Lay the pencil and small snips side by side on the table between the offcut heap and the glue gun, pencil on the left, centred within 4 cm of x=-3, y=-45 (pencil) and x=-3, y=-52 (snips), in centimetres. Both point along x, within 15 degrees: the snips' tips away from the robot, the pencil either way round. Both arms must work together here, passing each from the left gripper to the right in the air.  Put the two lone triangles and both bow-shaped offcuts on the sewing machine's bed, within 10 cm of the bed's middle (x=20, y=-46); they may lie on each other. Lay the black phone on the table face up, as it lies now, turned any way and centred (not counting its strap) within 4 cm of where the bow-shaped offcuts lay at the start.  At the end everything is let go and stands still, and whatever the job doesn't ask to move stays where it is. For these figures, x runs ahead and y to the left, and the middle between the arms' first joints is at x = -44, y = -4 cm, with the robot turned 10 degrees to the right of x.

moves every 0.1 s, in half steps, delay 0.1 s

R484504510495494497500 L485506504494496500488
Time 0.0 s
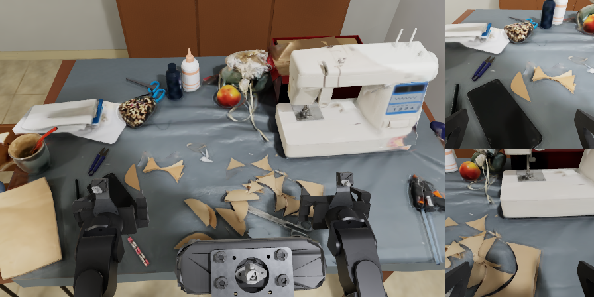C550 R560678366496537593600499505099e575675247 L444676361494537593600500506099e440675241

R473508522488488495500 L468508510487494499488
R443506544481476490491 L441514519481488497480
R430512557476470486491 L422512533476484494487
R422514568473466482491 L399512541470482495480
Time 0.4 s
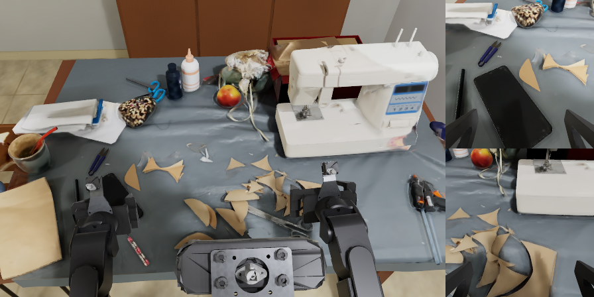C550 R551679371487548587599497516092e575674256 L438681362491549587599498512076e439674244

R421520568468464479500 L391516541466480496487
R417524569466462480493 L398520537468480496480
R421526570464462482500 L411522533472482495487
R423530569464462482494 L430528526479488497484
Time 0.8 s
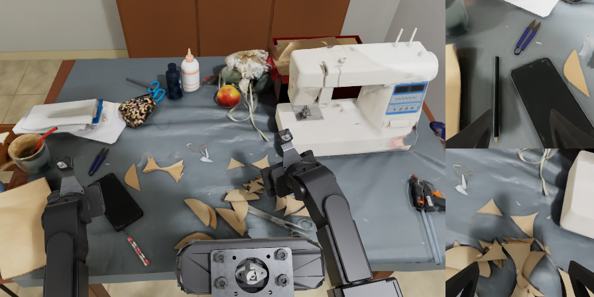C550 R533681384474569568590492543082e574669282 L420686367483569570597498526049e432673257

R419532569464464480500 L442528523485490498491
R417534561463466483493 L462536512489494499496
R405532556464466487495 L476540510494496500500
R424540542468472488493 L483538506
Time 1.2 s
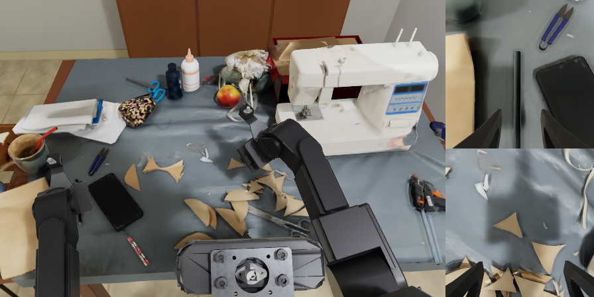C550 R520683397470584546577492564074e571658306 L412693370480576562595500531036e429671263

R444548531472480489500 L487534507
R468562512480488493500 L492516508
R481574499484492494500 L495502505
R495574489488496495500 L496492507
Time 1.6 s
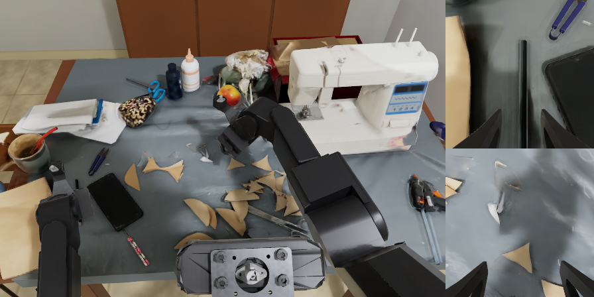C550 R508687407469590529566498575067e561641325 L411700369479577560595500532036e429671263

R500566485491498496500 L496492507
R497534490 L496492509
R494514491 L496492507
R489500497 L496492507
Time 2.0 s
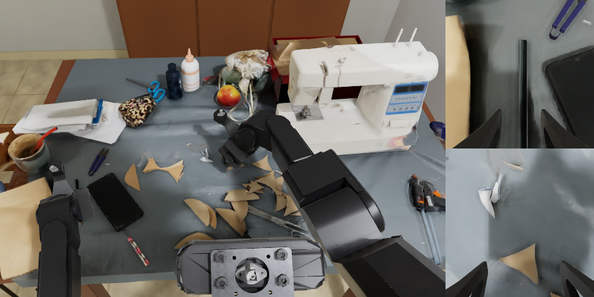C550 R509699405471592525565500576067e560638327 L411700369480578560595500532036e429671263

R489500497 L496492507
R488502495 L495494505
R493502496 L496498501
R497502497
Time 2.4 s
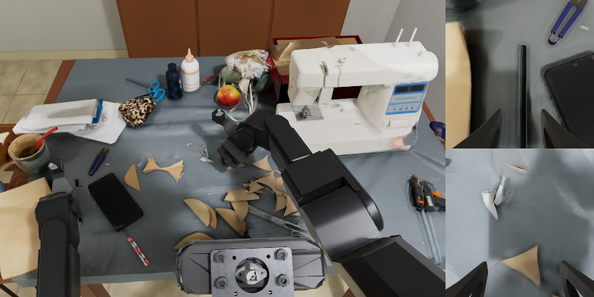C550 R507698405471592524564500576067e559638327 L410699370479577560595500532036e429671264

hold
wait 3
R501512498497504497500 L501508498
R501520498496508493500 L503514497
R498526494494510493500 L507522494499502498500
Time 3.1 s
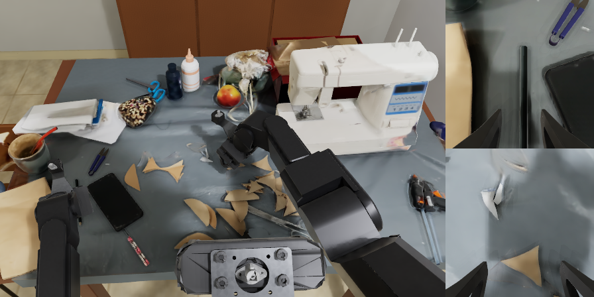C550 R508699405472593524565500576067e559638327 L410699371479577561595500532036e429671264

R495522495495508495500 L510526491
R498516499495506495500 L507528488498502501500
R501512502 L508526490
R501508502 L509528485
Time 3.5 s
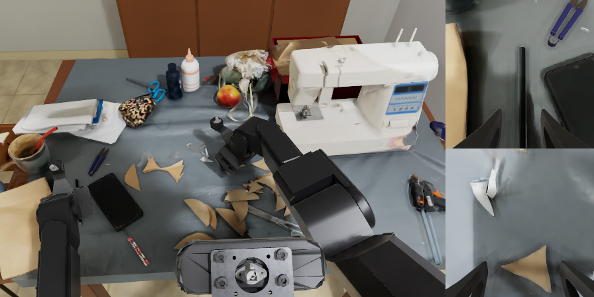C550 R508705404478595522569500572067e555637328 L410701372480575562595499531036e429671264

R504508499 L507528486
R503508497 L509528485
R505510495 L509530485
R503508497 L509526485
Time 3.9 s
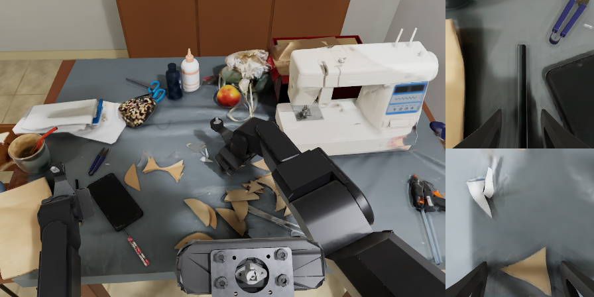C550 R508706404478595521569500572067e555636329 L410703372480575563595500531036e429671264

R504506499 L511522485
R504506499500502500495 L509518485496502499495
R505506497500502500495 L511518487496502499495
R505506497500502500492 L509516485496500499492
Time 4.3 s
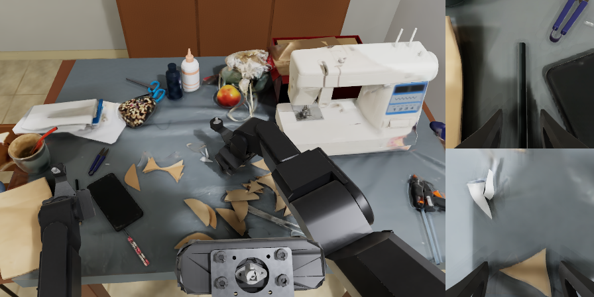C550 R508706404478595522569500572065e555636329 L410703372480576562595500531034e429671264

R505508497500500500492 L509516485496500499492
R507508496498502501492 L508514490498502499492
R508506498498502499492 L504508493498500501492
R506506498500502500492 L503504497500500500492
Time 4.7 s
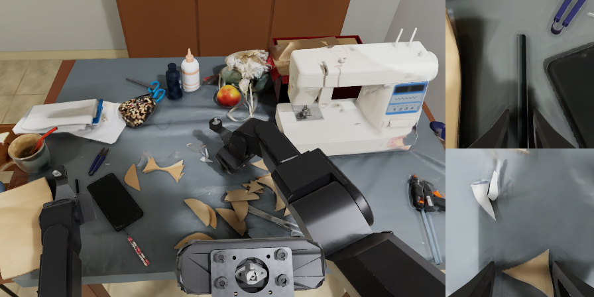C550 R507706404477595522569500573052e555636329 L411705370480576561595500531020e429671263

R508506500500502500492 L504502499500502500492
R510506497499502498492 L503504497498500501494
R510506499499502498492 L501502498500500500495
R508504500500502500495e505496503 L504502499500500500495
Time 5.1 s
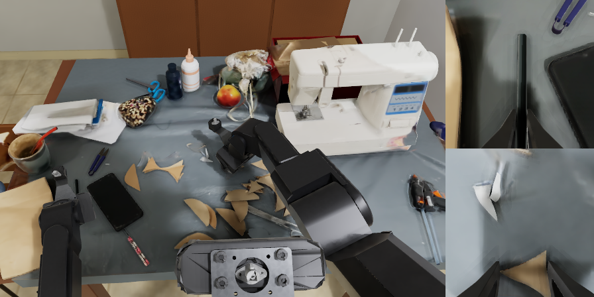C550 R506706404477595522569500572044e554636329 L410705370480576561595500531009e429671263

R510506499498502499495 L502502499500500500495
R510506499499498498506 L502502499500500500495
R510506497 L504502499500500500495
R510506497 L504502499500500500506
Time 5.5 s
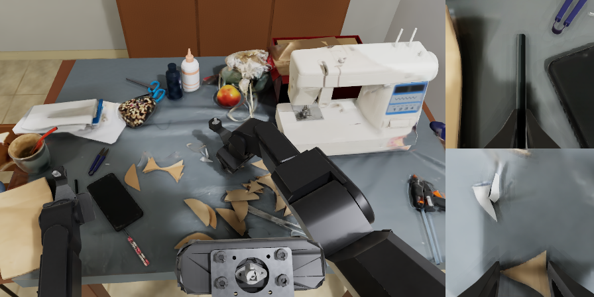C550 R506706404477595522569500572044e555636329 L410705370480576562595500531007e429671263

R508496498 L502494499
R508488498 L502484499
R508474500 L502470499
R505460505 L501458502
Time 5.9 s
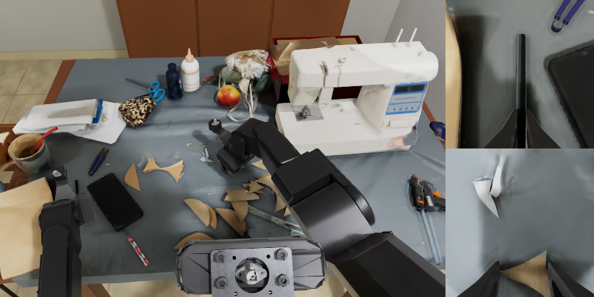C550 R507706402479596520569500572044e555637328 L411705369481577560595500531008e429671263

R502456514505500505500 L498454509
R496454517507500504500 L495458512
R497466513505500503500 L492470510
R497478511503500505500 L492476510
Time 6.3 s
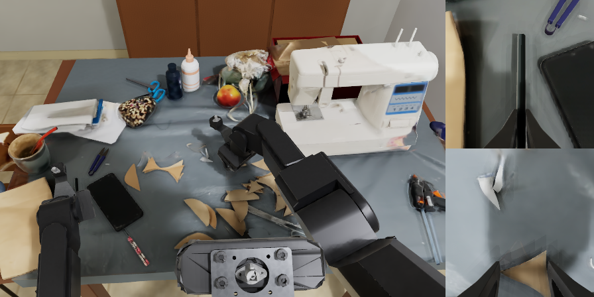C550 R508701402480596520569499572044e557639327 L412701369481578560595500530008e429671262

R502486508 L492478508
R503486510 L492478508
R503486510 L492482508
R503484510 L494488508
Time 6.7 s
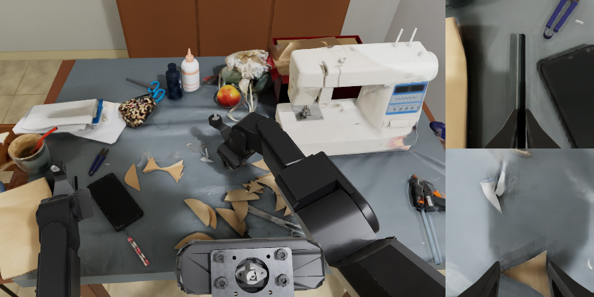C550 R507701402479596521569500572044e557639327 L412699369481577561595500530008e429671262

R504488507 L495492505
R502490506 L497492505
R497492505 L497494505
R497494503 L497494505
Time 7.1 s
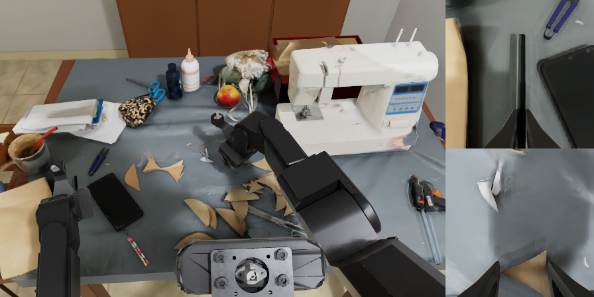C550 R508700403478595521570500572044e558639327 L412699369481577561595500530008e429671262

R497496503 L497494505
R497496503 L497496505
R499496502 L499496502
hold
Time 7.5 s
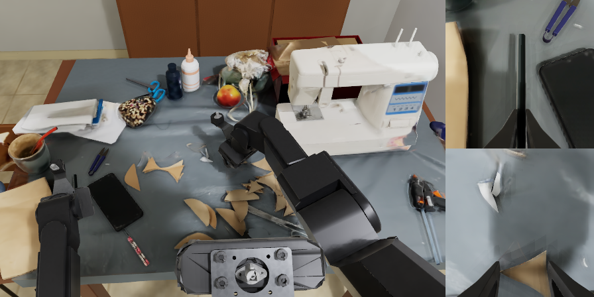C550 R508700403478595521570500572044e558639327 L412699370481577561595500530008e429671263

hold
hold
R500480500502502501500 L504484491499500498500
R502460501504504501500 L509466479499502496500
R519450510517514508500 L535456483507504486500
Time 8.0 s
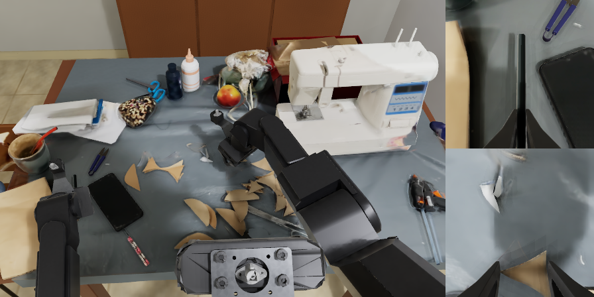C550 R508696403478595522570500572044e559640326 L412696369481577560595499530008e429671263

R540458510523526510500 L559464487510506475500
R564470506529536515500 L584482489507508463500
R569468511536542518500 L614492495508512452500
R569462511539544517500 L620492500512512449500
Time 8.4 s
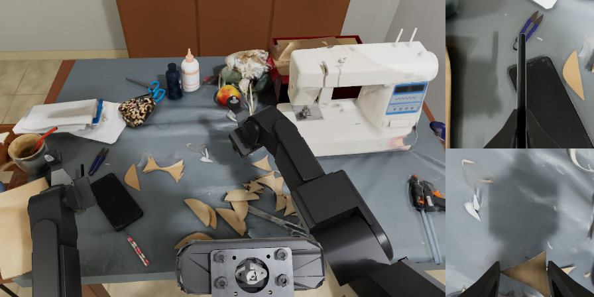C550 R516688407476587542584497554044e564649317 L423687369499575567594479526008e433672262

R565460510539544517500 L612488500512512449500
R567462512539542515500 L608488501511512448500
R571466513535540514500 L608486503511512446500
R587480519528530511500 L610486503511512446500
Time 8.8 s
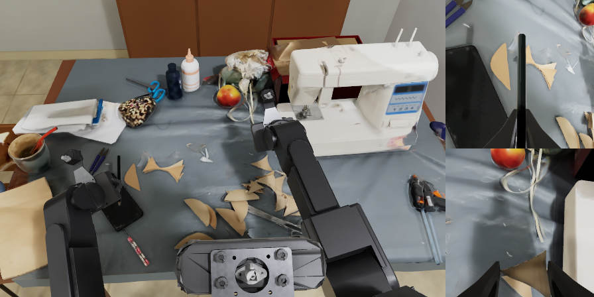C550 R530679411485568572597497523044e568659306 L444681372530562573582444513008e444674263

R598492526523520509500 L611486504509512446500
R613508531515512502500 L611488506509512446500e543504497
R618524532508506498500 L612490508509512446500e532502498
R598534526501504498500 L611496504508516450500
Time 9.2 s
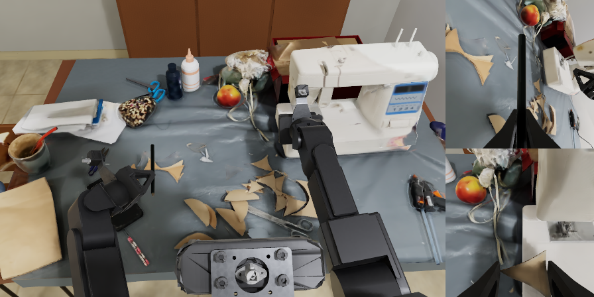C550 R548675417490553584599501511044e573660303 L464674374555537575556417500008e454675263

R578526523502504499500 L617496505507516447500
R545530515 L617498505505514449500
R530544505 L608490509506512451500e521498509
R514548498 L589490510504510460500e499498511
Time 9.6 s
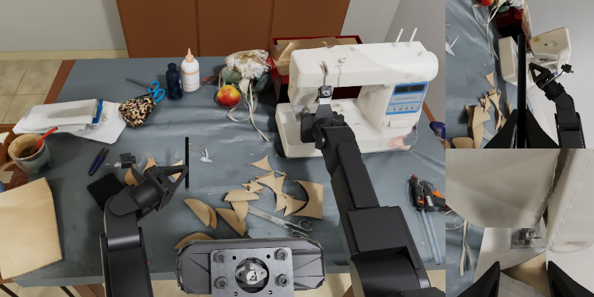C550 R560678422491550586599501510044e580657304 L484669375570507571522403488008e462675264

R510546497 L579504502502514477500
R507530496498500499514 L547504504501506479500
R503518497498500499514 L543502505499504482500e487498512
R503510497498500499509 L536500503498504486500e483500506
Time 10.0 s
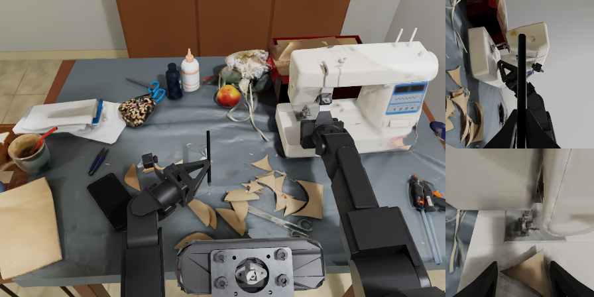C550 R561684422491550586600501510052e580657305 L495666377572491568504402483008e463675266

R503512497 L521514494499508502500
R503510497 L494516500
R503510497 L496514501
R501508498 L500512500
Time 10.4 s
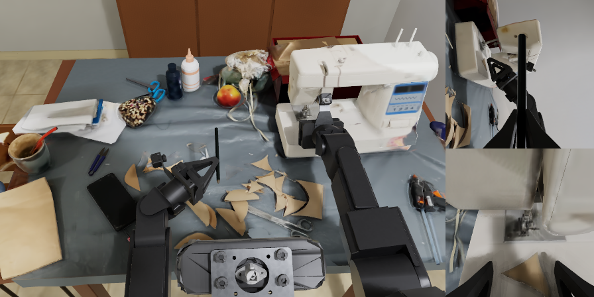C550 R561684422491551586600501510057e580657305 L499666377573488567500402482008e461675267

R503506497 L500512500
R504504499 L500508500
R502502499 L500506500
hold
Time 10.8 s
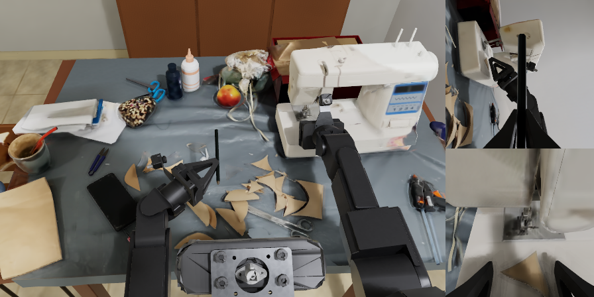C550 R562684422491551586600501509057e580657305 L499667377573489567500401483008e461675267

hold
hold
R501492479
R500482461
R494462436503498505500
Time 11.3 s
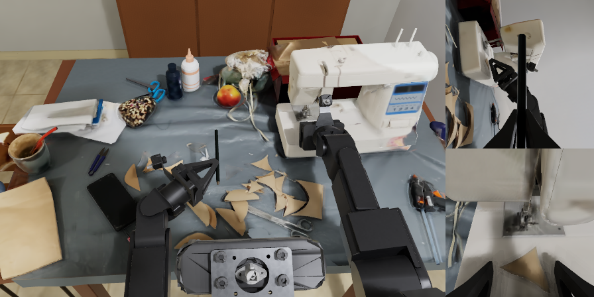C550 R562685420491553584600500510057e581658303 L499667377573489567501401483008e461675267

R486450421503496512500
R468444434502492524495
R455446452499490535495
R443454469496486547500
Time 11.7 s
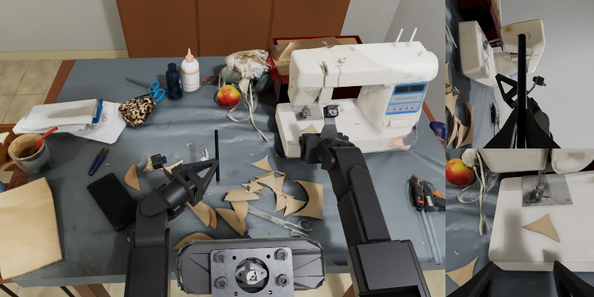C550 R558680406481555581598513514053e582664291 L499667377573489567501401483008e461675267

R425460474492482556500
R414476471486482559500
R408478472487480563500
R414482473485480562495
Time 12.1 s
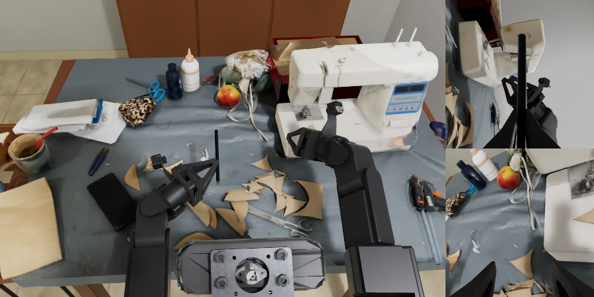C550 R545672400450548572583551524052e578666289 L499667377573489567501401483008e461675267

R421490473483482560495
R419488473483482562500
R414486473483480562500
R417488474483480560500
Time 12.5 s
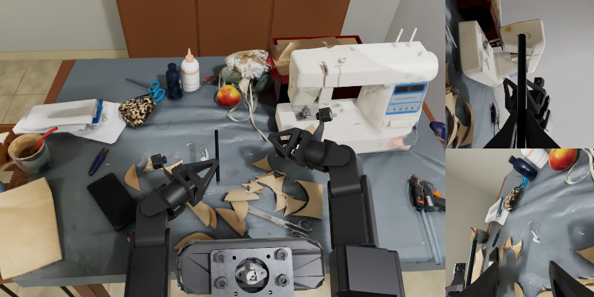C550 R532669395426530560554580526047e570668289 L499667377573489567501401483008e461675267

R419488475482482558500
R423486481486486549495
R422484485488488542495e466500503
R427486488493490531500e479498506
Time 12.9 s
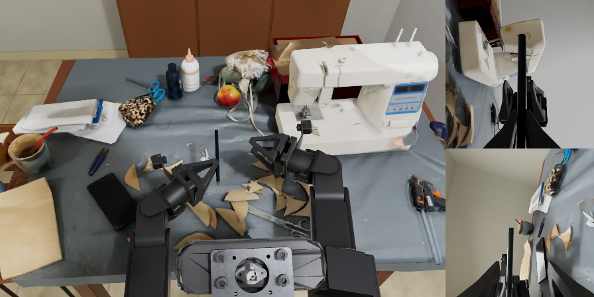C550 R517665389411500546511597520043e560669288 L499667377574489567501401483008e461675267

R426500486495490512500
R430500491496494509500
R417492490498496509500
R421494491500496506500e483498506
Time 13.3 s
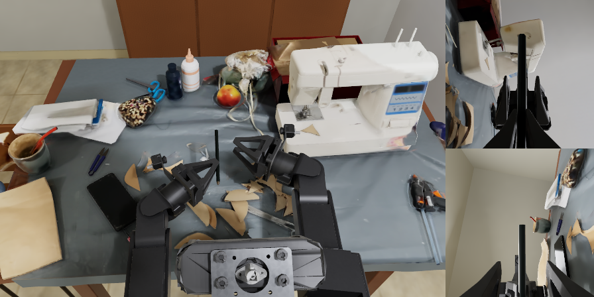C550 R507665388410494544501598517041e557669289 L499667377574489567501401483008e461675267

R434492492e498496509
R460502490499494498495
R491502498499498498495
R500498500500500500492
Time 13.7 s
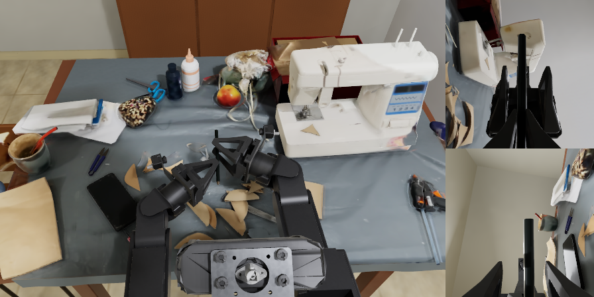C550 R496664387410491542499598517038e555669290 L499667377574489567501401483008e461675267

R500498500500500500492
R498498501500500500492
R498498501500500500492
R498496501502500499492
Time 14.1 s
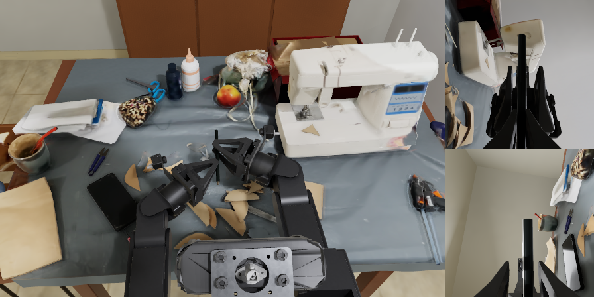C550 R496665387410492542499599517025e555669290 L499667377574489567501401483008e461675267

R498498499502500499492
R498498499500500500492
R500498500500500500493
R499498498500500500495
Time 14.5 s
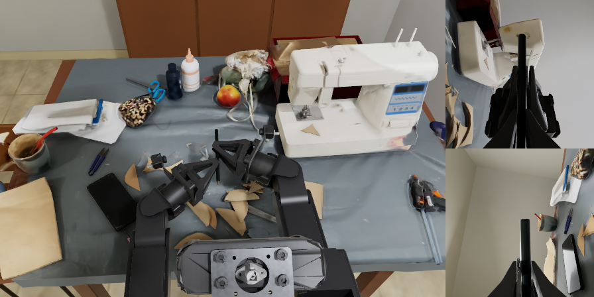C550 R496665387410492542499599517011e555669290 L499667377574488567501402482008e461675267

R499498498500500500495
R499498498502500499495
R498496501502500499495
R498498501500500500495
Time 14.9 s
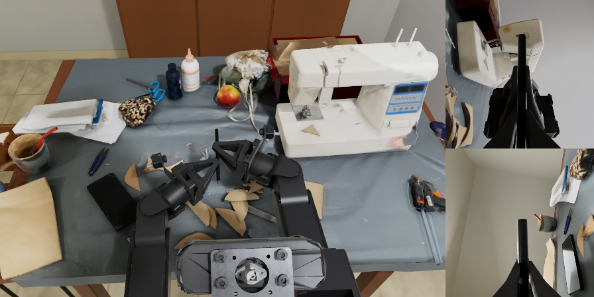C550 R496665387410492543499599516008e555669290 L499667377574488567501402482008e461675267

R499498498500498500506
hold
hold
hold
hold
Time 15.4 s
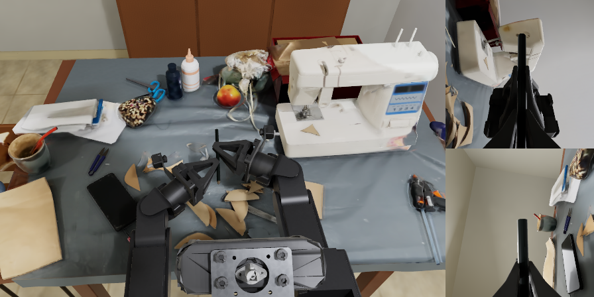C550 R496665387410492542499599516008e555669290 L499667377574488566501402482008e461675267

L499502498498500501524
L499502498498500501524
L500496500502500499515
L500496500
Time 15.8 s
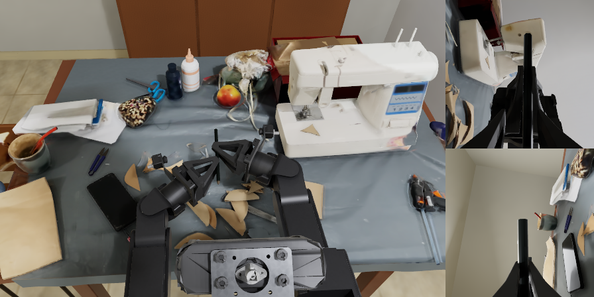C550 R496664387409492541499599517008e555669290 L499667377574489566501401484029e461675267

R501504502
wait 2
R523502502 L479498499
R549502504 L460498498
R584510505501504487500 L429504506500498508500
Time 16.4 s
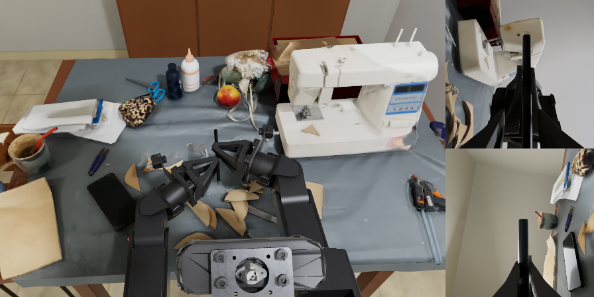C550 R497664386409492540499599517008e557669290 L498667377574489566500401483030e459675267

R608520503502506475500e587498492 L414504510502498516500e411494508
R614524495504504460500e600496489 L408506522504500530506e394486523
R605538483503500448500 L415510530504504547506
R594538480504498445500 L422504541506504548505
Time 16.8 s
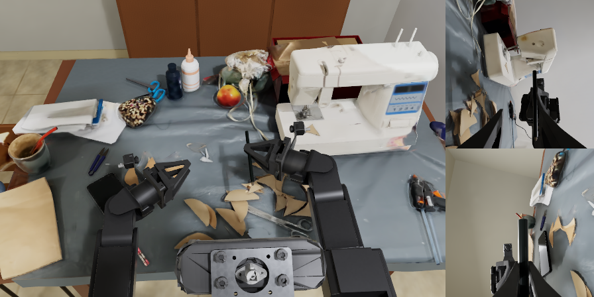C550 R515667387410506543515597517008e569668289 L483672377575499567512402485032e445674267

R592532478504498445500 L428510539504506548500
R598534481503498441500 L419524538500504549500
R600534478503498441500 L414524537501502551500
R596534481501498442500 L417522538501504551500
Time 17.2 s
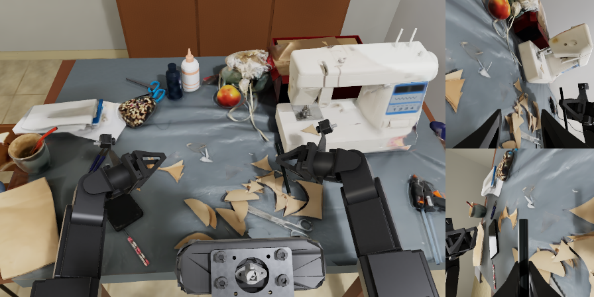C550 R537676384422545543557580520008e588664287 L464675385571527565549415481036e428667276

R594536480501498442500 L417520538501504551500
R596536479501498442500 L415520539499502552506
R597536477501498442500 L414520537501504551506
R597538477502498444500 L417522538501504551505
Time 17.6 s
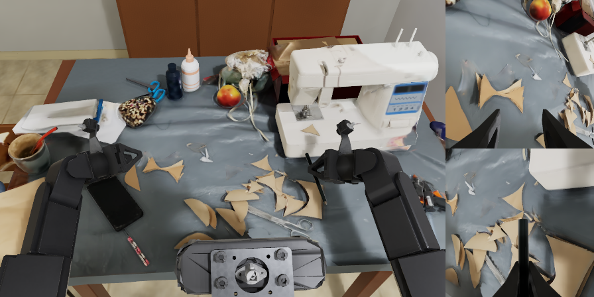C550 R557683382448573544585548521008e601658285 L447680391558552563577440479039e415658283

R593538478501498446500 L413522539498502550500
R585540478500500452500 L416520536500502548500
R576536480500500459500 L414520537500502548500
R555542482498498469500 L421524531498502542500
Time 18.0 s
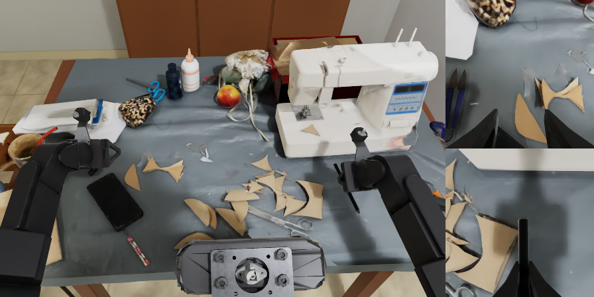C550 R576690379478587545597514521008e611653283 L430685398537569562593472476042e407649290

R542548485498498478500 L431524528499500537500
R526558487496500486500 L445528520499500527505
R515568486493502496500 L460530514499502519505
R509556487493502498500 L471538509497500513500
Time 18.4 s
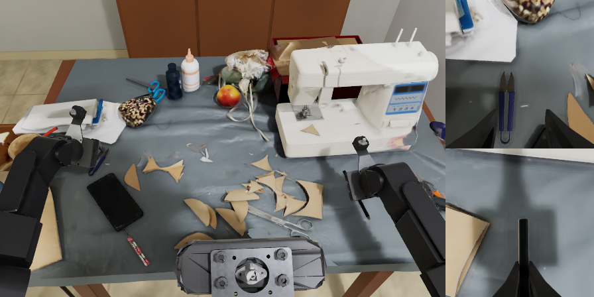C550 R583696379489588547598501522008e613651282 L418690403521575563596495474045e404643296

R503544489 L483544506498498507500
R495536489 L493542504
R493536489 L505540503
R491532488496498501522 L514520507
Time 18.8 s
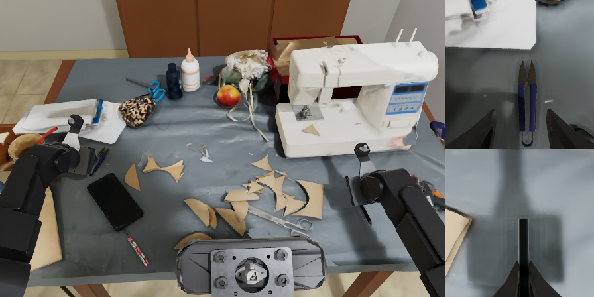C550 R585701379491588546598499521008e613652282 L413698403515577562597500475046e404641298

R487524489496498501522 L521506509
R487520491496500501513 L526496514
R487518491 L524496512
R487518491 L524496512
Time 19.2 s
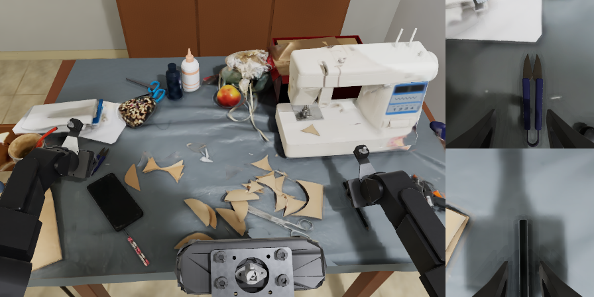C550 R585703379491588546598499521029e613652282 L412700402515577562597500476046e404641298

R487516491 L525498510
R490514492 L521498509
R497508495 L509498504
hold
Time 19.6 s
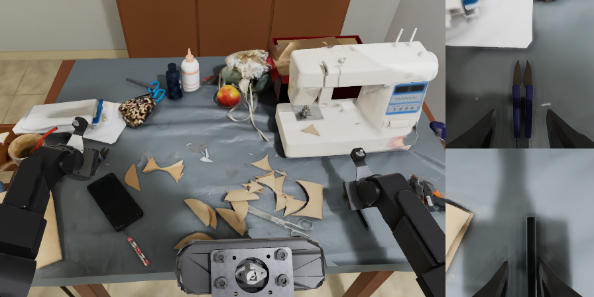C550 R584705378490589545598500522029e612652281 L415700404516577562597500475046e406641299

hold
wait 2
R500478500
R501456502
R496422507
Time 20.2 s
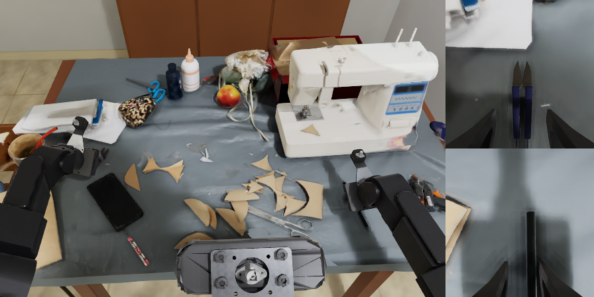C550 R584705376491590543598500521029e612652281 L415700404516577562597500475046e406641299

R495398514
R484408525504500499507
R471424539504502499507
R430450555500502500512
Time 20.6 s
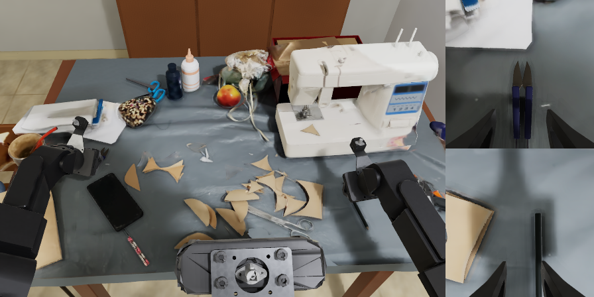C550 R581693377492591540598500520033e611652284 L415700404516577562597500475046e406641299

R388480556492500500509
R359496563488498503513
R368500565485500500509
R383498565483504496513e406470607
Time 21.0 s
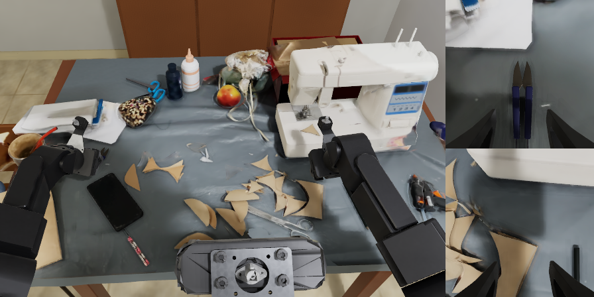C550 R560689387493594534598500518049e597652300 L415700404516577562597500475046e406641299

R383498565483504498509e401456606
R389500560485502498513
R400508553485504498510
R424518540486504495513
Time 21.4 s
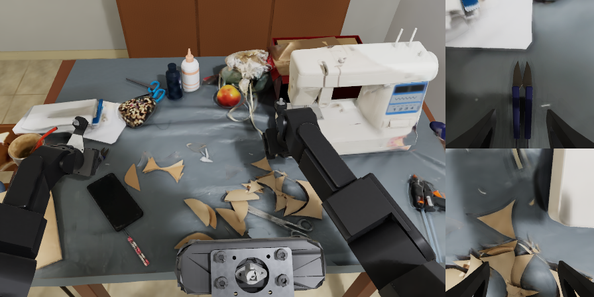C550 R539689398495597525599501516063e580646317 L415700404516577562597500475046e406641299

R444522533489504497508
R476536519491504496500
R494546510493504498500
R503544503
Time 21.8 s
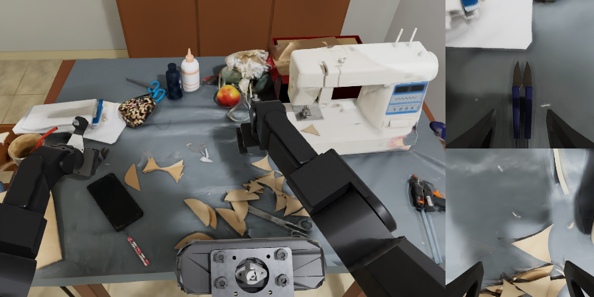C550 R525694405497598519599500514075e563639327 L415700404516577562597500475046e406641299

R504540499
R499514504
R497496505
R494486510
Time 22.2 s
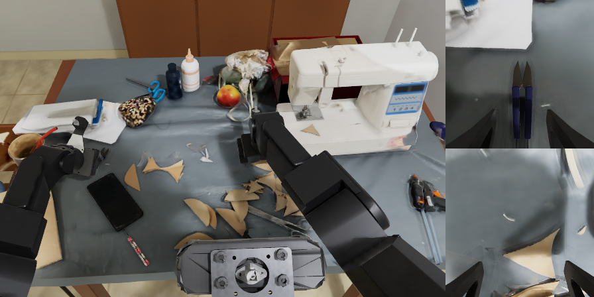C550 R527702404499599517599499513075e561638327 L415700404516577562597500475046e406641299

R492486510
R492488508
R493488506
R495490505
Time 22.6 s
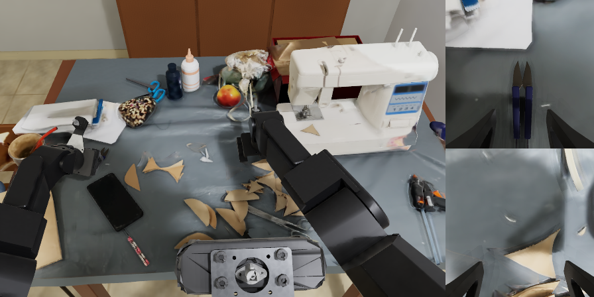C550 R526702404498599517599499513075e561638328 L415700404516577562597500475046e406641299

R497494505
R499496502
R499494502
hold
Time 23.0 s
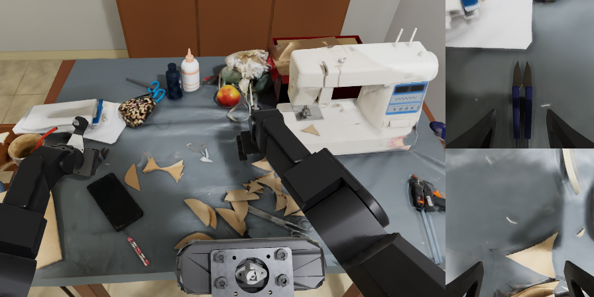C550 R526701405498599517599500513075e561637328 L415700404516577562597500475046e406641299

hold
R500506500 L499506498500500500495
R501512502 L499512496500500500495
R500518500 L500520492498500501495
R499524498 L499528488
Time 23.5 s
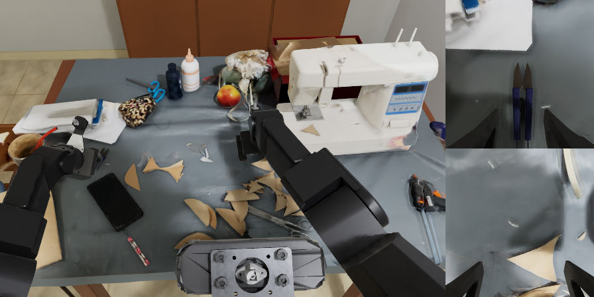C550 R526701406497598519599500514075e560637328 L415700404516576563597500475041e406641299

R501522496 L501530489
R503518495 L503530489
R503516497 L505528488
R503514497 L507524488
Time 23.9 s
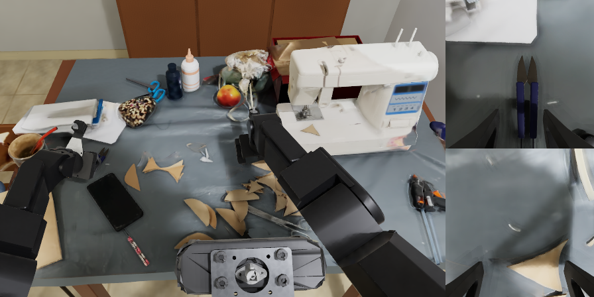C550 R525705406498598518599500514075e558636329 L413702403516576563597501475040e406641300

R501514496 L507526486
R502512493 L506528484
R502508493 L506526484
R502508493 L507524486
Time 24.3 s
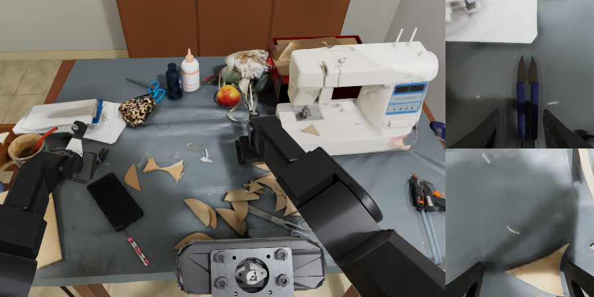C550 R525706406498598518599500514075e558636329 L413703403516576563597501475040e406641300

R503506497498502501495 L507524486496502499495
R503508495498502501495 L507524486496500499495
R503508495498502501492 L505522486496500499492
R502508493498500499492 L509522487498500499492
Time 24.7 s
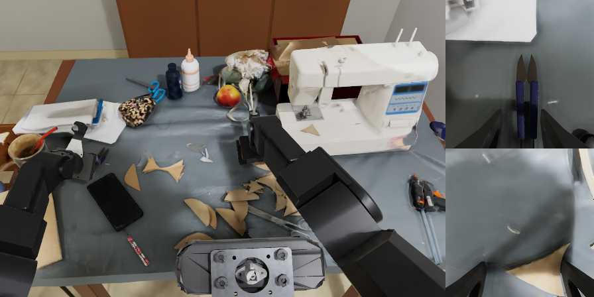C550 R525706406498598518599500514069e558636329 L414703403516576563597501475034e406641300

R503504495498500499492 L507520488496500499492
R501504498500500500492 L507520488496500499492
R501504498500500500492 L503516489498500499492
R503504497499500498492 L501516487498500501492
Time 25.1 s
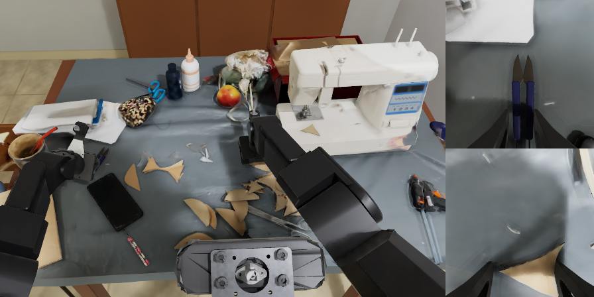C550 R525706406497598518599500514055e558636329 L415703403517575564597500474021e406641300

R501504498499500498492 L499516488496500501492
R501504498498500501492 L499516488496500501495
R501504498498500501495 L497516488496500501492
R503504497499502498495 L499516488496500501495
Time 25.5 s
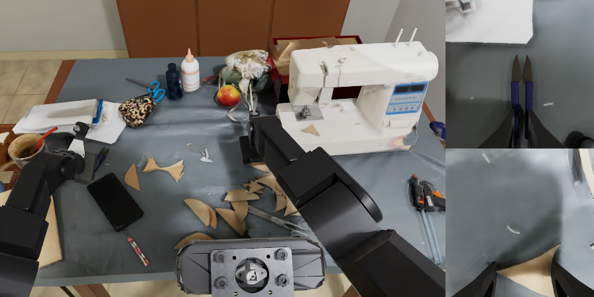C550 R525706406497598518599500514049e558636329 L415703403517575564597500474013e406641300

R503504497499500498506 L497516488496500501495
R501504498 L499516488496500501495
R501504498 L497516488496500501495
R501504498 L497516488
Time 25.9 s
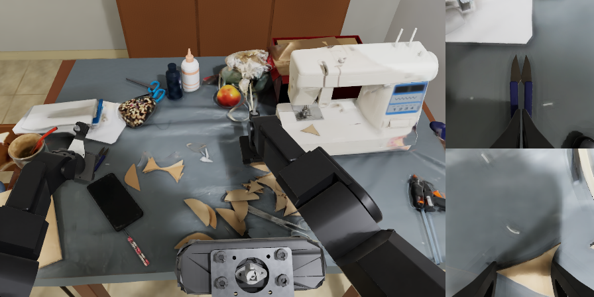C550 R525706406498598518599500513049e558636329 L415703403517575564597500474001e406641300

R501504498 L497510488
R501504498 L495510489
R501504498 L495510489
R501500502 L496500491
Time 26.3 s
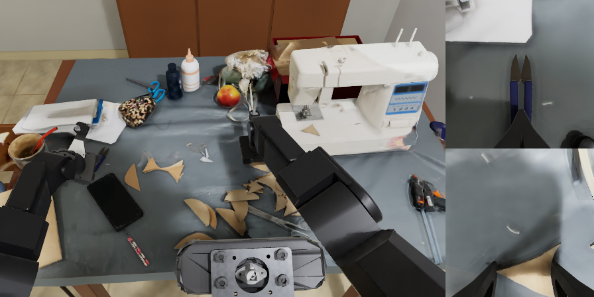C550 R525706406498598518599500513049e558635329 L415703403517575563597500474000e406641299

R500494506 L496492491
R499494513 L494478491
R496492517 L493462496
R498484515 L490458503
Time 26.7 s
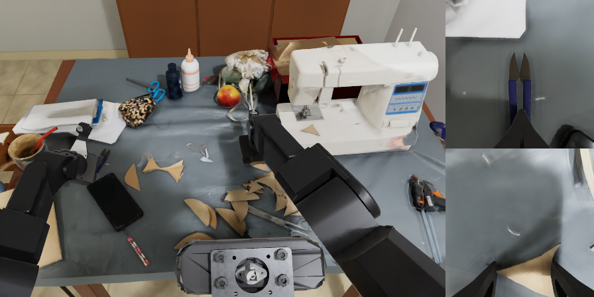C550 R525706406498599517599499514049e556634330 L417703401517578560596499474000e406642298

R499474511 L484452510508498500500
R497464511 L483454515508498498500
R496456516507500504500 L482454517510498497500
R504456522509500502500 L480456520510498499500
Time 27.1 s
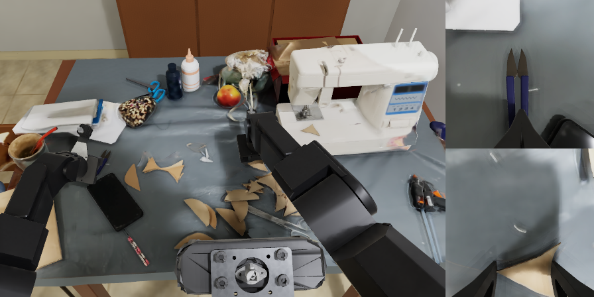C550 R523705405498599514599500514049e555633331 L417703399517579559596499473000e405643296

R515460525508502500500e524490506 L480458520510498499500
R518470522506502500500 L480460520508498500500
R518474520506500498500 L482460517508498500500
R514472521506500500500 L486462518508498500500
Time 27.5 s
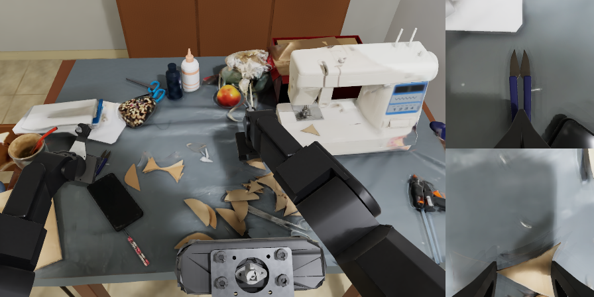C550 R523703405497599514599501514049e557633331 L416702399517579559597499474000e405643296

R512474522508500500500 L493474514
R514474523508502500500 L501484512
R513476519506500498500 L501486510
R512482515 L500488508
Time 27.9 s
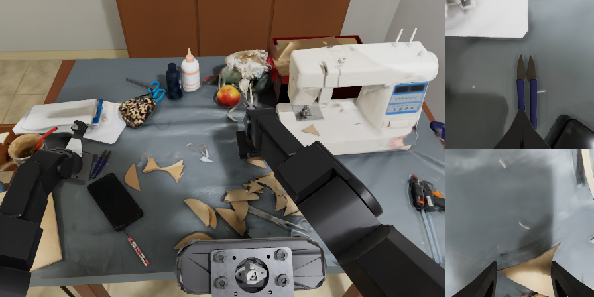C550 R524702406497599515599501514049e557633331 L415699400517578561597499474000e404643295

R504484514 L500492506
R500490506 L501496504
hold
hold
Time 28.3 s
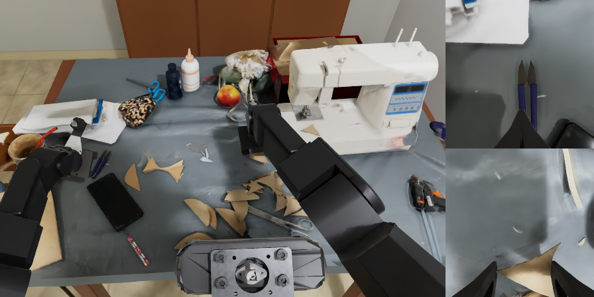C550 R524699408498598517599500514049e558632331 L415698401517577562597500474000e404642296

R504504499
R504504499
R501504498
hold
L502494506500500500540
L504486514500500500540
L505496513500500500530
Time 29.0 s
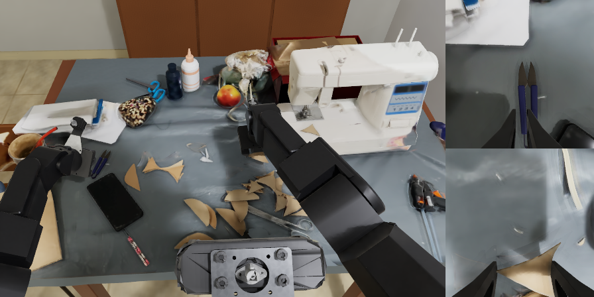C550 R524699408498598517599500514049e558632331 L415698401517577562597500474010e404642296

L504516507500500500510
L502538493
L506544490494500502500
L513532495
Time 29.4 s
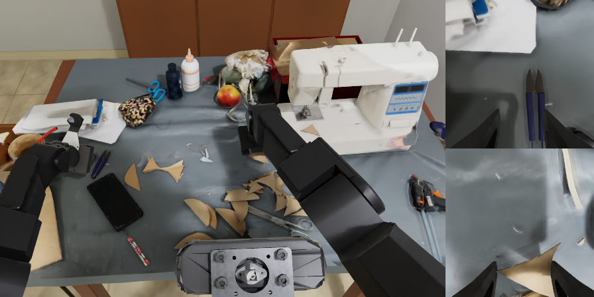C550 R524699408498598517599500514049e558632331 L413697403516576564597500476039e404641298

L515522496
L516514498
L514512498
L514512498
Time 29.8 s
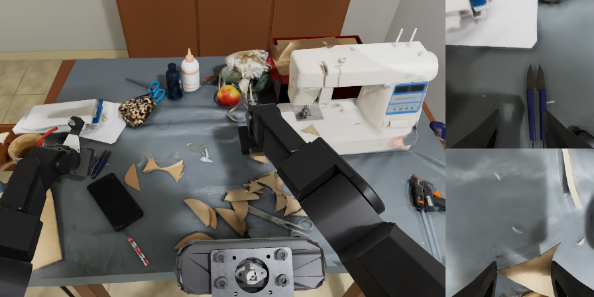C550 R524699408498598517599500514049e558632331 L413699403516576563597500476039e404641298

L514512498
L512510499
L506506498
L501504498
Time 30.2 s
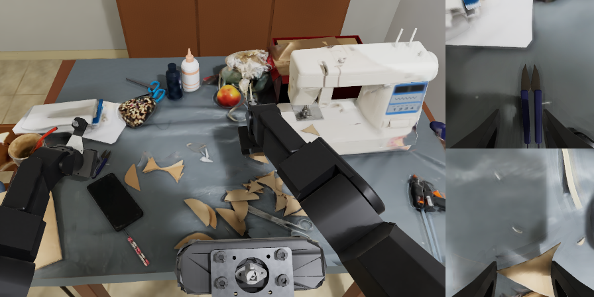C550 R524699408498598517599500514049e558632331 L415700403516577562597500475039e405641299

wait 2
L510492516500500500507
L521484532500498500507
L528474544499498498509
L528472542501500498507
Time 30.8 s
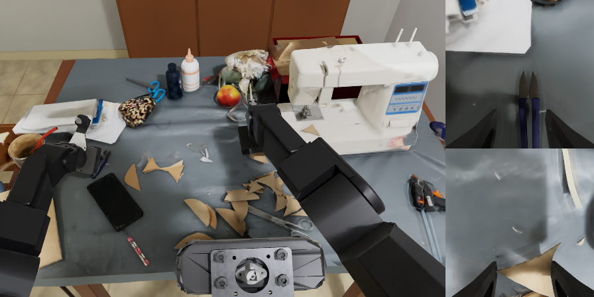C550 R524699408498598517599500514049e558632331 L417699406516577562597500475046e407640301

L510496522
L497522503
L494532493
L497526497
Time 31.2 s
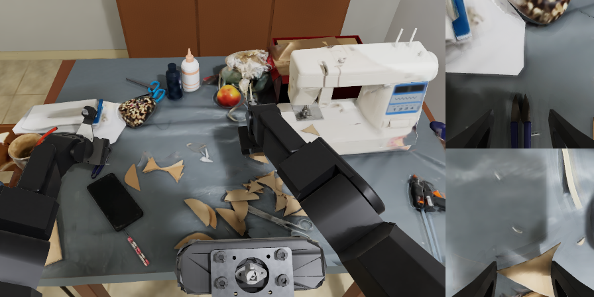C550 R524699408498598517599500514049e558632331 L419698410516576563597500476050e410638306

L501510502
hold
L501494504
L499494504
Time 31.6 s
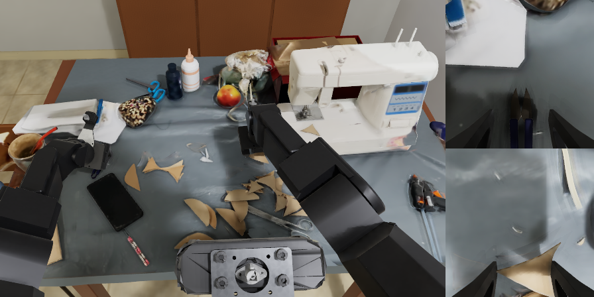C550 R524699408498598517599500514049e558632331 L419701410516577562597499476050e411638307

L501494504
L501496504
hold
hold
hold
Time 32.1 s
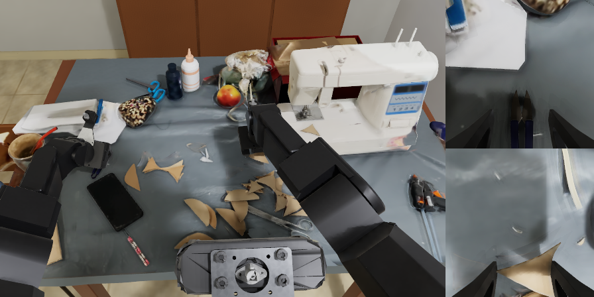C550 R524699408498598517599500514049e558632331 L419701410516577562597500476050e411638307

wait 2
L499506498
L499510498
L499514498498498501500
L500516500
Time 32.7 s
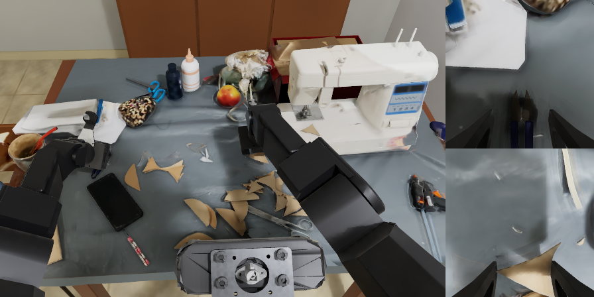C550 R524699408498598517599500514049e558632331 L419702410516577562597500476050e411638308

L502514499
L498514499
L495512495
L496512493
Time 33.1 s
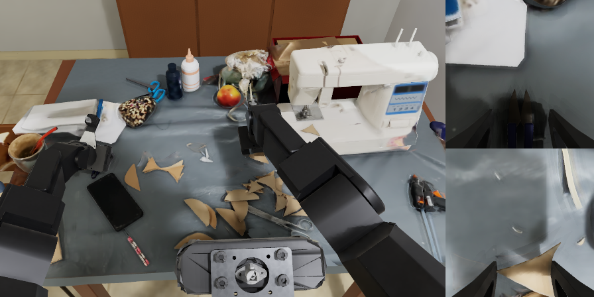C550 R524699408498598517599500514049e558632331 L419704410515577562597500477050e412637309

L498510492
L497514488
L497514488
L497512490
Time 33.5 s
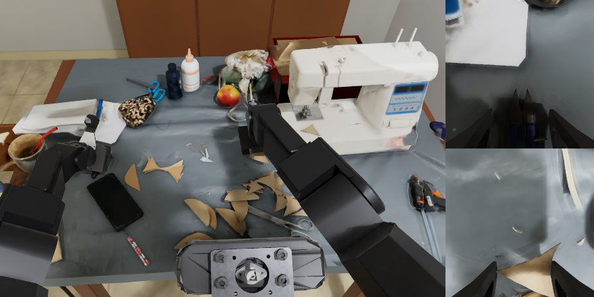C550 R524699408498598517599500514049e558632331 L419705410515576563597500477050e412637309

L497512490498500501495
L497512490498500501495
L497512490498500501492
L497512490498500501492
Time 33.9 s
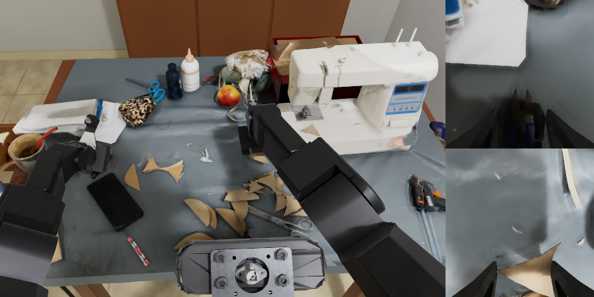C550 R524699408498598517599500514049e558632331 L419704410515576563597500477045e412637309

L497512490498500501492
L497512490498500501492
L497510490498500501492
L496506493500500500492
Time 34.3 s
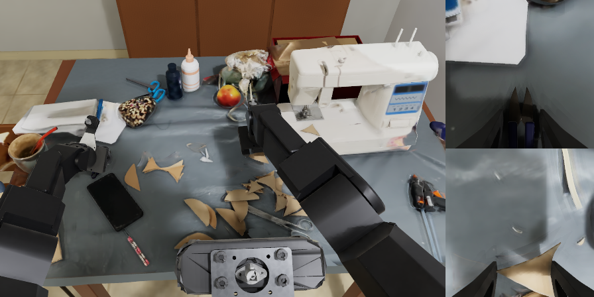C550 R524699408498598517599500514049e558632331 L419705410515576563597500477032e412637309

L498506494500500500492
L498506492498500501492
L498506494498500501492
L498506494500500500492
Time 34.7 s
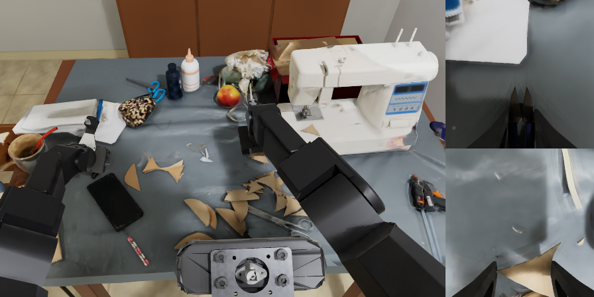C550 R524699408498598517599500514049e558632331 L419705410515576563597500477023e412638308

L497506495500500500495
L499506496498500501495
L498494499498498501506
L495486497
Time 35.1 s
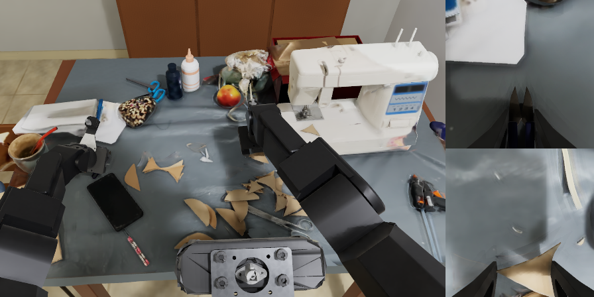C550 R524699408498598517599500514049e558632331 L420705410515576563597500476023e412638308

L500472500
L497458503
L492452510506500498500
L490448517508500498500
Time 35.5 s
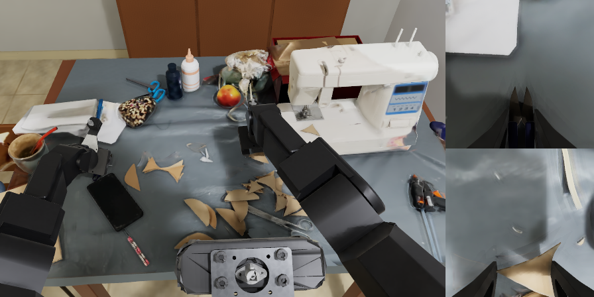C550 R524699408498598517599500514049e558632331 L421704407515579560597500476023e411640305

L490458517508498498500
L490468517508498498500
L491476513506498498500
L488478511
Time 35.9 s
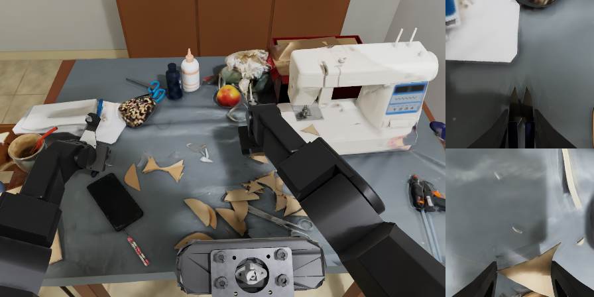C550 R524699408498598517599500514049e558632331 L421701408516578561597500475023e410640305

L490478511
L490476511
L490480511
L494486508
L498488507
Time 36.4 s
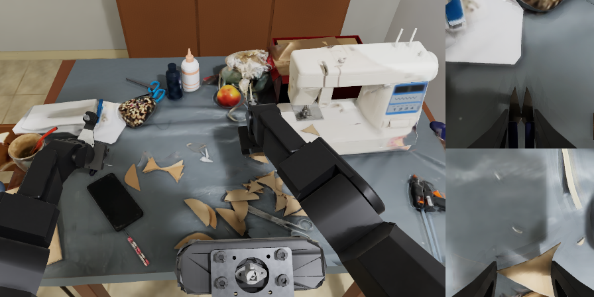C550 R524699408498598517599500514049e558632331 L420700408515577562597500476023e410640304

L500492506
L500492506
L499494504
L499494504
L499494504
L499494504
L499494504
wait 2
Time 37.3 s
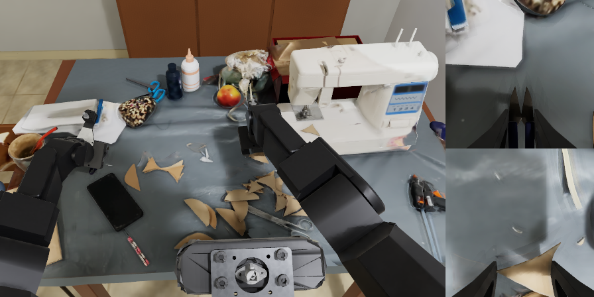C550 R524699408498598517599500514049e558632331 L420699409515577562597500476023e409640304

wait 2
R502480499502502501500 L507482488499500498500
R502460501504502501500 L512464476499500496500
R509444510526498506500 L545456468503502481500
R525446510542500504500 L574474458500500467500
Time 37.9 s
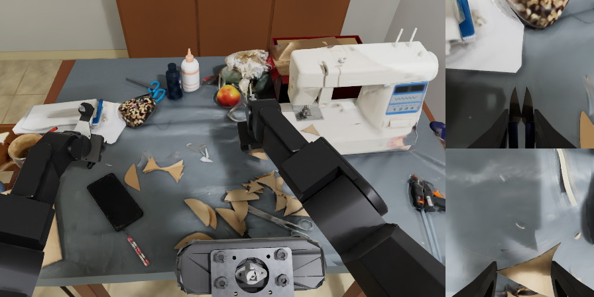C550 R524693408497598520599501513049e561634329 L421691408518576563597495478023e408641301

R540456502555502506500 L601484459500502459500
R536454503564500508500 L617478466501502448500
R533448502564500508500 L635478469502502444500
R538446503560502509500 L636482467501502442500
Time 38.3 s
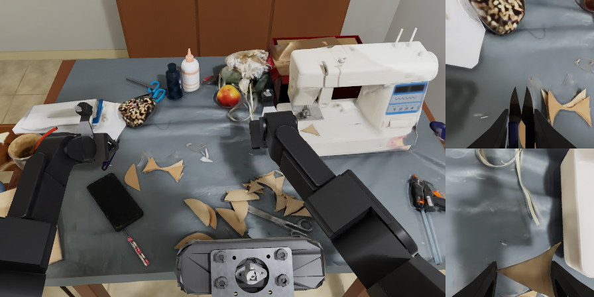C550 R530685411495582557599499511049e574646319 L435684402539566564592465481023e410649294

R560458509548502508500 L631486464499502440500
R584472513534502506500 L623484464498500443500
R621486527521504501500 L625482464499500440500
R639498532513504501500 L626480461499500440500
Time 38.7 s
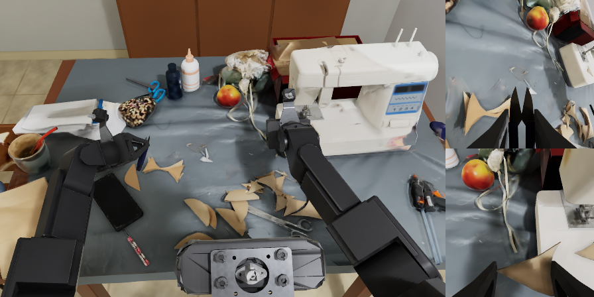C550 R541677414490559580599501512049e584652310 L457677398562544565569430481023e422659288

R641504534508506500500 L622484460497500441500
R639510532504508499500 L620480463499500440500
R609506530504506499500 L617482464498498445500e608540462
R591506524504506499500 L614482462496498445500e606534462
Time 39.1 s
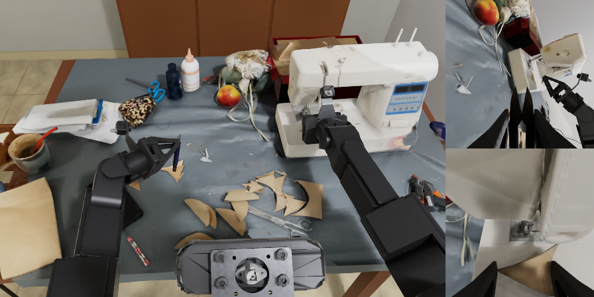C550 R563677421490553584599500512049e595648308 L478670393574516566536408481023e438667283

R564516515 L601484466496500452500
R551522507 L583492470497500464500
R532530502 L558494477499498473500
R521530501 L550500477497500480500e520508480
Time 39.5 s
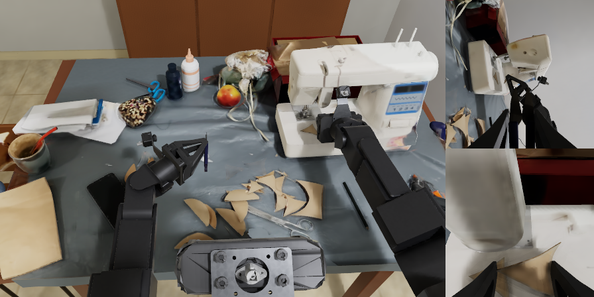C550 R572680424491551585599500511049e597645309 L494665389574494567508402482023e452671279

R514520498498502501514 L530506482497500488500e502504485
R506508498499502502514 L524516481
R502500499501500502509e495508497 L503518487
L503520487
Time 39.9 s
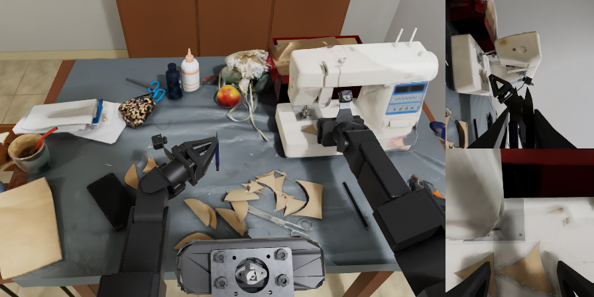C550 R574683424492552585599499510062e597645309 L499663388574487567500402482023e454672279

R504504499 L503520487
R496506499 L503520487
R493506498 L504514491
R493504498 L503506495
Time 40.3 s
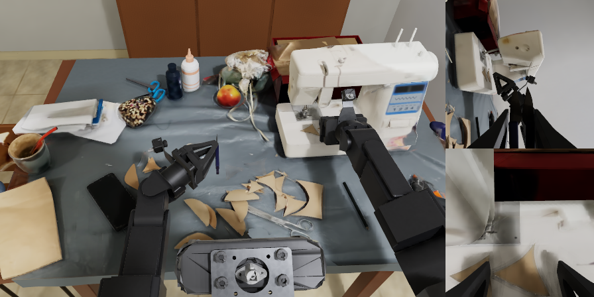C550 R576682424492551586600499510062e597645309 L499665387573489567500401483023e454672277

R494504500 L502500499
hold
hold
hold
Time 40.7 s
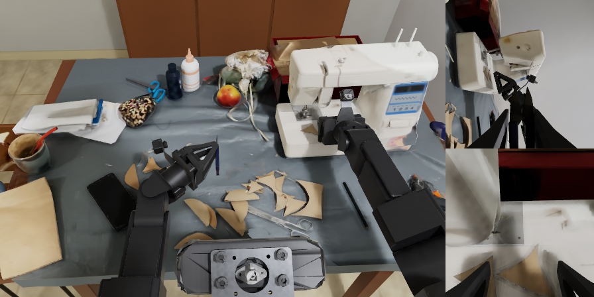C550 R575683424492551585600500510062e597646308 L499665387573489567501401483023e454672277

hold
R500490477
R501480456
R488458431503496505500
R496438420504498509500
R476432432507494525500
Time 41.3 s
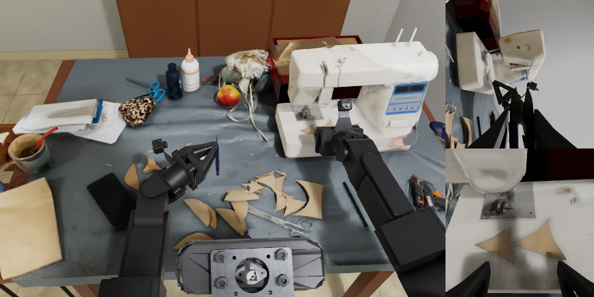C550 R571684415490555583599503510062e599651302 L499665387573489567501401483023e454672277

R447440446504490538500
R426454455500488548496
R415462458498486556500
R403472459497484559500
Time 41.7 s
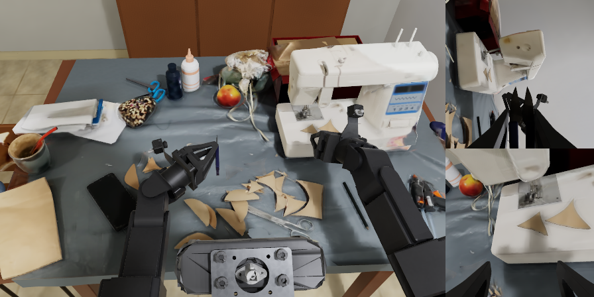C550 R562676402469551581593534514059e601657289 L499665387573489567501401483023e454672277

R405474459497486559500
R413476458495488559500e444540467
R413476458495486559500
R411476459493486562500
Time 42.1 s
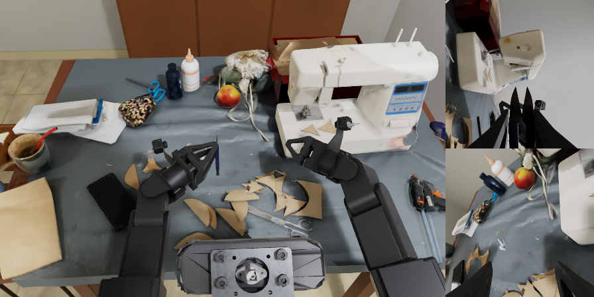C550 R543672393441535573567571520058e591664283 L499665387573489567501401483023e454672277

R415478458492486558500
R419484459492488556500
R417486457492488558500
R421492465492490550495
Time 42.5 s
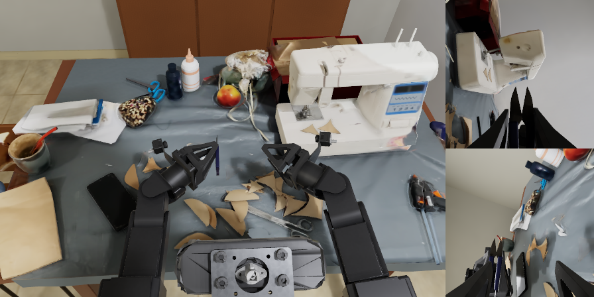C550 R525667384424508565528593522058e579670277 L499665387573489567501401483023e454672277

R426498470492492539495
R436496477495494528500
R440496484496496517500
R438498491497496511500
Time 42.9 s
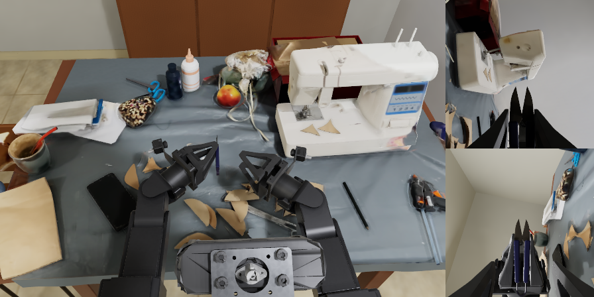C550 R511666378421491561503598519053e567674274 L499665387573489567501401483023e454672277

R432496493500496506500
R436498494
R445498496e494496516
R468498498499498498495e508496514
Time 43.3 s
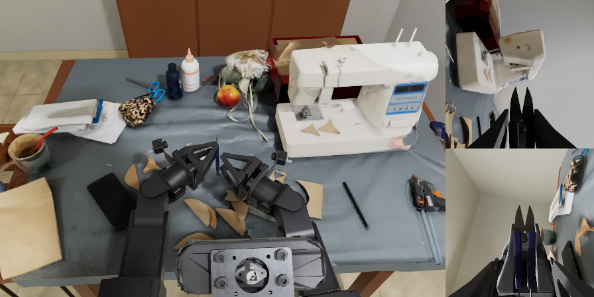C550 R500666377422488561499599517053e561674273 L499665387573489567501401483023e454672277

R485498498501494498495
R503492503504498499492
R508494506501500498492
R508494506501500498492
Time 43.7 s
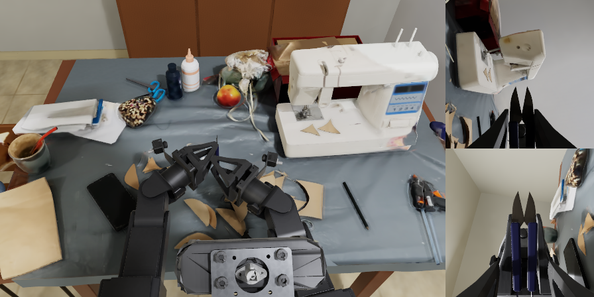C550 R496667376421488560498599517043e560674274 L499665387573489567501401483023e454672277

R508492506502500499492
R507494504502500499492
R505496503501500498492
R502500499501498498492
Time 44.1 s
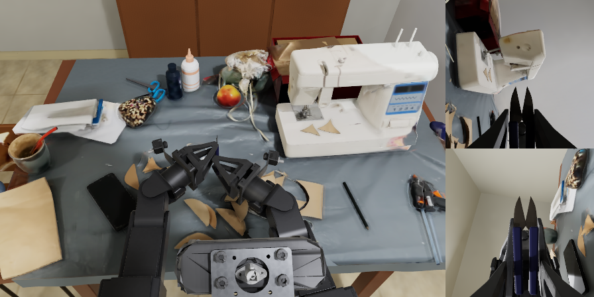C550 R497666377421489560499599517029e561674275 L499665387573489567501401483023e454672277

R500498500502498499492
R500498500500500500492
R500496500500500500492
R498498501500500500492
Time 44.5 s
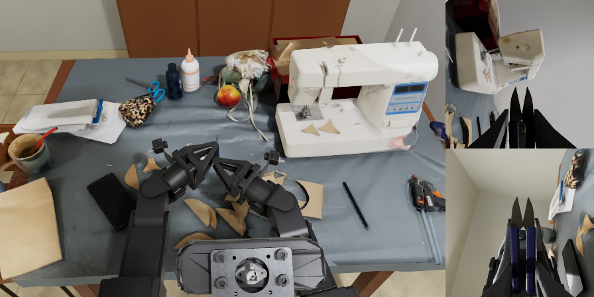C550 R497667377421489560499599517020e562674275 L499665387574488567501402482023e454672277

R500498500500500500495
R498498499500500500495
R500498500500500500506
hold
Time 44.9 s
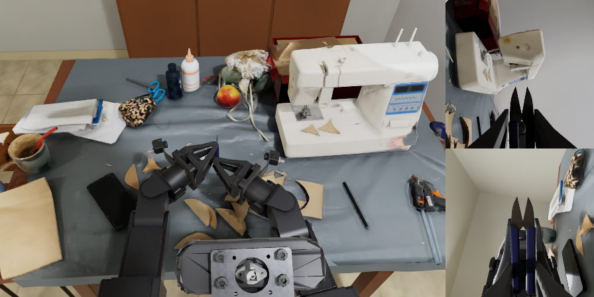C550 R497667377421489560499599517019e562674275 L499665387573489567501402482023e454672277

hold
hold
L500498500499500498520
L500498500499500498520
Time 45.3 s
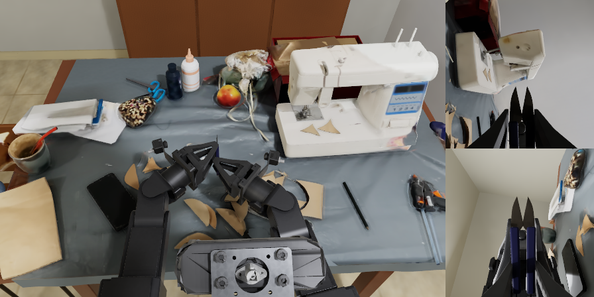C550 R497667377421489560499599517019e562674275 L499665387573489567501402483026e454672277

L498500501500500500513
L500500500
hold
hold
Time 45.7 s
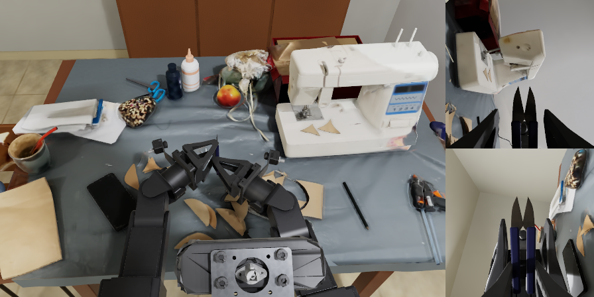C550 R497666377421489560499599517019e562674275 L499665387573489567501402483041e454672277

hold
R523502500 L485500500
R546502501 L470500497
R585510503501502487500 L451500500499500504495
R613518504500504477500 L434504501498498509495e437496498
R624524499503504464500 L437502504499498519492e432492501
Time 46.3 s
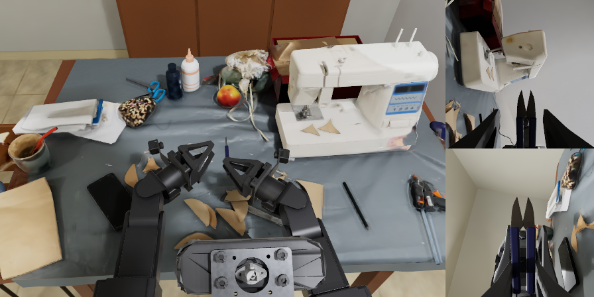C550 R503666376419491558501599517020e566673275 L496666386574490566501401484040e453672277

R622532493503504456500 L455510503497500530494
R617532488502502452500 L471506508497500538492
R617530488503502450500 L476504510497502546500
R617528490503502448500 L469498514498500550495
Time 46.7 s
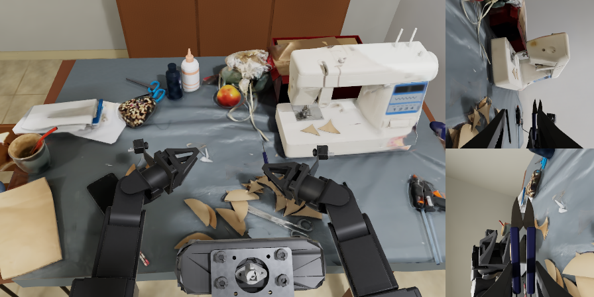C550 R528673376421517559534592519020e587669273 L486673386574512567523403492028e441671277

R617530488501502448500 L466490521499500552500
R615530489503502448500 L471480524499502552494
R612532487501500448500 L471482524500502556500
R610534486499500449500 L471486522500504556494
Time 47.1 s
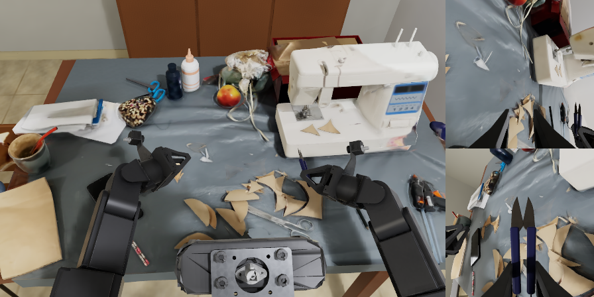C550 R552678375433544560566572520020e604661271 L480678388562544565558418499021e433667281

R610536486501500446500 L473490522498504554500
R609536482499500449500 L471492524496502555494
R609536482500500451500 L473492523495502553500
R610538484500498451500 L473492523497502552495
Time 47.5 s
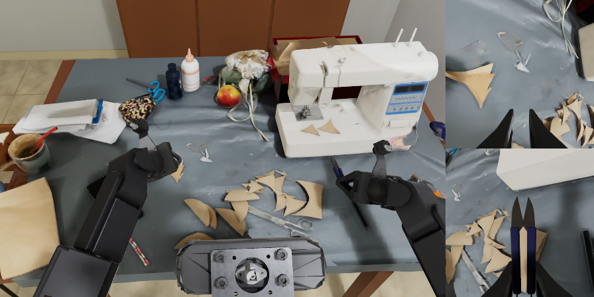C550 R574684374454564562588543521020e617652269 L474682389540569560585447504013e428661289

R611540484498500451500 L469498523495502553500
R608546485497502455500e528472487 L468506521494502547500
R597548483496502462500e521480486 L467508523495500543500
R571552486496504476500 L468514519497498536495
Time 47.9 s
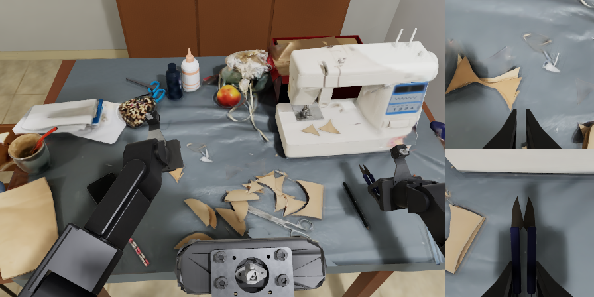C550 R594689373477574563597511523020e625645268 L470685391515582555598479504008e426655298

R559552487495504481500 L474514519497500528495e504484524
R536560487495502489500 L475518515497500521500
R515566488495502497500 L486518516499498513500
R512556489493504498500 L496520516500500508500
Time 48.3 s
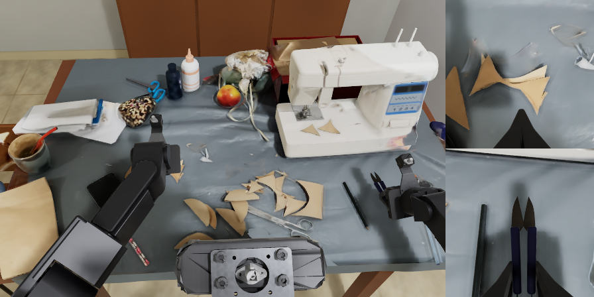C550 R602696372485576564597500522020e626643267 L465691392500585552600497505000e426653301

R503546489494502500500 L502522516
R492538492 L507520513
R492536494 L511518510
R493528496496502501521 L510510506
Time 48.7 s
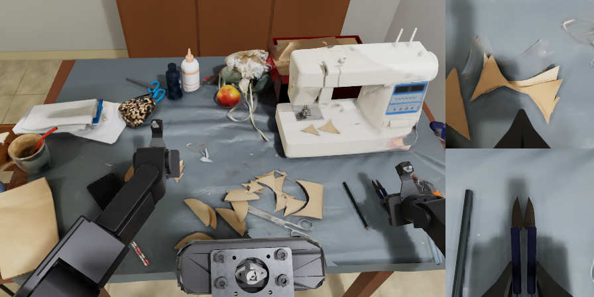C550 R604702371487577562598499522020e625644268 L463696393497585553600500505000e427654301

R493520496498502501521 L510502506
R491512498499500502513 L512496505
R491512496 L512496505
R493512498 L512496505
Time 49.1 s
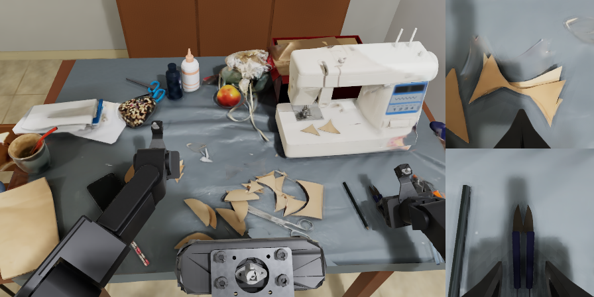C550 R604703371487577562598499522039e625645268 L463697393497585552600501505000e428654301

R493512498 L512496505
R494510500 L509496504
R498506499 L505496503
L501496504
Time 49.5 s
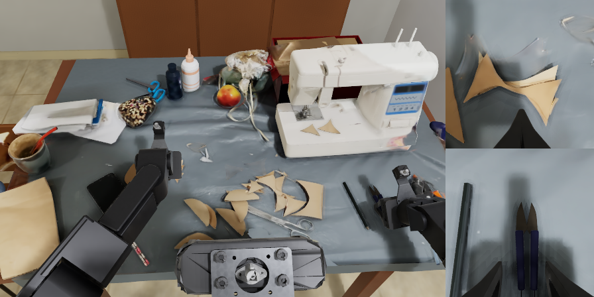C550 R603704371486578562598500521040e624645268 L464697393497585552600500505000e428654301

L501496504
L501496504
L501496504
L501496504
L501494504
L501496502
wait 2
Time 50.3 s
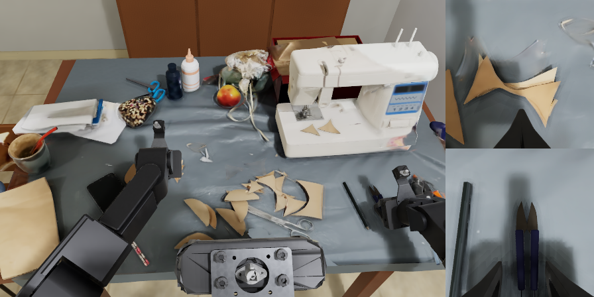C550 R603705371486578561598500521040e624645268 L464697394498585552600500505000e429653303

hold
R500478500 L505502519
R500458500 L510502539496500501500
R499424504 L515500564492498500500
R503404505506498498500 L516500578492498500500
R513414503507498496500 L504512565492496502500
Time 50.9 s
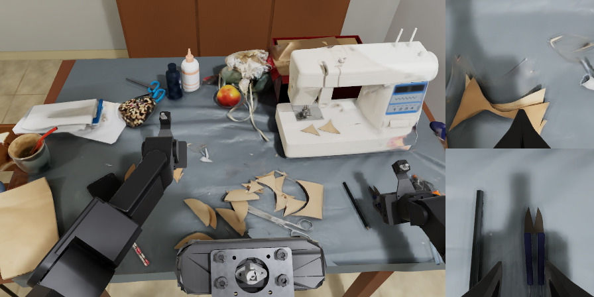C550 R601698371485579559598503521040e625645267 L468696403499586550600499503000e434649309

R513432503505500497500 L497524546490496503500
R505464497 L488542518490496501500
R504480499 L485544504494494502500
R510488497 L486536495
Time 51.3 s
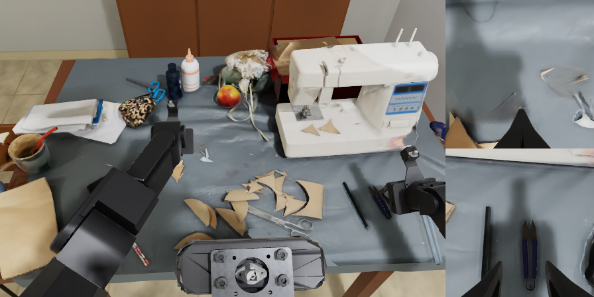C550 R602689371486578561598502521040e627642267 L471698412499588548600500503000e442641319

R512490497 L492530492
R512490497 L498522492
R512490497 L499522490
R508490498 L501520487
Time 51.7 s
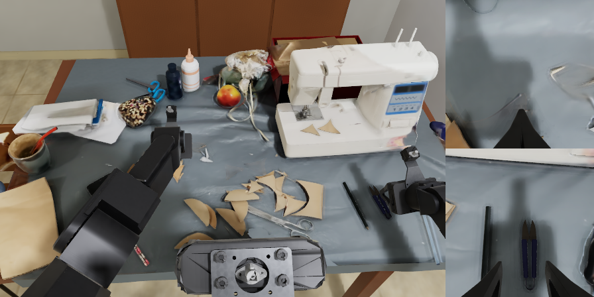C550 R602689371486578561598501521040e627642266 L469703412497588548600501504000e443642319

R504494499 L500520485
L504520483
L507522480
L513524470
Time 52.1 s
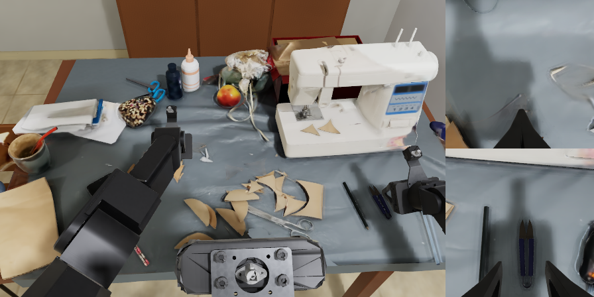C550 R603688371486578561598501521040e628641266 L469704411497588548600501505000e443642319

L520520464
L521514455
L516512448
L508510452
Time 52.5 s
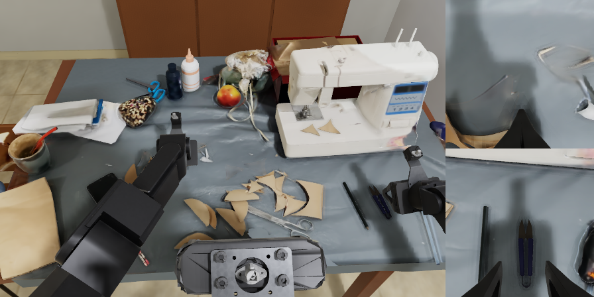C550 R603688371486578561598501521040e628641266 L474705406498588547600499505000e443646315

L490512461
L476506477
L474504486
L477500491
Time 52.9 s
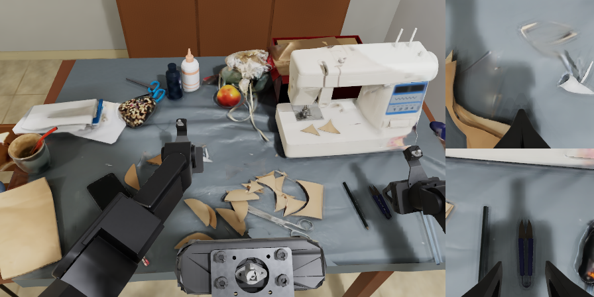C550 R603688371486578561598501521040e628641266 L477704401500588548600498504000e442650311

L477500491
L474492494
L472486497
L471474499
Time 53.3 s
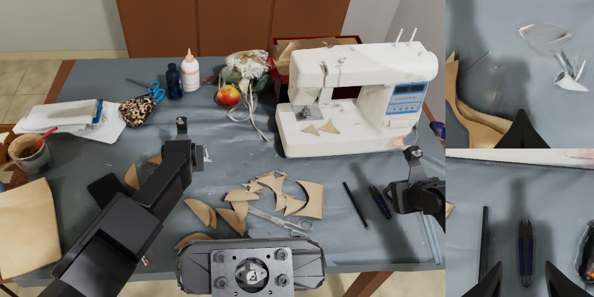C550 R603688371486578561598501521040e628641266 L478703401500588547600498504000e442650311

L471468501501496504500
L466470505505482505510
L461476508510472506510
L467482509509466504516
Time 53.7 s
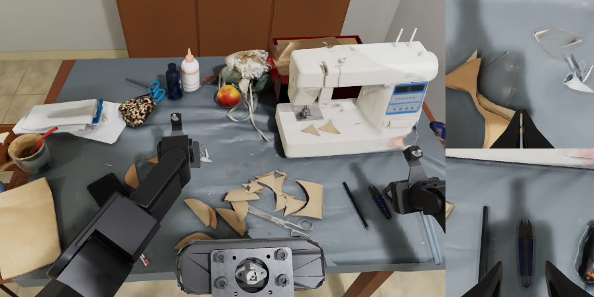C550 R603688371486578561598501521040e628641266 L473698400494588546599500513005e441650311

L473486507509462504509
L485492506509462502514
L477494508507460504510
L469494508505460505514
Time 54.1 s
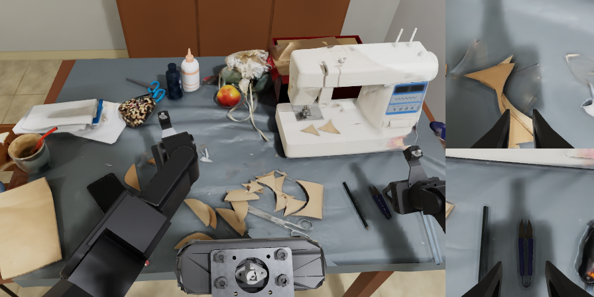C550 R603688371486578561598501521040e628641266 L468696401479585548592500540023e446650312

L471494508505464503510
L479496506505474503515
L482500503503480503510
L485510500501488502506
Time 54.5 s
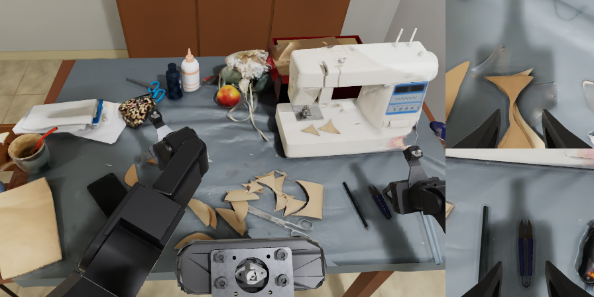C550 R603688371486578561598501521040e628641266 L464695402467582546580500560040e452649314

L492520500
L494524500
L495526495
L497518497
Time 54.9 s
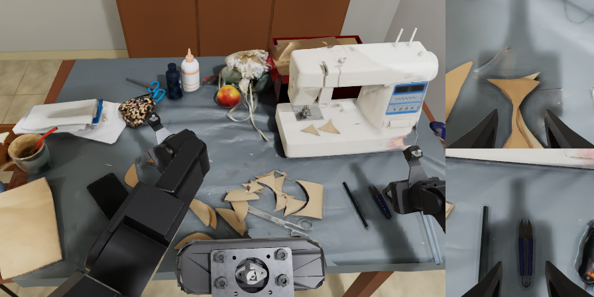C550 R603688371486578561598501521040e628641266 L462697403464582545578500562043e455648315

L497508497
L497504497
hold
hold
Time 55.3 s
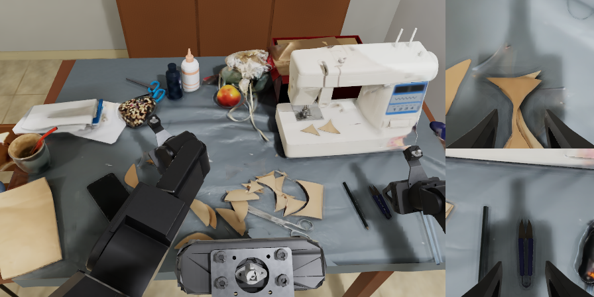C550 R603688371486578561598501521040e628641266 L462699402464582545578500562043e455648315

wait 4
L498510501500496500500
L501518502500492500500
L506528498498490499500
L506524500498490499500
L503520497496494499500
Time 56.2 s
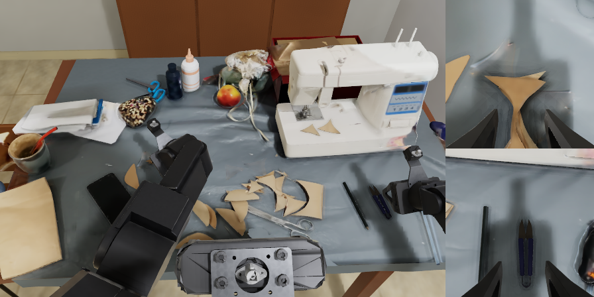C550 R603688371486578561598501521040e628641266 L462702403462582543575500567043e458648315

L498516494
L498514494
L500512494
L501516489
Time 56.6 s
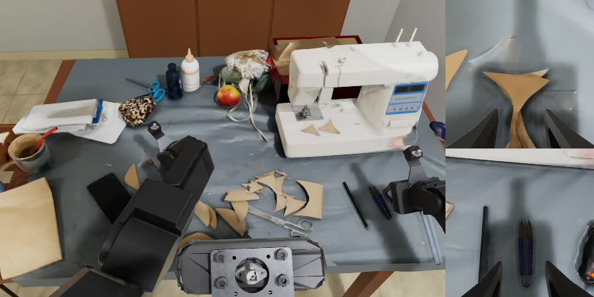C550 R603688371486578561598501521040e628641266 L462704402461582542573500568043e460646316

L503518487
L503514489e492500500
L505516488e492500500
L491506496499502504495
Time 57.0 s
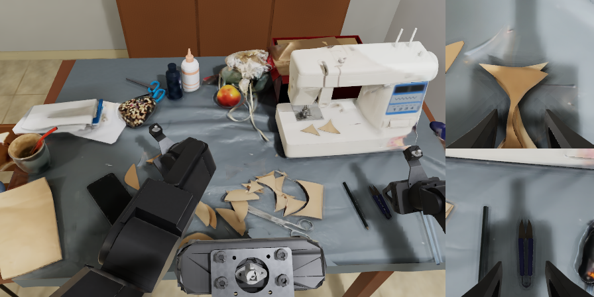C550 R603688371486578561598501521040e628641266 L464705402462582542573499568043e460646317

L486508495501498502495
L488506495501498502495
L490508494498498501495
L490510494498500501495
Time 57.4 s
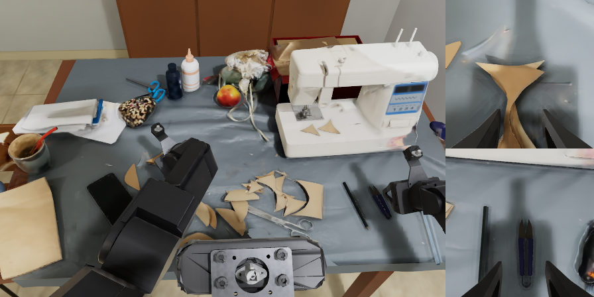C550 R603688371486578561598501521040e628641266 L464705402461582543574499568036e460646317

L488506495498500501495
L488506495499498502495
L491506496501498502495
L497506497500500500495
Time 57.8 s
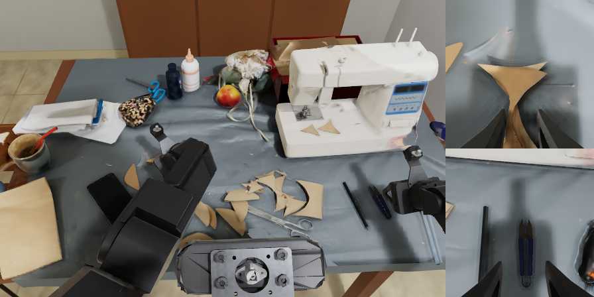C550 R603688371486578561598501521040e628641266 L464705402461582542573500568028e460646317

L497506495498500501495
L497504497498500501495
L498504499500500500495
L498504499500500500495
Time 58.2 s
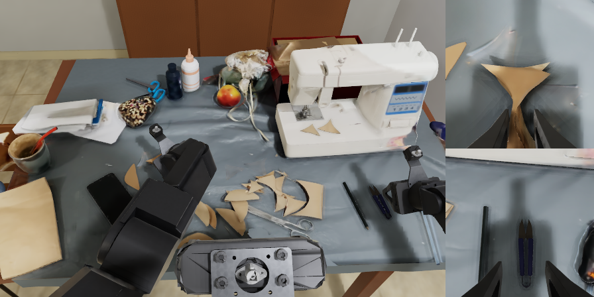C550 R603688371486578561598501521040e628641266 L463705401461582542573500568022e459646317

L499504498500500500495
L499504498500500500495
L501504498500502500495
L501504498499502498495
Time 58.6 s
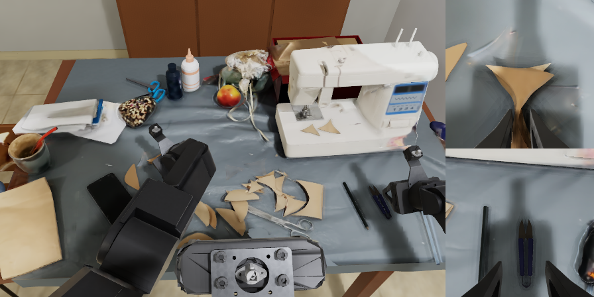C550 R603688371486578561598501521040e628641266 L463705401460582542573500568015e459646317

L499504498500500500495
L501504498498500501495
L501504498498500501495
L503502497500500500495
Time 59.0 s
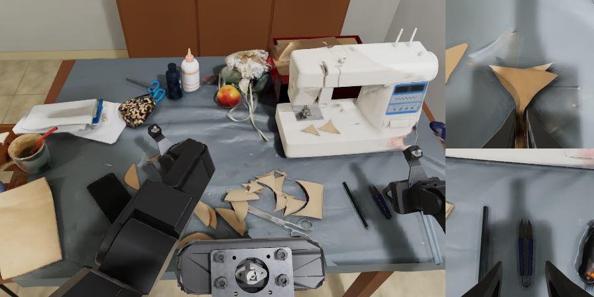C550 R603688371486578561598501521040e628641266 L463705401461582542573500569009e459647316

L504502499500502500495
L504502499500502500495
L503494497500500500507
L503484497
L504472501
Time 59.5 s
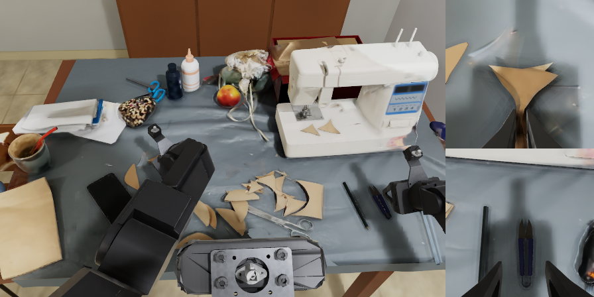C550 R603688371486578561598501521040e628641266 L463705401462583541573500569009e458647316

L502458506
L499452513505502503500
L500456516507502502500
L502470514507502502500
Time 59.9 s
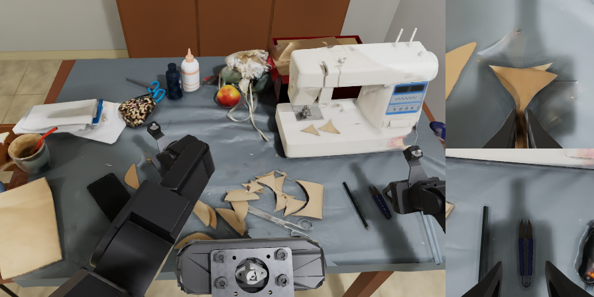C550 R603688371486578561598501521040e628641266 L463702399462584540573501568009e457647316

L502476514507502502500
L501480510e494490508
L500484508e494490508
L499482513
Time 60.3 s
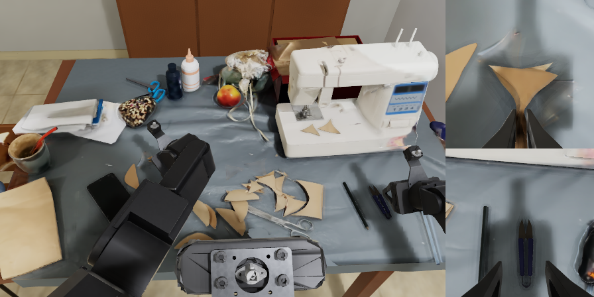C550 R603688371486578561598501521040e628641266 L463701399462583540573501568009e456647316

L501480512
L502486508
L502488508
L502492506
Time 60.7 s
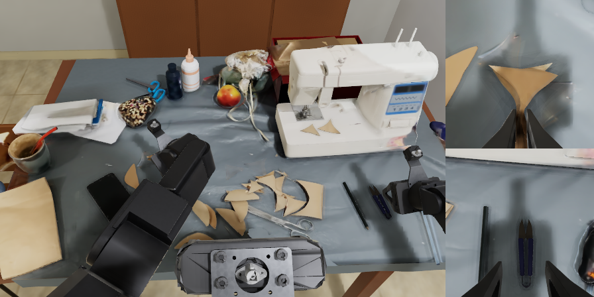C550 R603688371486578561598501521040e628641266 L463700400462583541573500568009e455647316

L500492506
L501494504
hold
hold
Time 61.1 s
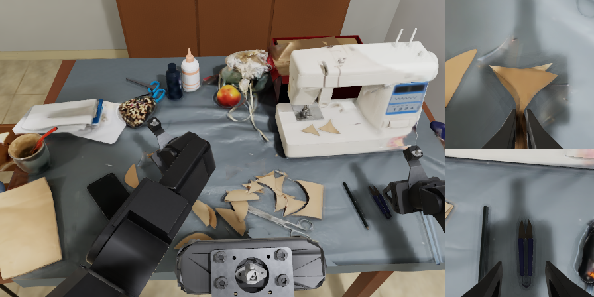C550 R603688371486578561598501521040e628641266 L463699400461582542574500568009e455646316

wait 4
L510500489500506500500
L519502477500512500500
L527508462501520502500
L534530442497524503500
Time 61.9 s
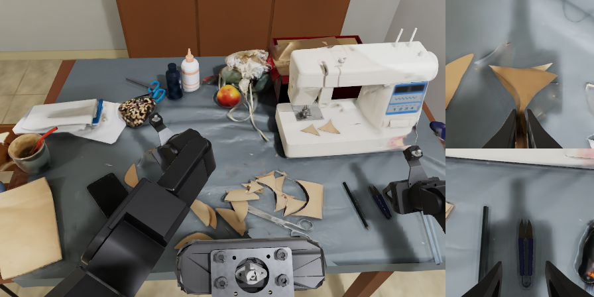C550 R603688371486578561598501521040e628641266 L466695400464582545577498564009e453647316

L528538447497520503500
L522532463498514501500
L511528479500508500500
L502534483
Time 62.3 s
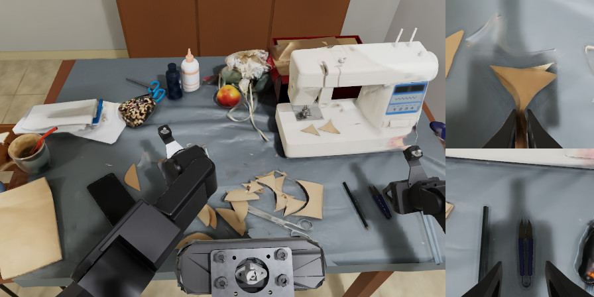C550 R603688371486578561598501521040e628641266 L470699394469582549584499554009e449652310

R478500504500498500500 L499540480
R456500507500496500500 L499542480494498500500
R411498517500490500500 L501538479492498500523
R370500525501488502500 L504536476492498500523
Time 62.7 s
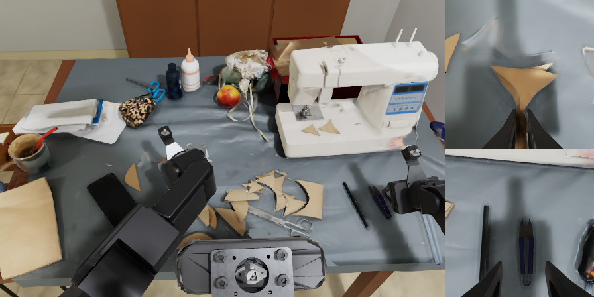C550 R601688371488579560598499521040e627642267 L469700395469580551585499553013e449653309

R336498530502484506500 L507508480494500500515
R329500528502482506500 L509488479493500498500e485492506
R336496530501484504500 L501454487e468484512
R336494530501486504500 L484434494500500500500
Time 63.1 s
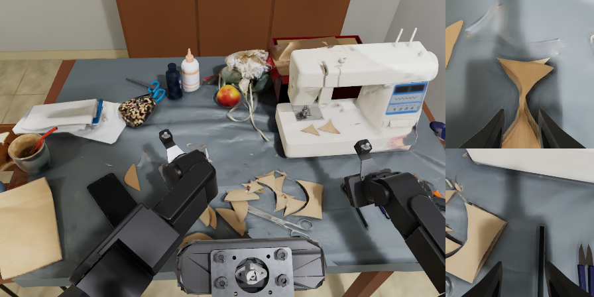C550 R575688375484580558596499529040e617650277 L471700391470583546584500554031e447653309

R334494530501484504500 L453434496502498501519
R336496528499484504500 L441454486499498498519
R340498529499486502500e397532564 L409480466493494496529
R344504528498486501500e392526563 L387488455490490494520e408502458
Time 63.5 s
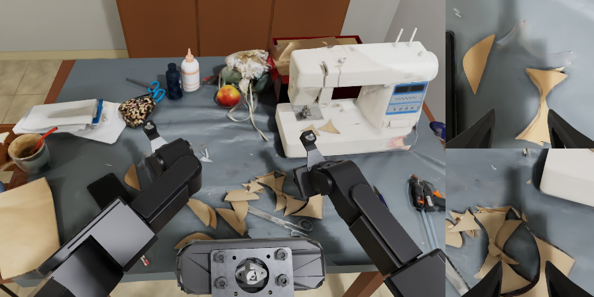C550 R549687380478579557593499537040e603656288 L464691388471585544583499556048e437649311

R341506525497486503500 L389494454490490494528e415504452
R344504526496486501500 L406510450489490490519
R348502529498488499500 L432528452488494493525
R345504525498488499500 L442532459490494494516
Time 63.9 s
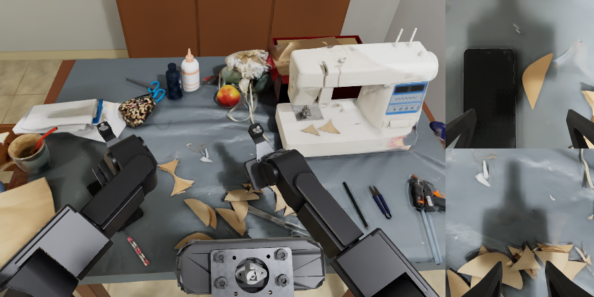C550 R518687386473580554589500545040e581659301 L440687381472589536578499562087e419647304

R344506522496486499500 L469546469493496496509
R347506523495486497500 L483558475495498497500
R360504524497488497500 L498566478493498496500
R367506520497488497500 L501566479491496498500
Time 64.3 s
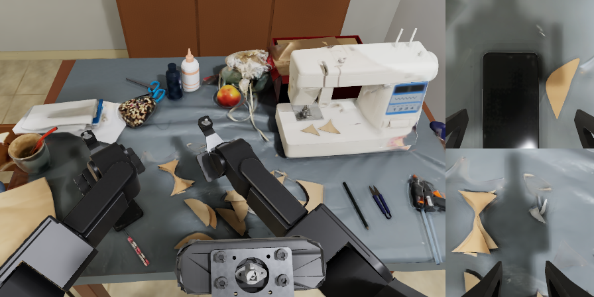C550 R490686391469581550585501552040e561655312 L432691379474590535578498563099e415649299

R394518513497490497500 L512552482491498498500
R415528507497492495500 L520538482493500496500
R449542503497496495500 L516530483495500497500
R469550500497496495500 L514528482493500498500
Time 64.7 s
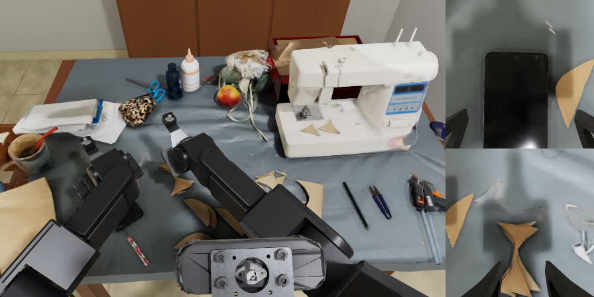C550 R472689394466581548583501556040e546648318 L431695378473590534577499564099e416650298

R484550496497498495500e479480514 L516528481493500498500
R488544495e483480515 L514526484495500497500
R489520499501496496500 L513522486
R492506500 L506514492
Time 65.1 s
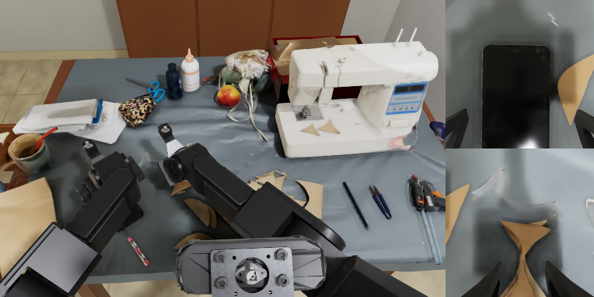C550 R470698394467582547582500557040e543646320 L433698377474591532577500564099e417651297

R487496499
R485494500
R485494500
R485494500
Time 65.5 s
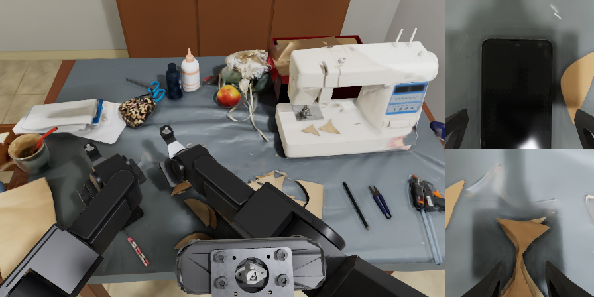C550 R470699394467582547582500557040e543646320 L433699376474591531577500564099e417652296

R485494498
R486494495
R493498498
hold
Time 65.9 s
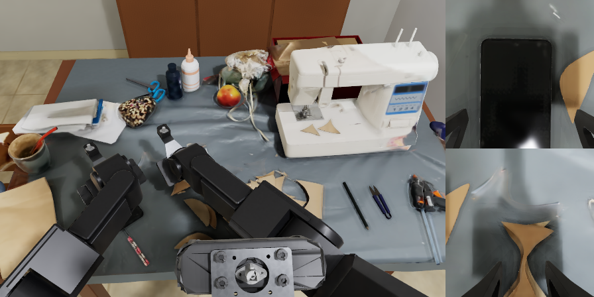C550 R469698394467582547582500557040e541645320 L433699376474591532577500564099e417652296

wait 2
R499508502 L499506498
R495518505 L497512497
R498526507 L497520495498502501500
R500530506498502499500 L496522493
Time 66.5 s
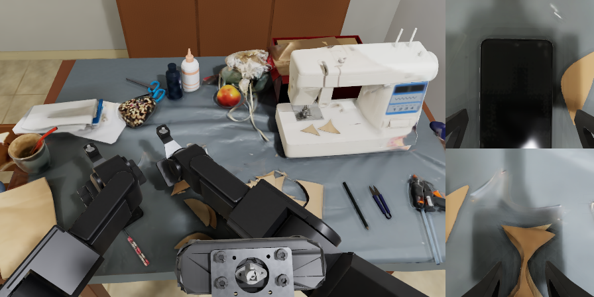C550 R468699395466581548582500558040e541644321 L433699376474591532577500564099e417652296

R505526503 L497518495
R505522497 L499514498
R507516494 L502512499
R504514493e505498503 L502512499
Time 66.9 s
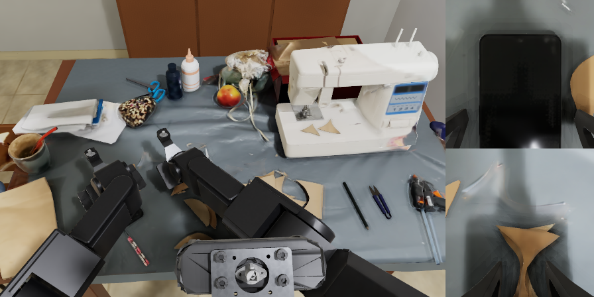C550 R468704396467582547582500557040e538642322 L432703376474591532578501563099e418654295

R504514491e507498504 L499512498
R515516496503500495500 L499510498
R517508504 L499506498
R519508503
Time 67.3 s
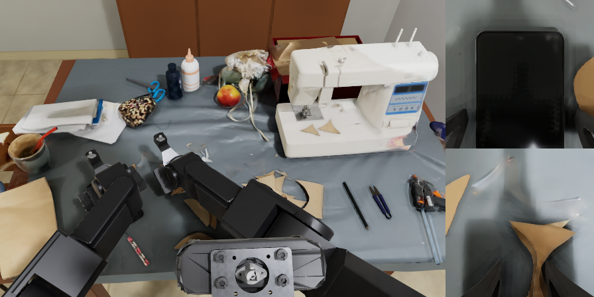C550 R466705394466582547582501558040e537642322 L432705375474591531578501563099e419654294

R520508505501502498495 L500502500499502498495
R520506505501502498495 L500500500499502498495
R520506505499502498495 L498498499500500500495
R518506506499502498495 L496498501500500500495
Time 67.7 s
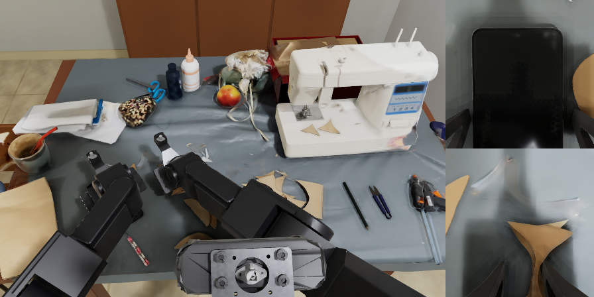C550 R466705394466582547582501558034e537642322 L433705375475592531578500562094e419655294

R518506506501502498495 L498498501501500502495
R511504503499502498495 L498498501501500502495
R508504500500500500495 L498498501500500500495
R504504499500500500495 L498498501500500500495
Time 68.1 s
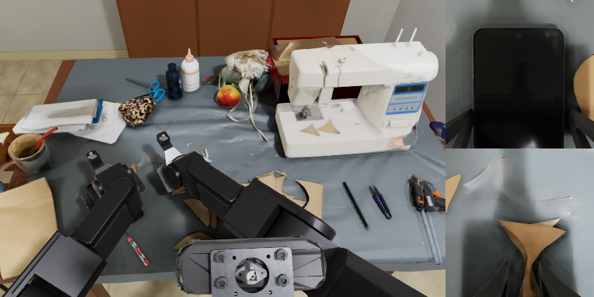C550 R468705395467582548582500557026e538642322 L433705375475592531578500563086e419655294

R503504497500500500495 L496498501502500501495
R499504498500500500495 L498498501502500501495
R499504496498500501495 L500500500500500500495
R498504494498500499495 L500500500500500500495
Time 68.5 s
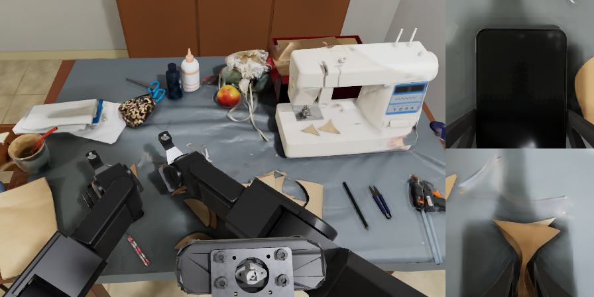C550 R469705395467581548582500557018e539642322 L432705375474591531578500563080e419655294

R495502495500498500495 L500500500500502500495
R495502495500498500495 L500500500500502500495
R495502495498500501495 L501500502500500500507
R495502495500500500495
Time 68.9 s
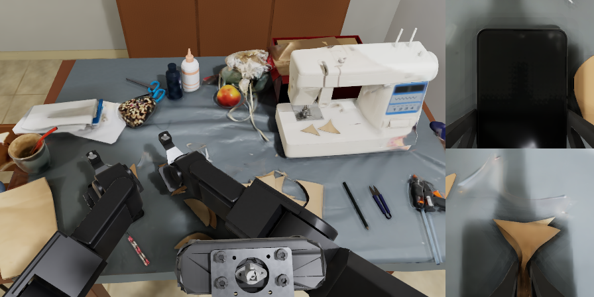C550 R469705395467582548582500557010e539642322 L432705375474591532578500563079e419655294

R493502496500498500495
R495502495500498500495
R497502497498500501495
R497494497498500501507
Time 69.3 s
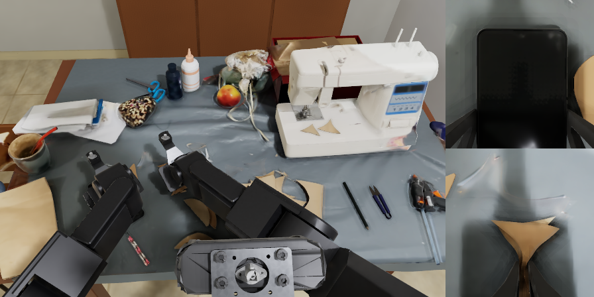C550 R469705395468582548582500557008e539642322 L432705375474591532578500563079e419655294

R498484499
R498472499
R499456504
R504454515507500502500
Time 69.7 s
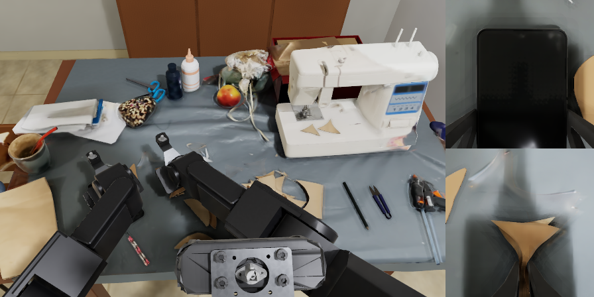C550 R468705393468583545582501557008e539643321 L432705375474591532578500563079e419655294

R507460519507502502500
R510476514e514486515
R505482513e510486514
R511484518505498497500
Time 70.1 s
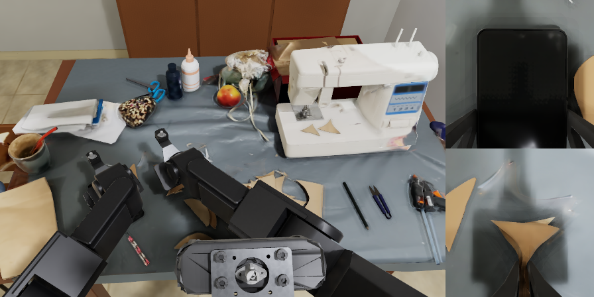C550 R467701391466583545582503557008e541643322 L432705375474591532578500563079e419655294

R510478522506500498500
R510478522
R510482522
R506484517
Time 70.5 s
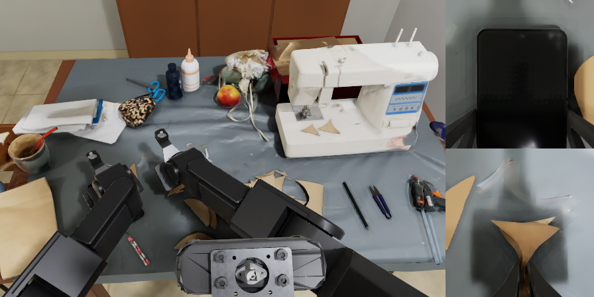C550 R468700392467583545582501557008e542643322 L432705375474591532578500563079e419655294

R504492507
hold
hold
hold
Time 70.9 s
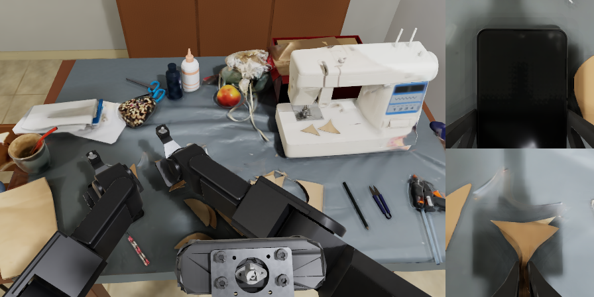C550 R468698394467582547582500557008e543642323 L432705375474591532578500563079e419655294

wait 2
R504480501500502500500
R511458501502504501500
R541446508510508506500
R569448511514514507500
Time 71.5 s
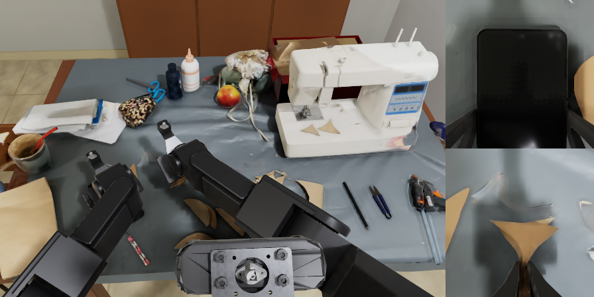C550 R471693395469581549583499555008e546643323 L432705375474591532578500563079e419655294

R606462512518522508500
R618466511521524511500
R620464508520524513500
R618460511521524511500
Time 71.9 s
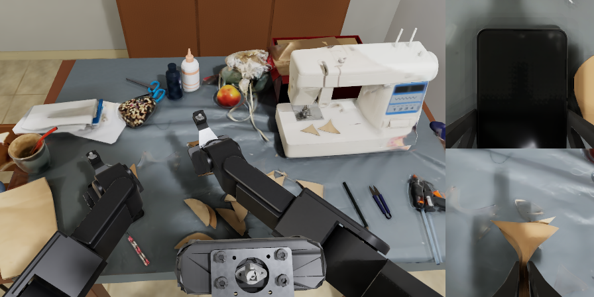C550 R493686398474573564591496541008e563649318 L432705375474591532578500563079e419655294

R615456514523524510500
R617458511521524511500
R622464510519524510500 L500478500
R627466511519526510500 L502456501
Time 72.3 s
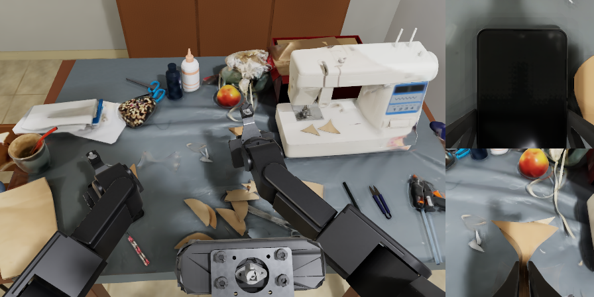C550 R518677402483560578597497523008e579653310 L433705375475592531578500563079e419654294

R634474513518520508500 L517440518504510501500
R635484513514514507500 L526420545509516502500
R648502511509510504500e574498450 L550428574511522501500
R651508510507506502500e574492450 L572448589513528501500
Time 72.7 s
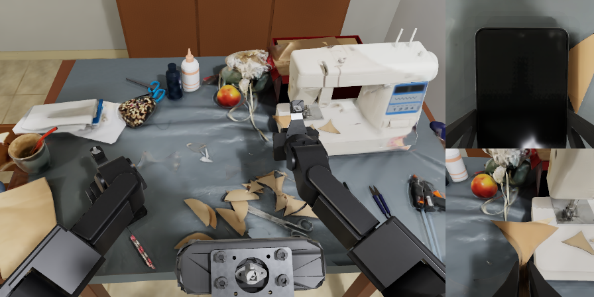C550 R544672405490547588599499512008e594653302 L436700376477593529581502558079e419651298

R651520508503506503500 L592478586506528498500
R651522510504506501500 L612496581501532496500
R634524521502506499500 L596494574501528498500
R610528527500506500500 L571488566504520499500
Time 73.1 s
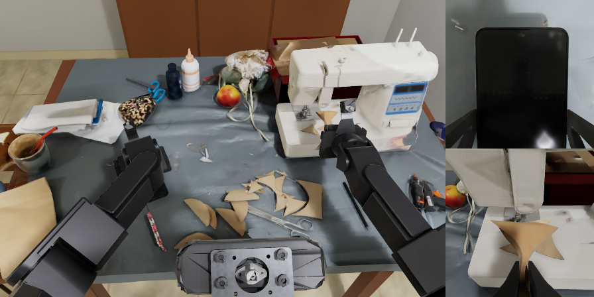C550 R571671408489540591599500512008e607649295 L453698392484592536592501539079e427647308

R567526559497506503500 L546500550504512499500
R544514590498506501500 L538512534502510499500
R523508595 L525520518
R491530579495502505500 L516520512
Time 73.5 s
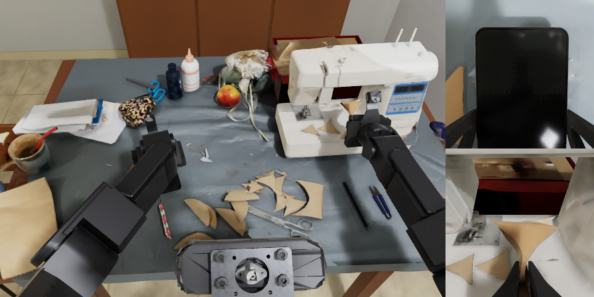C550 R586671421492538592600498509008e609643301 L460701399486592537595502531079e435645314

R481554546491500504500 L515508511
R490562525490502503500 L518500506
R494554510494502502500 L522496505
R490552503494502502500 L521498503
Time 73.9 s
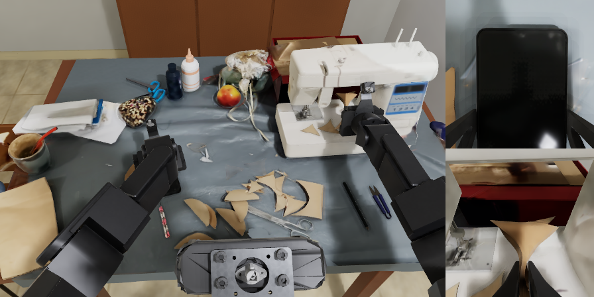C550 R586677430492539592600500509008e603639311 L459705399485592537595503531079e437645314

R480534501496498501523 L521498501501502496514
R476520502496498501523 L521496503501502496514
R476508504499498502513 L521494503501502496509
R476506504 L521496501
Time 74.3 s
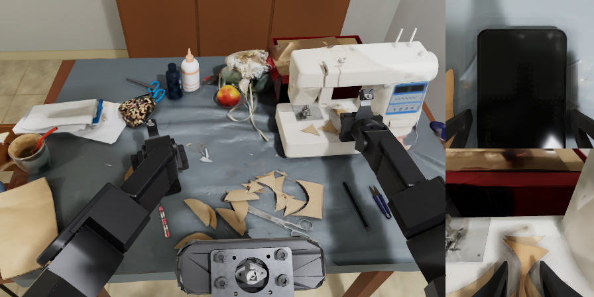C550 R587681429493540591600499508030e601639312 L459705399485591538595502531091e437645314

R478508504 L519496501
R478508504 L519496501
R480506503 L517496502
R490504501 L511496501
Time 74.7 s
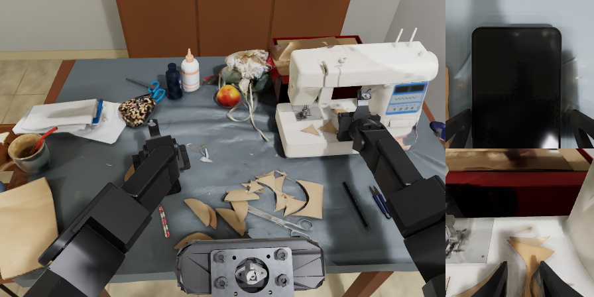C550 R585682430492540591600500509030e600639313 L461705399486592538595502531091e437645315

L507496502
L506498500
L506498500
L506498500
L506498500
L506498500
L506498500
L504498501
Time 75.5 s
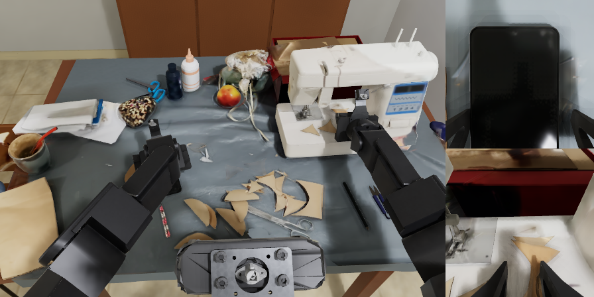C550 R584682430492541591600500509030e600639313 L461705399487592538595501531092e438645315

hold
hold
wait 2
R501490479 L498488501
R502480458 L498478501
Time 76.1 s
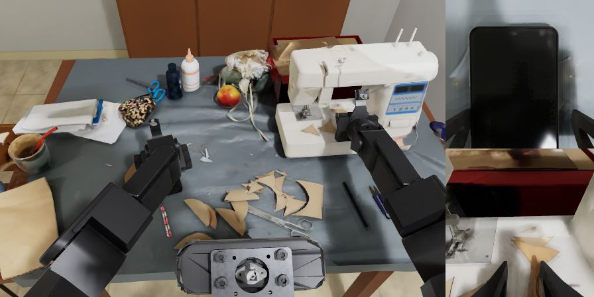C550 R584682430492541591600500509030e601640312 L462705399487592538595501530092e438645315

R504464420502496499500 L494462500
R526454394500500500500 L485452498
R536448375499496498500 L473442492505500505500
R530450368498490499500 L455440485506496507500
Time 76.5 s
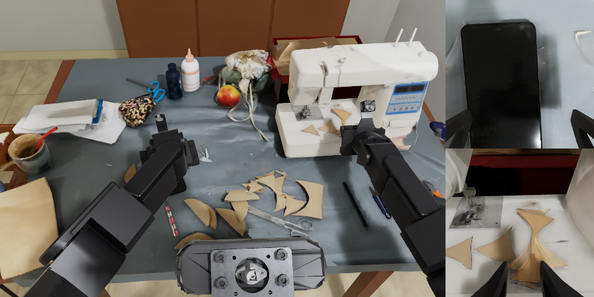C550 R585680413492546589600500509030e610644297 L468698398492593537596497529092e437645314

R531462366496488499500 L449442472504496507500
R539472364493490498500e574478378 L458450459503500505500
R540478368491490496500e565468382 L464462456504500507500
R533478374493490498500 L463474454502500506500
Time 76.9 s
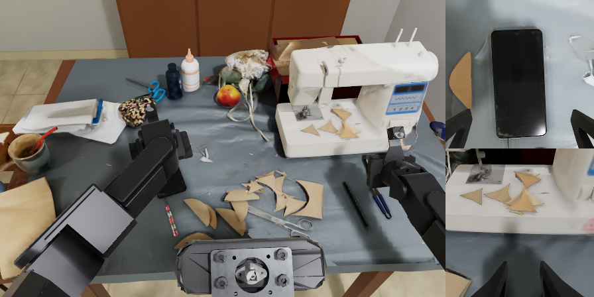C550 R592678386487553584599501515030e625642274 L464685393491592539595497530092e429644313

R531476395495492495500 L467482461
R529478412495492495500 L463482468502498508500
R517478438497494497500 L464490474500498508500e460480496
R515482453497496497500 L468496479500498506500e461476500
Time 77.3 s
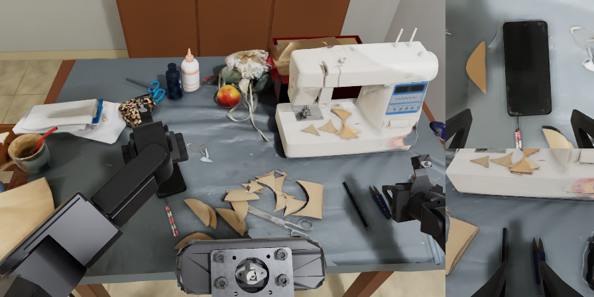C550 R598678366483558580598501520030e634635258 L463680386491592539596497529092e423643310

R505484478 L467496492500498506500
R504484493 L470486506503496505500
R504484501 L473488509503496503500
R504484501 L473492507
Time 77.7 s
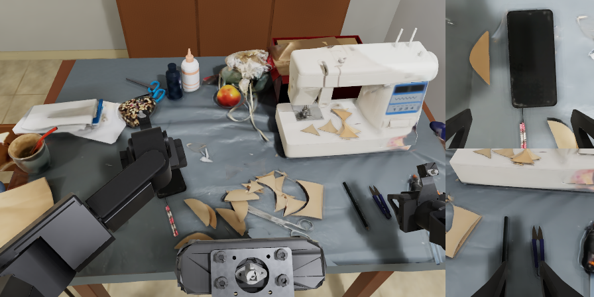C550 R598678361483560578598501521030e636631254 L462681383490592538596498529092e420642310

R504484501 L472494505
R506486500 L472494505502496506500
R504490499 L477494506
R503498497 L485496506
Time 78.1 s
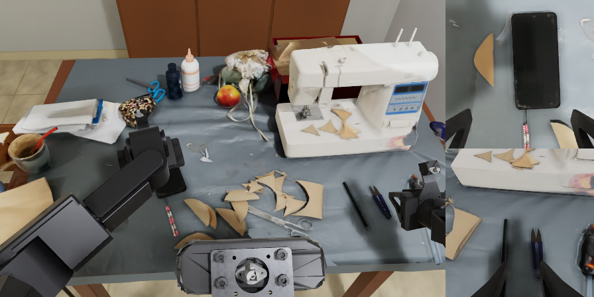C550 R599676362483559579598500521030e636631254 L460680383489592538595499530092e419641310

R499500498 L492500502
L492502500
L494502500
L496500501
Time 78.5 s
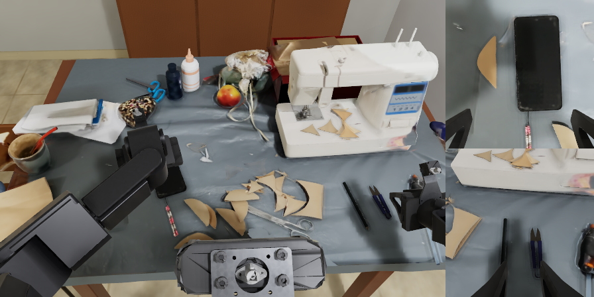C550 R599676361483559579598500521030e636630254 L459680383488592538595499530092e418641310

hold
hold
hold
hold
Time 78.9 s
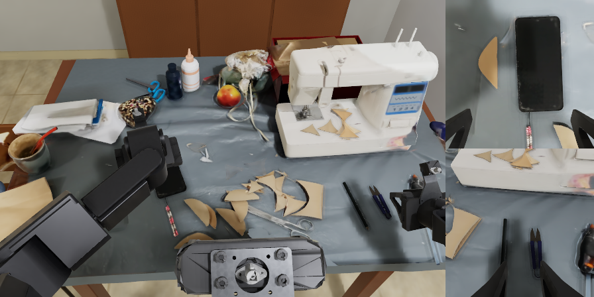C550 R599676361483559579598500521030e636630254 L459680383488591539595500530092e418641310

hold
hold
hold
hold
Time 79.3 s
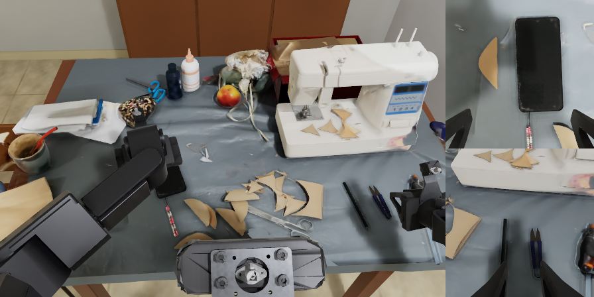C550 R599676361483559579598500521030e636630254 L459680384488591539595500530092e418641310

hold
hold
hold
hold
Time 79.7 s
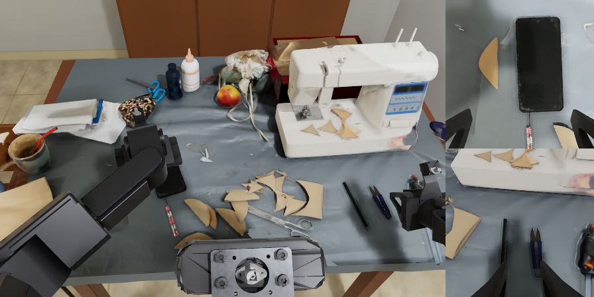C550 R599676361483559579598500521030e636630254 L459680384488591539595500530092e418640310

done
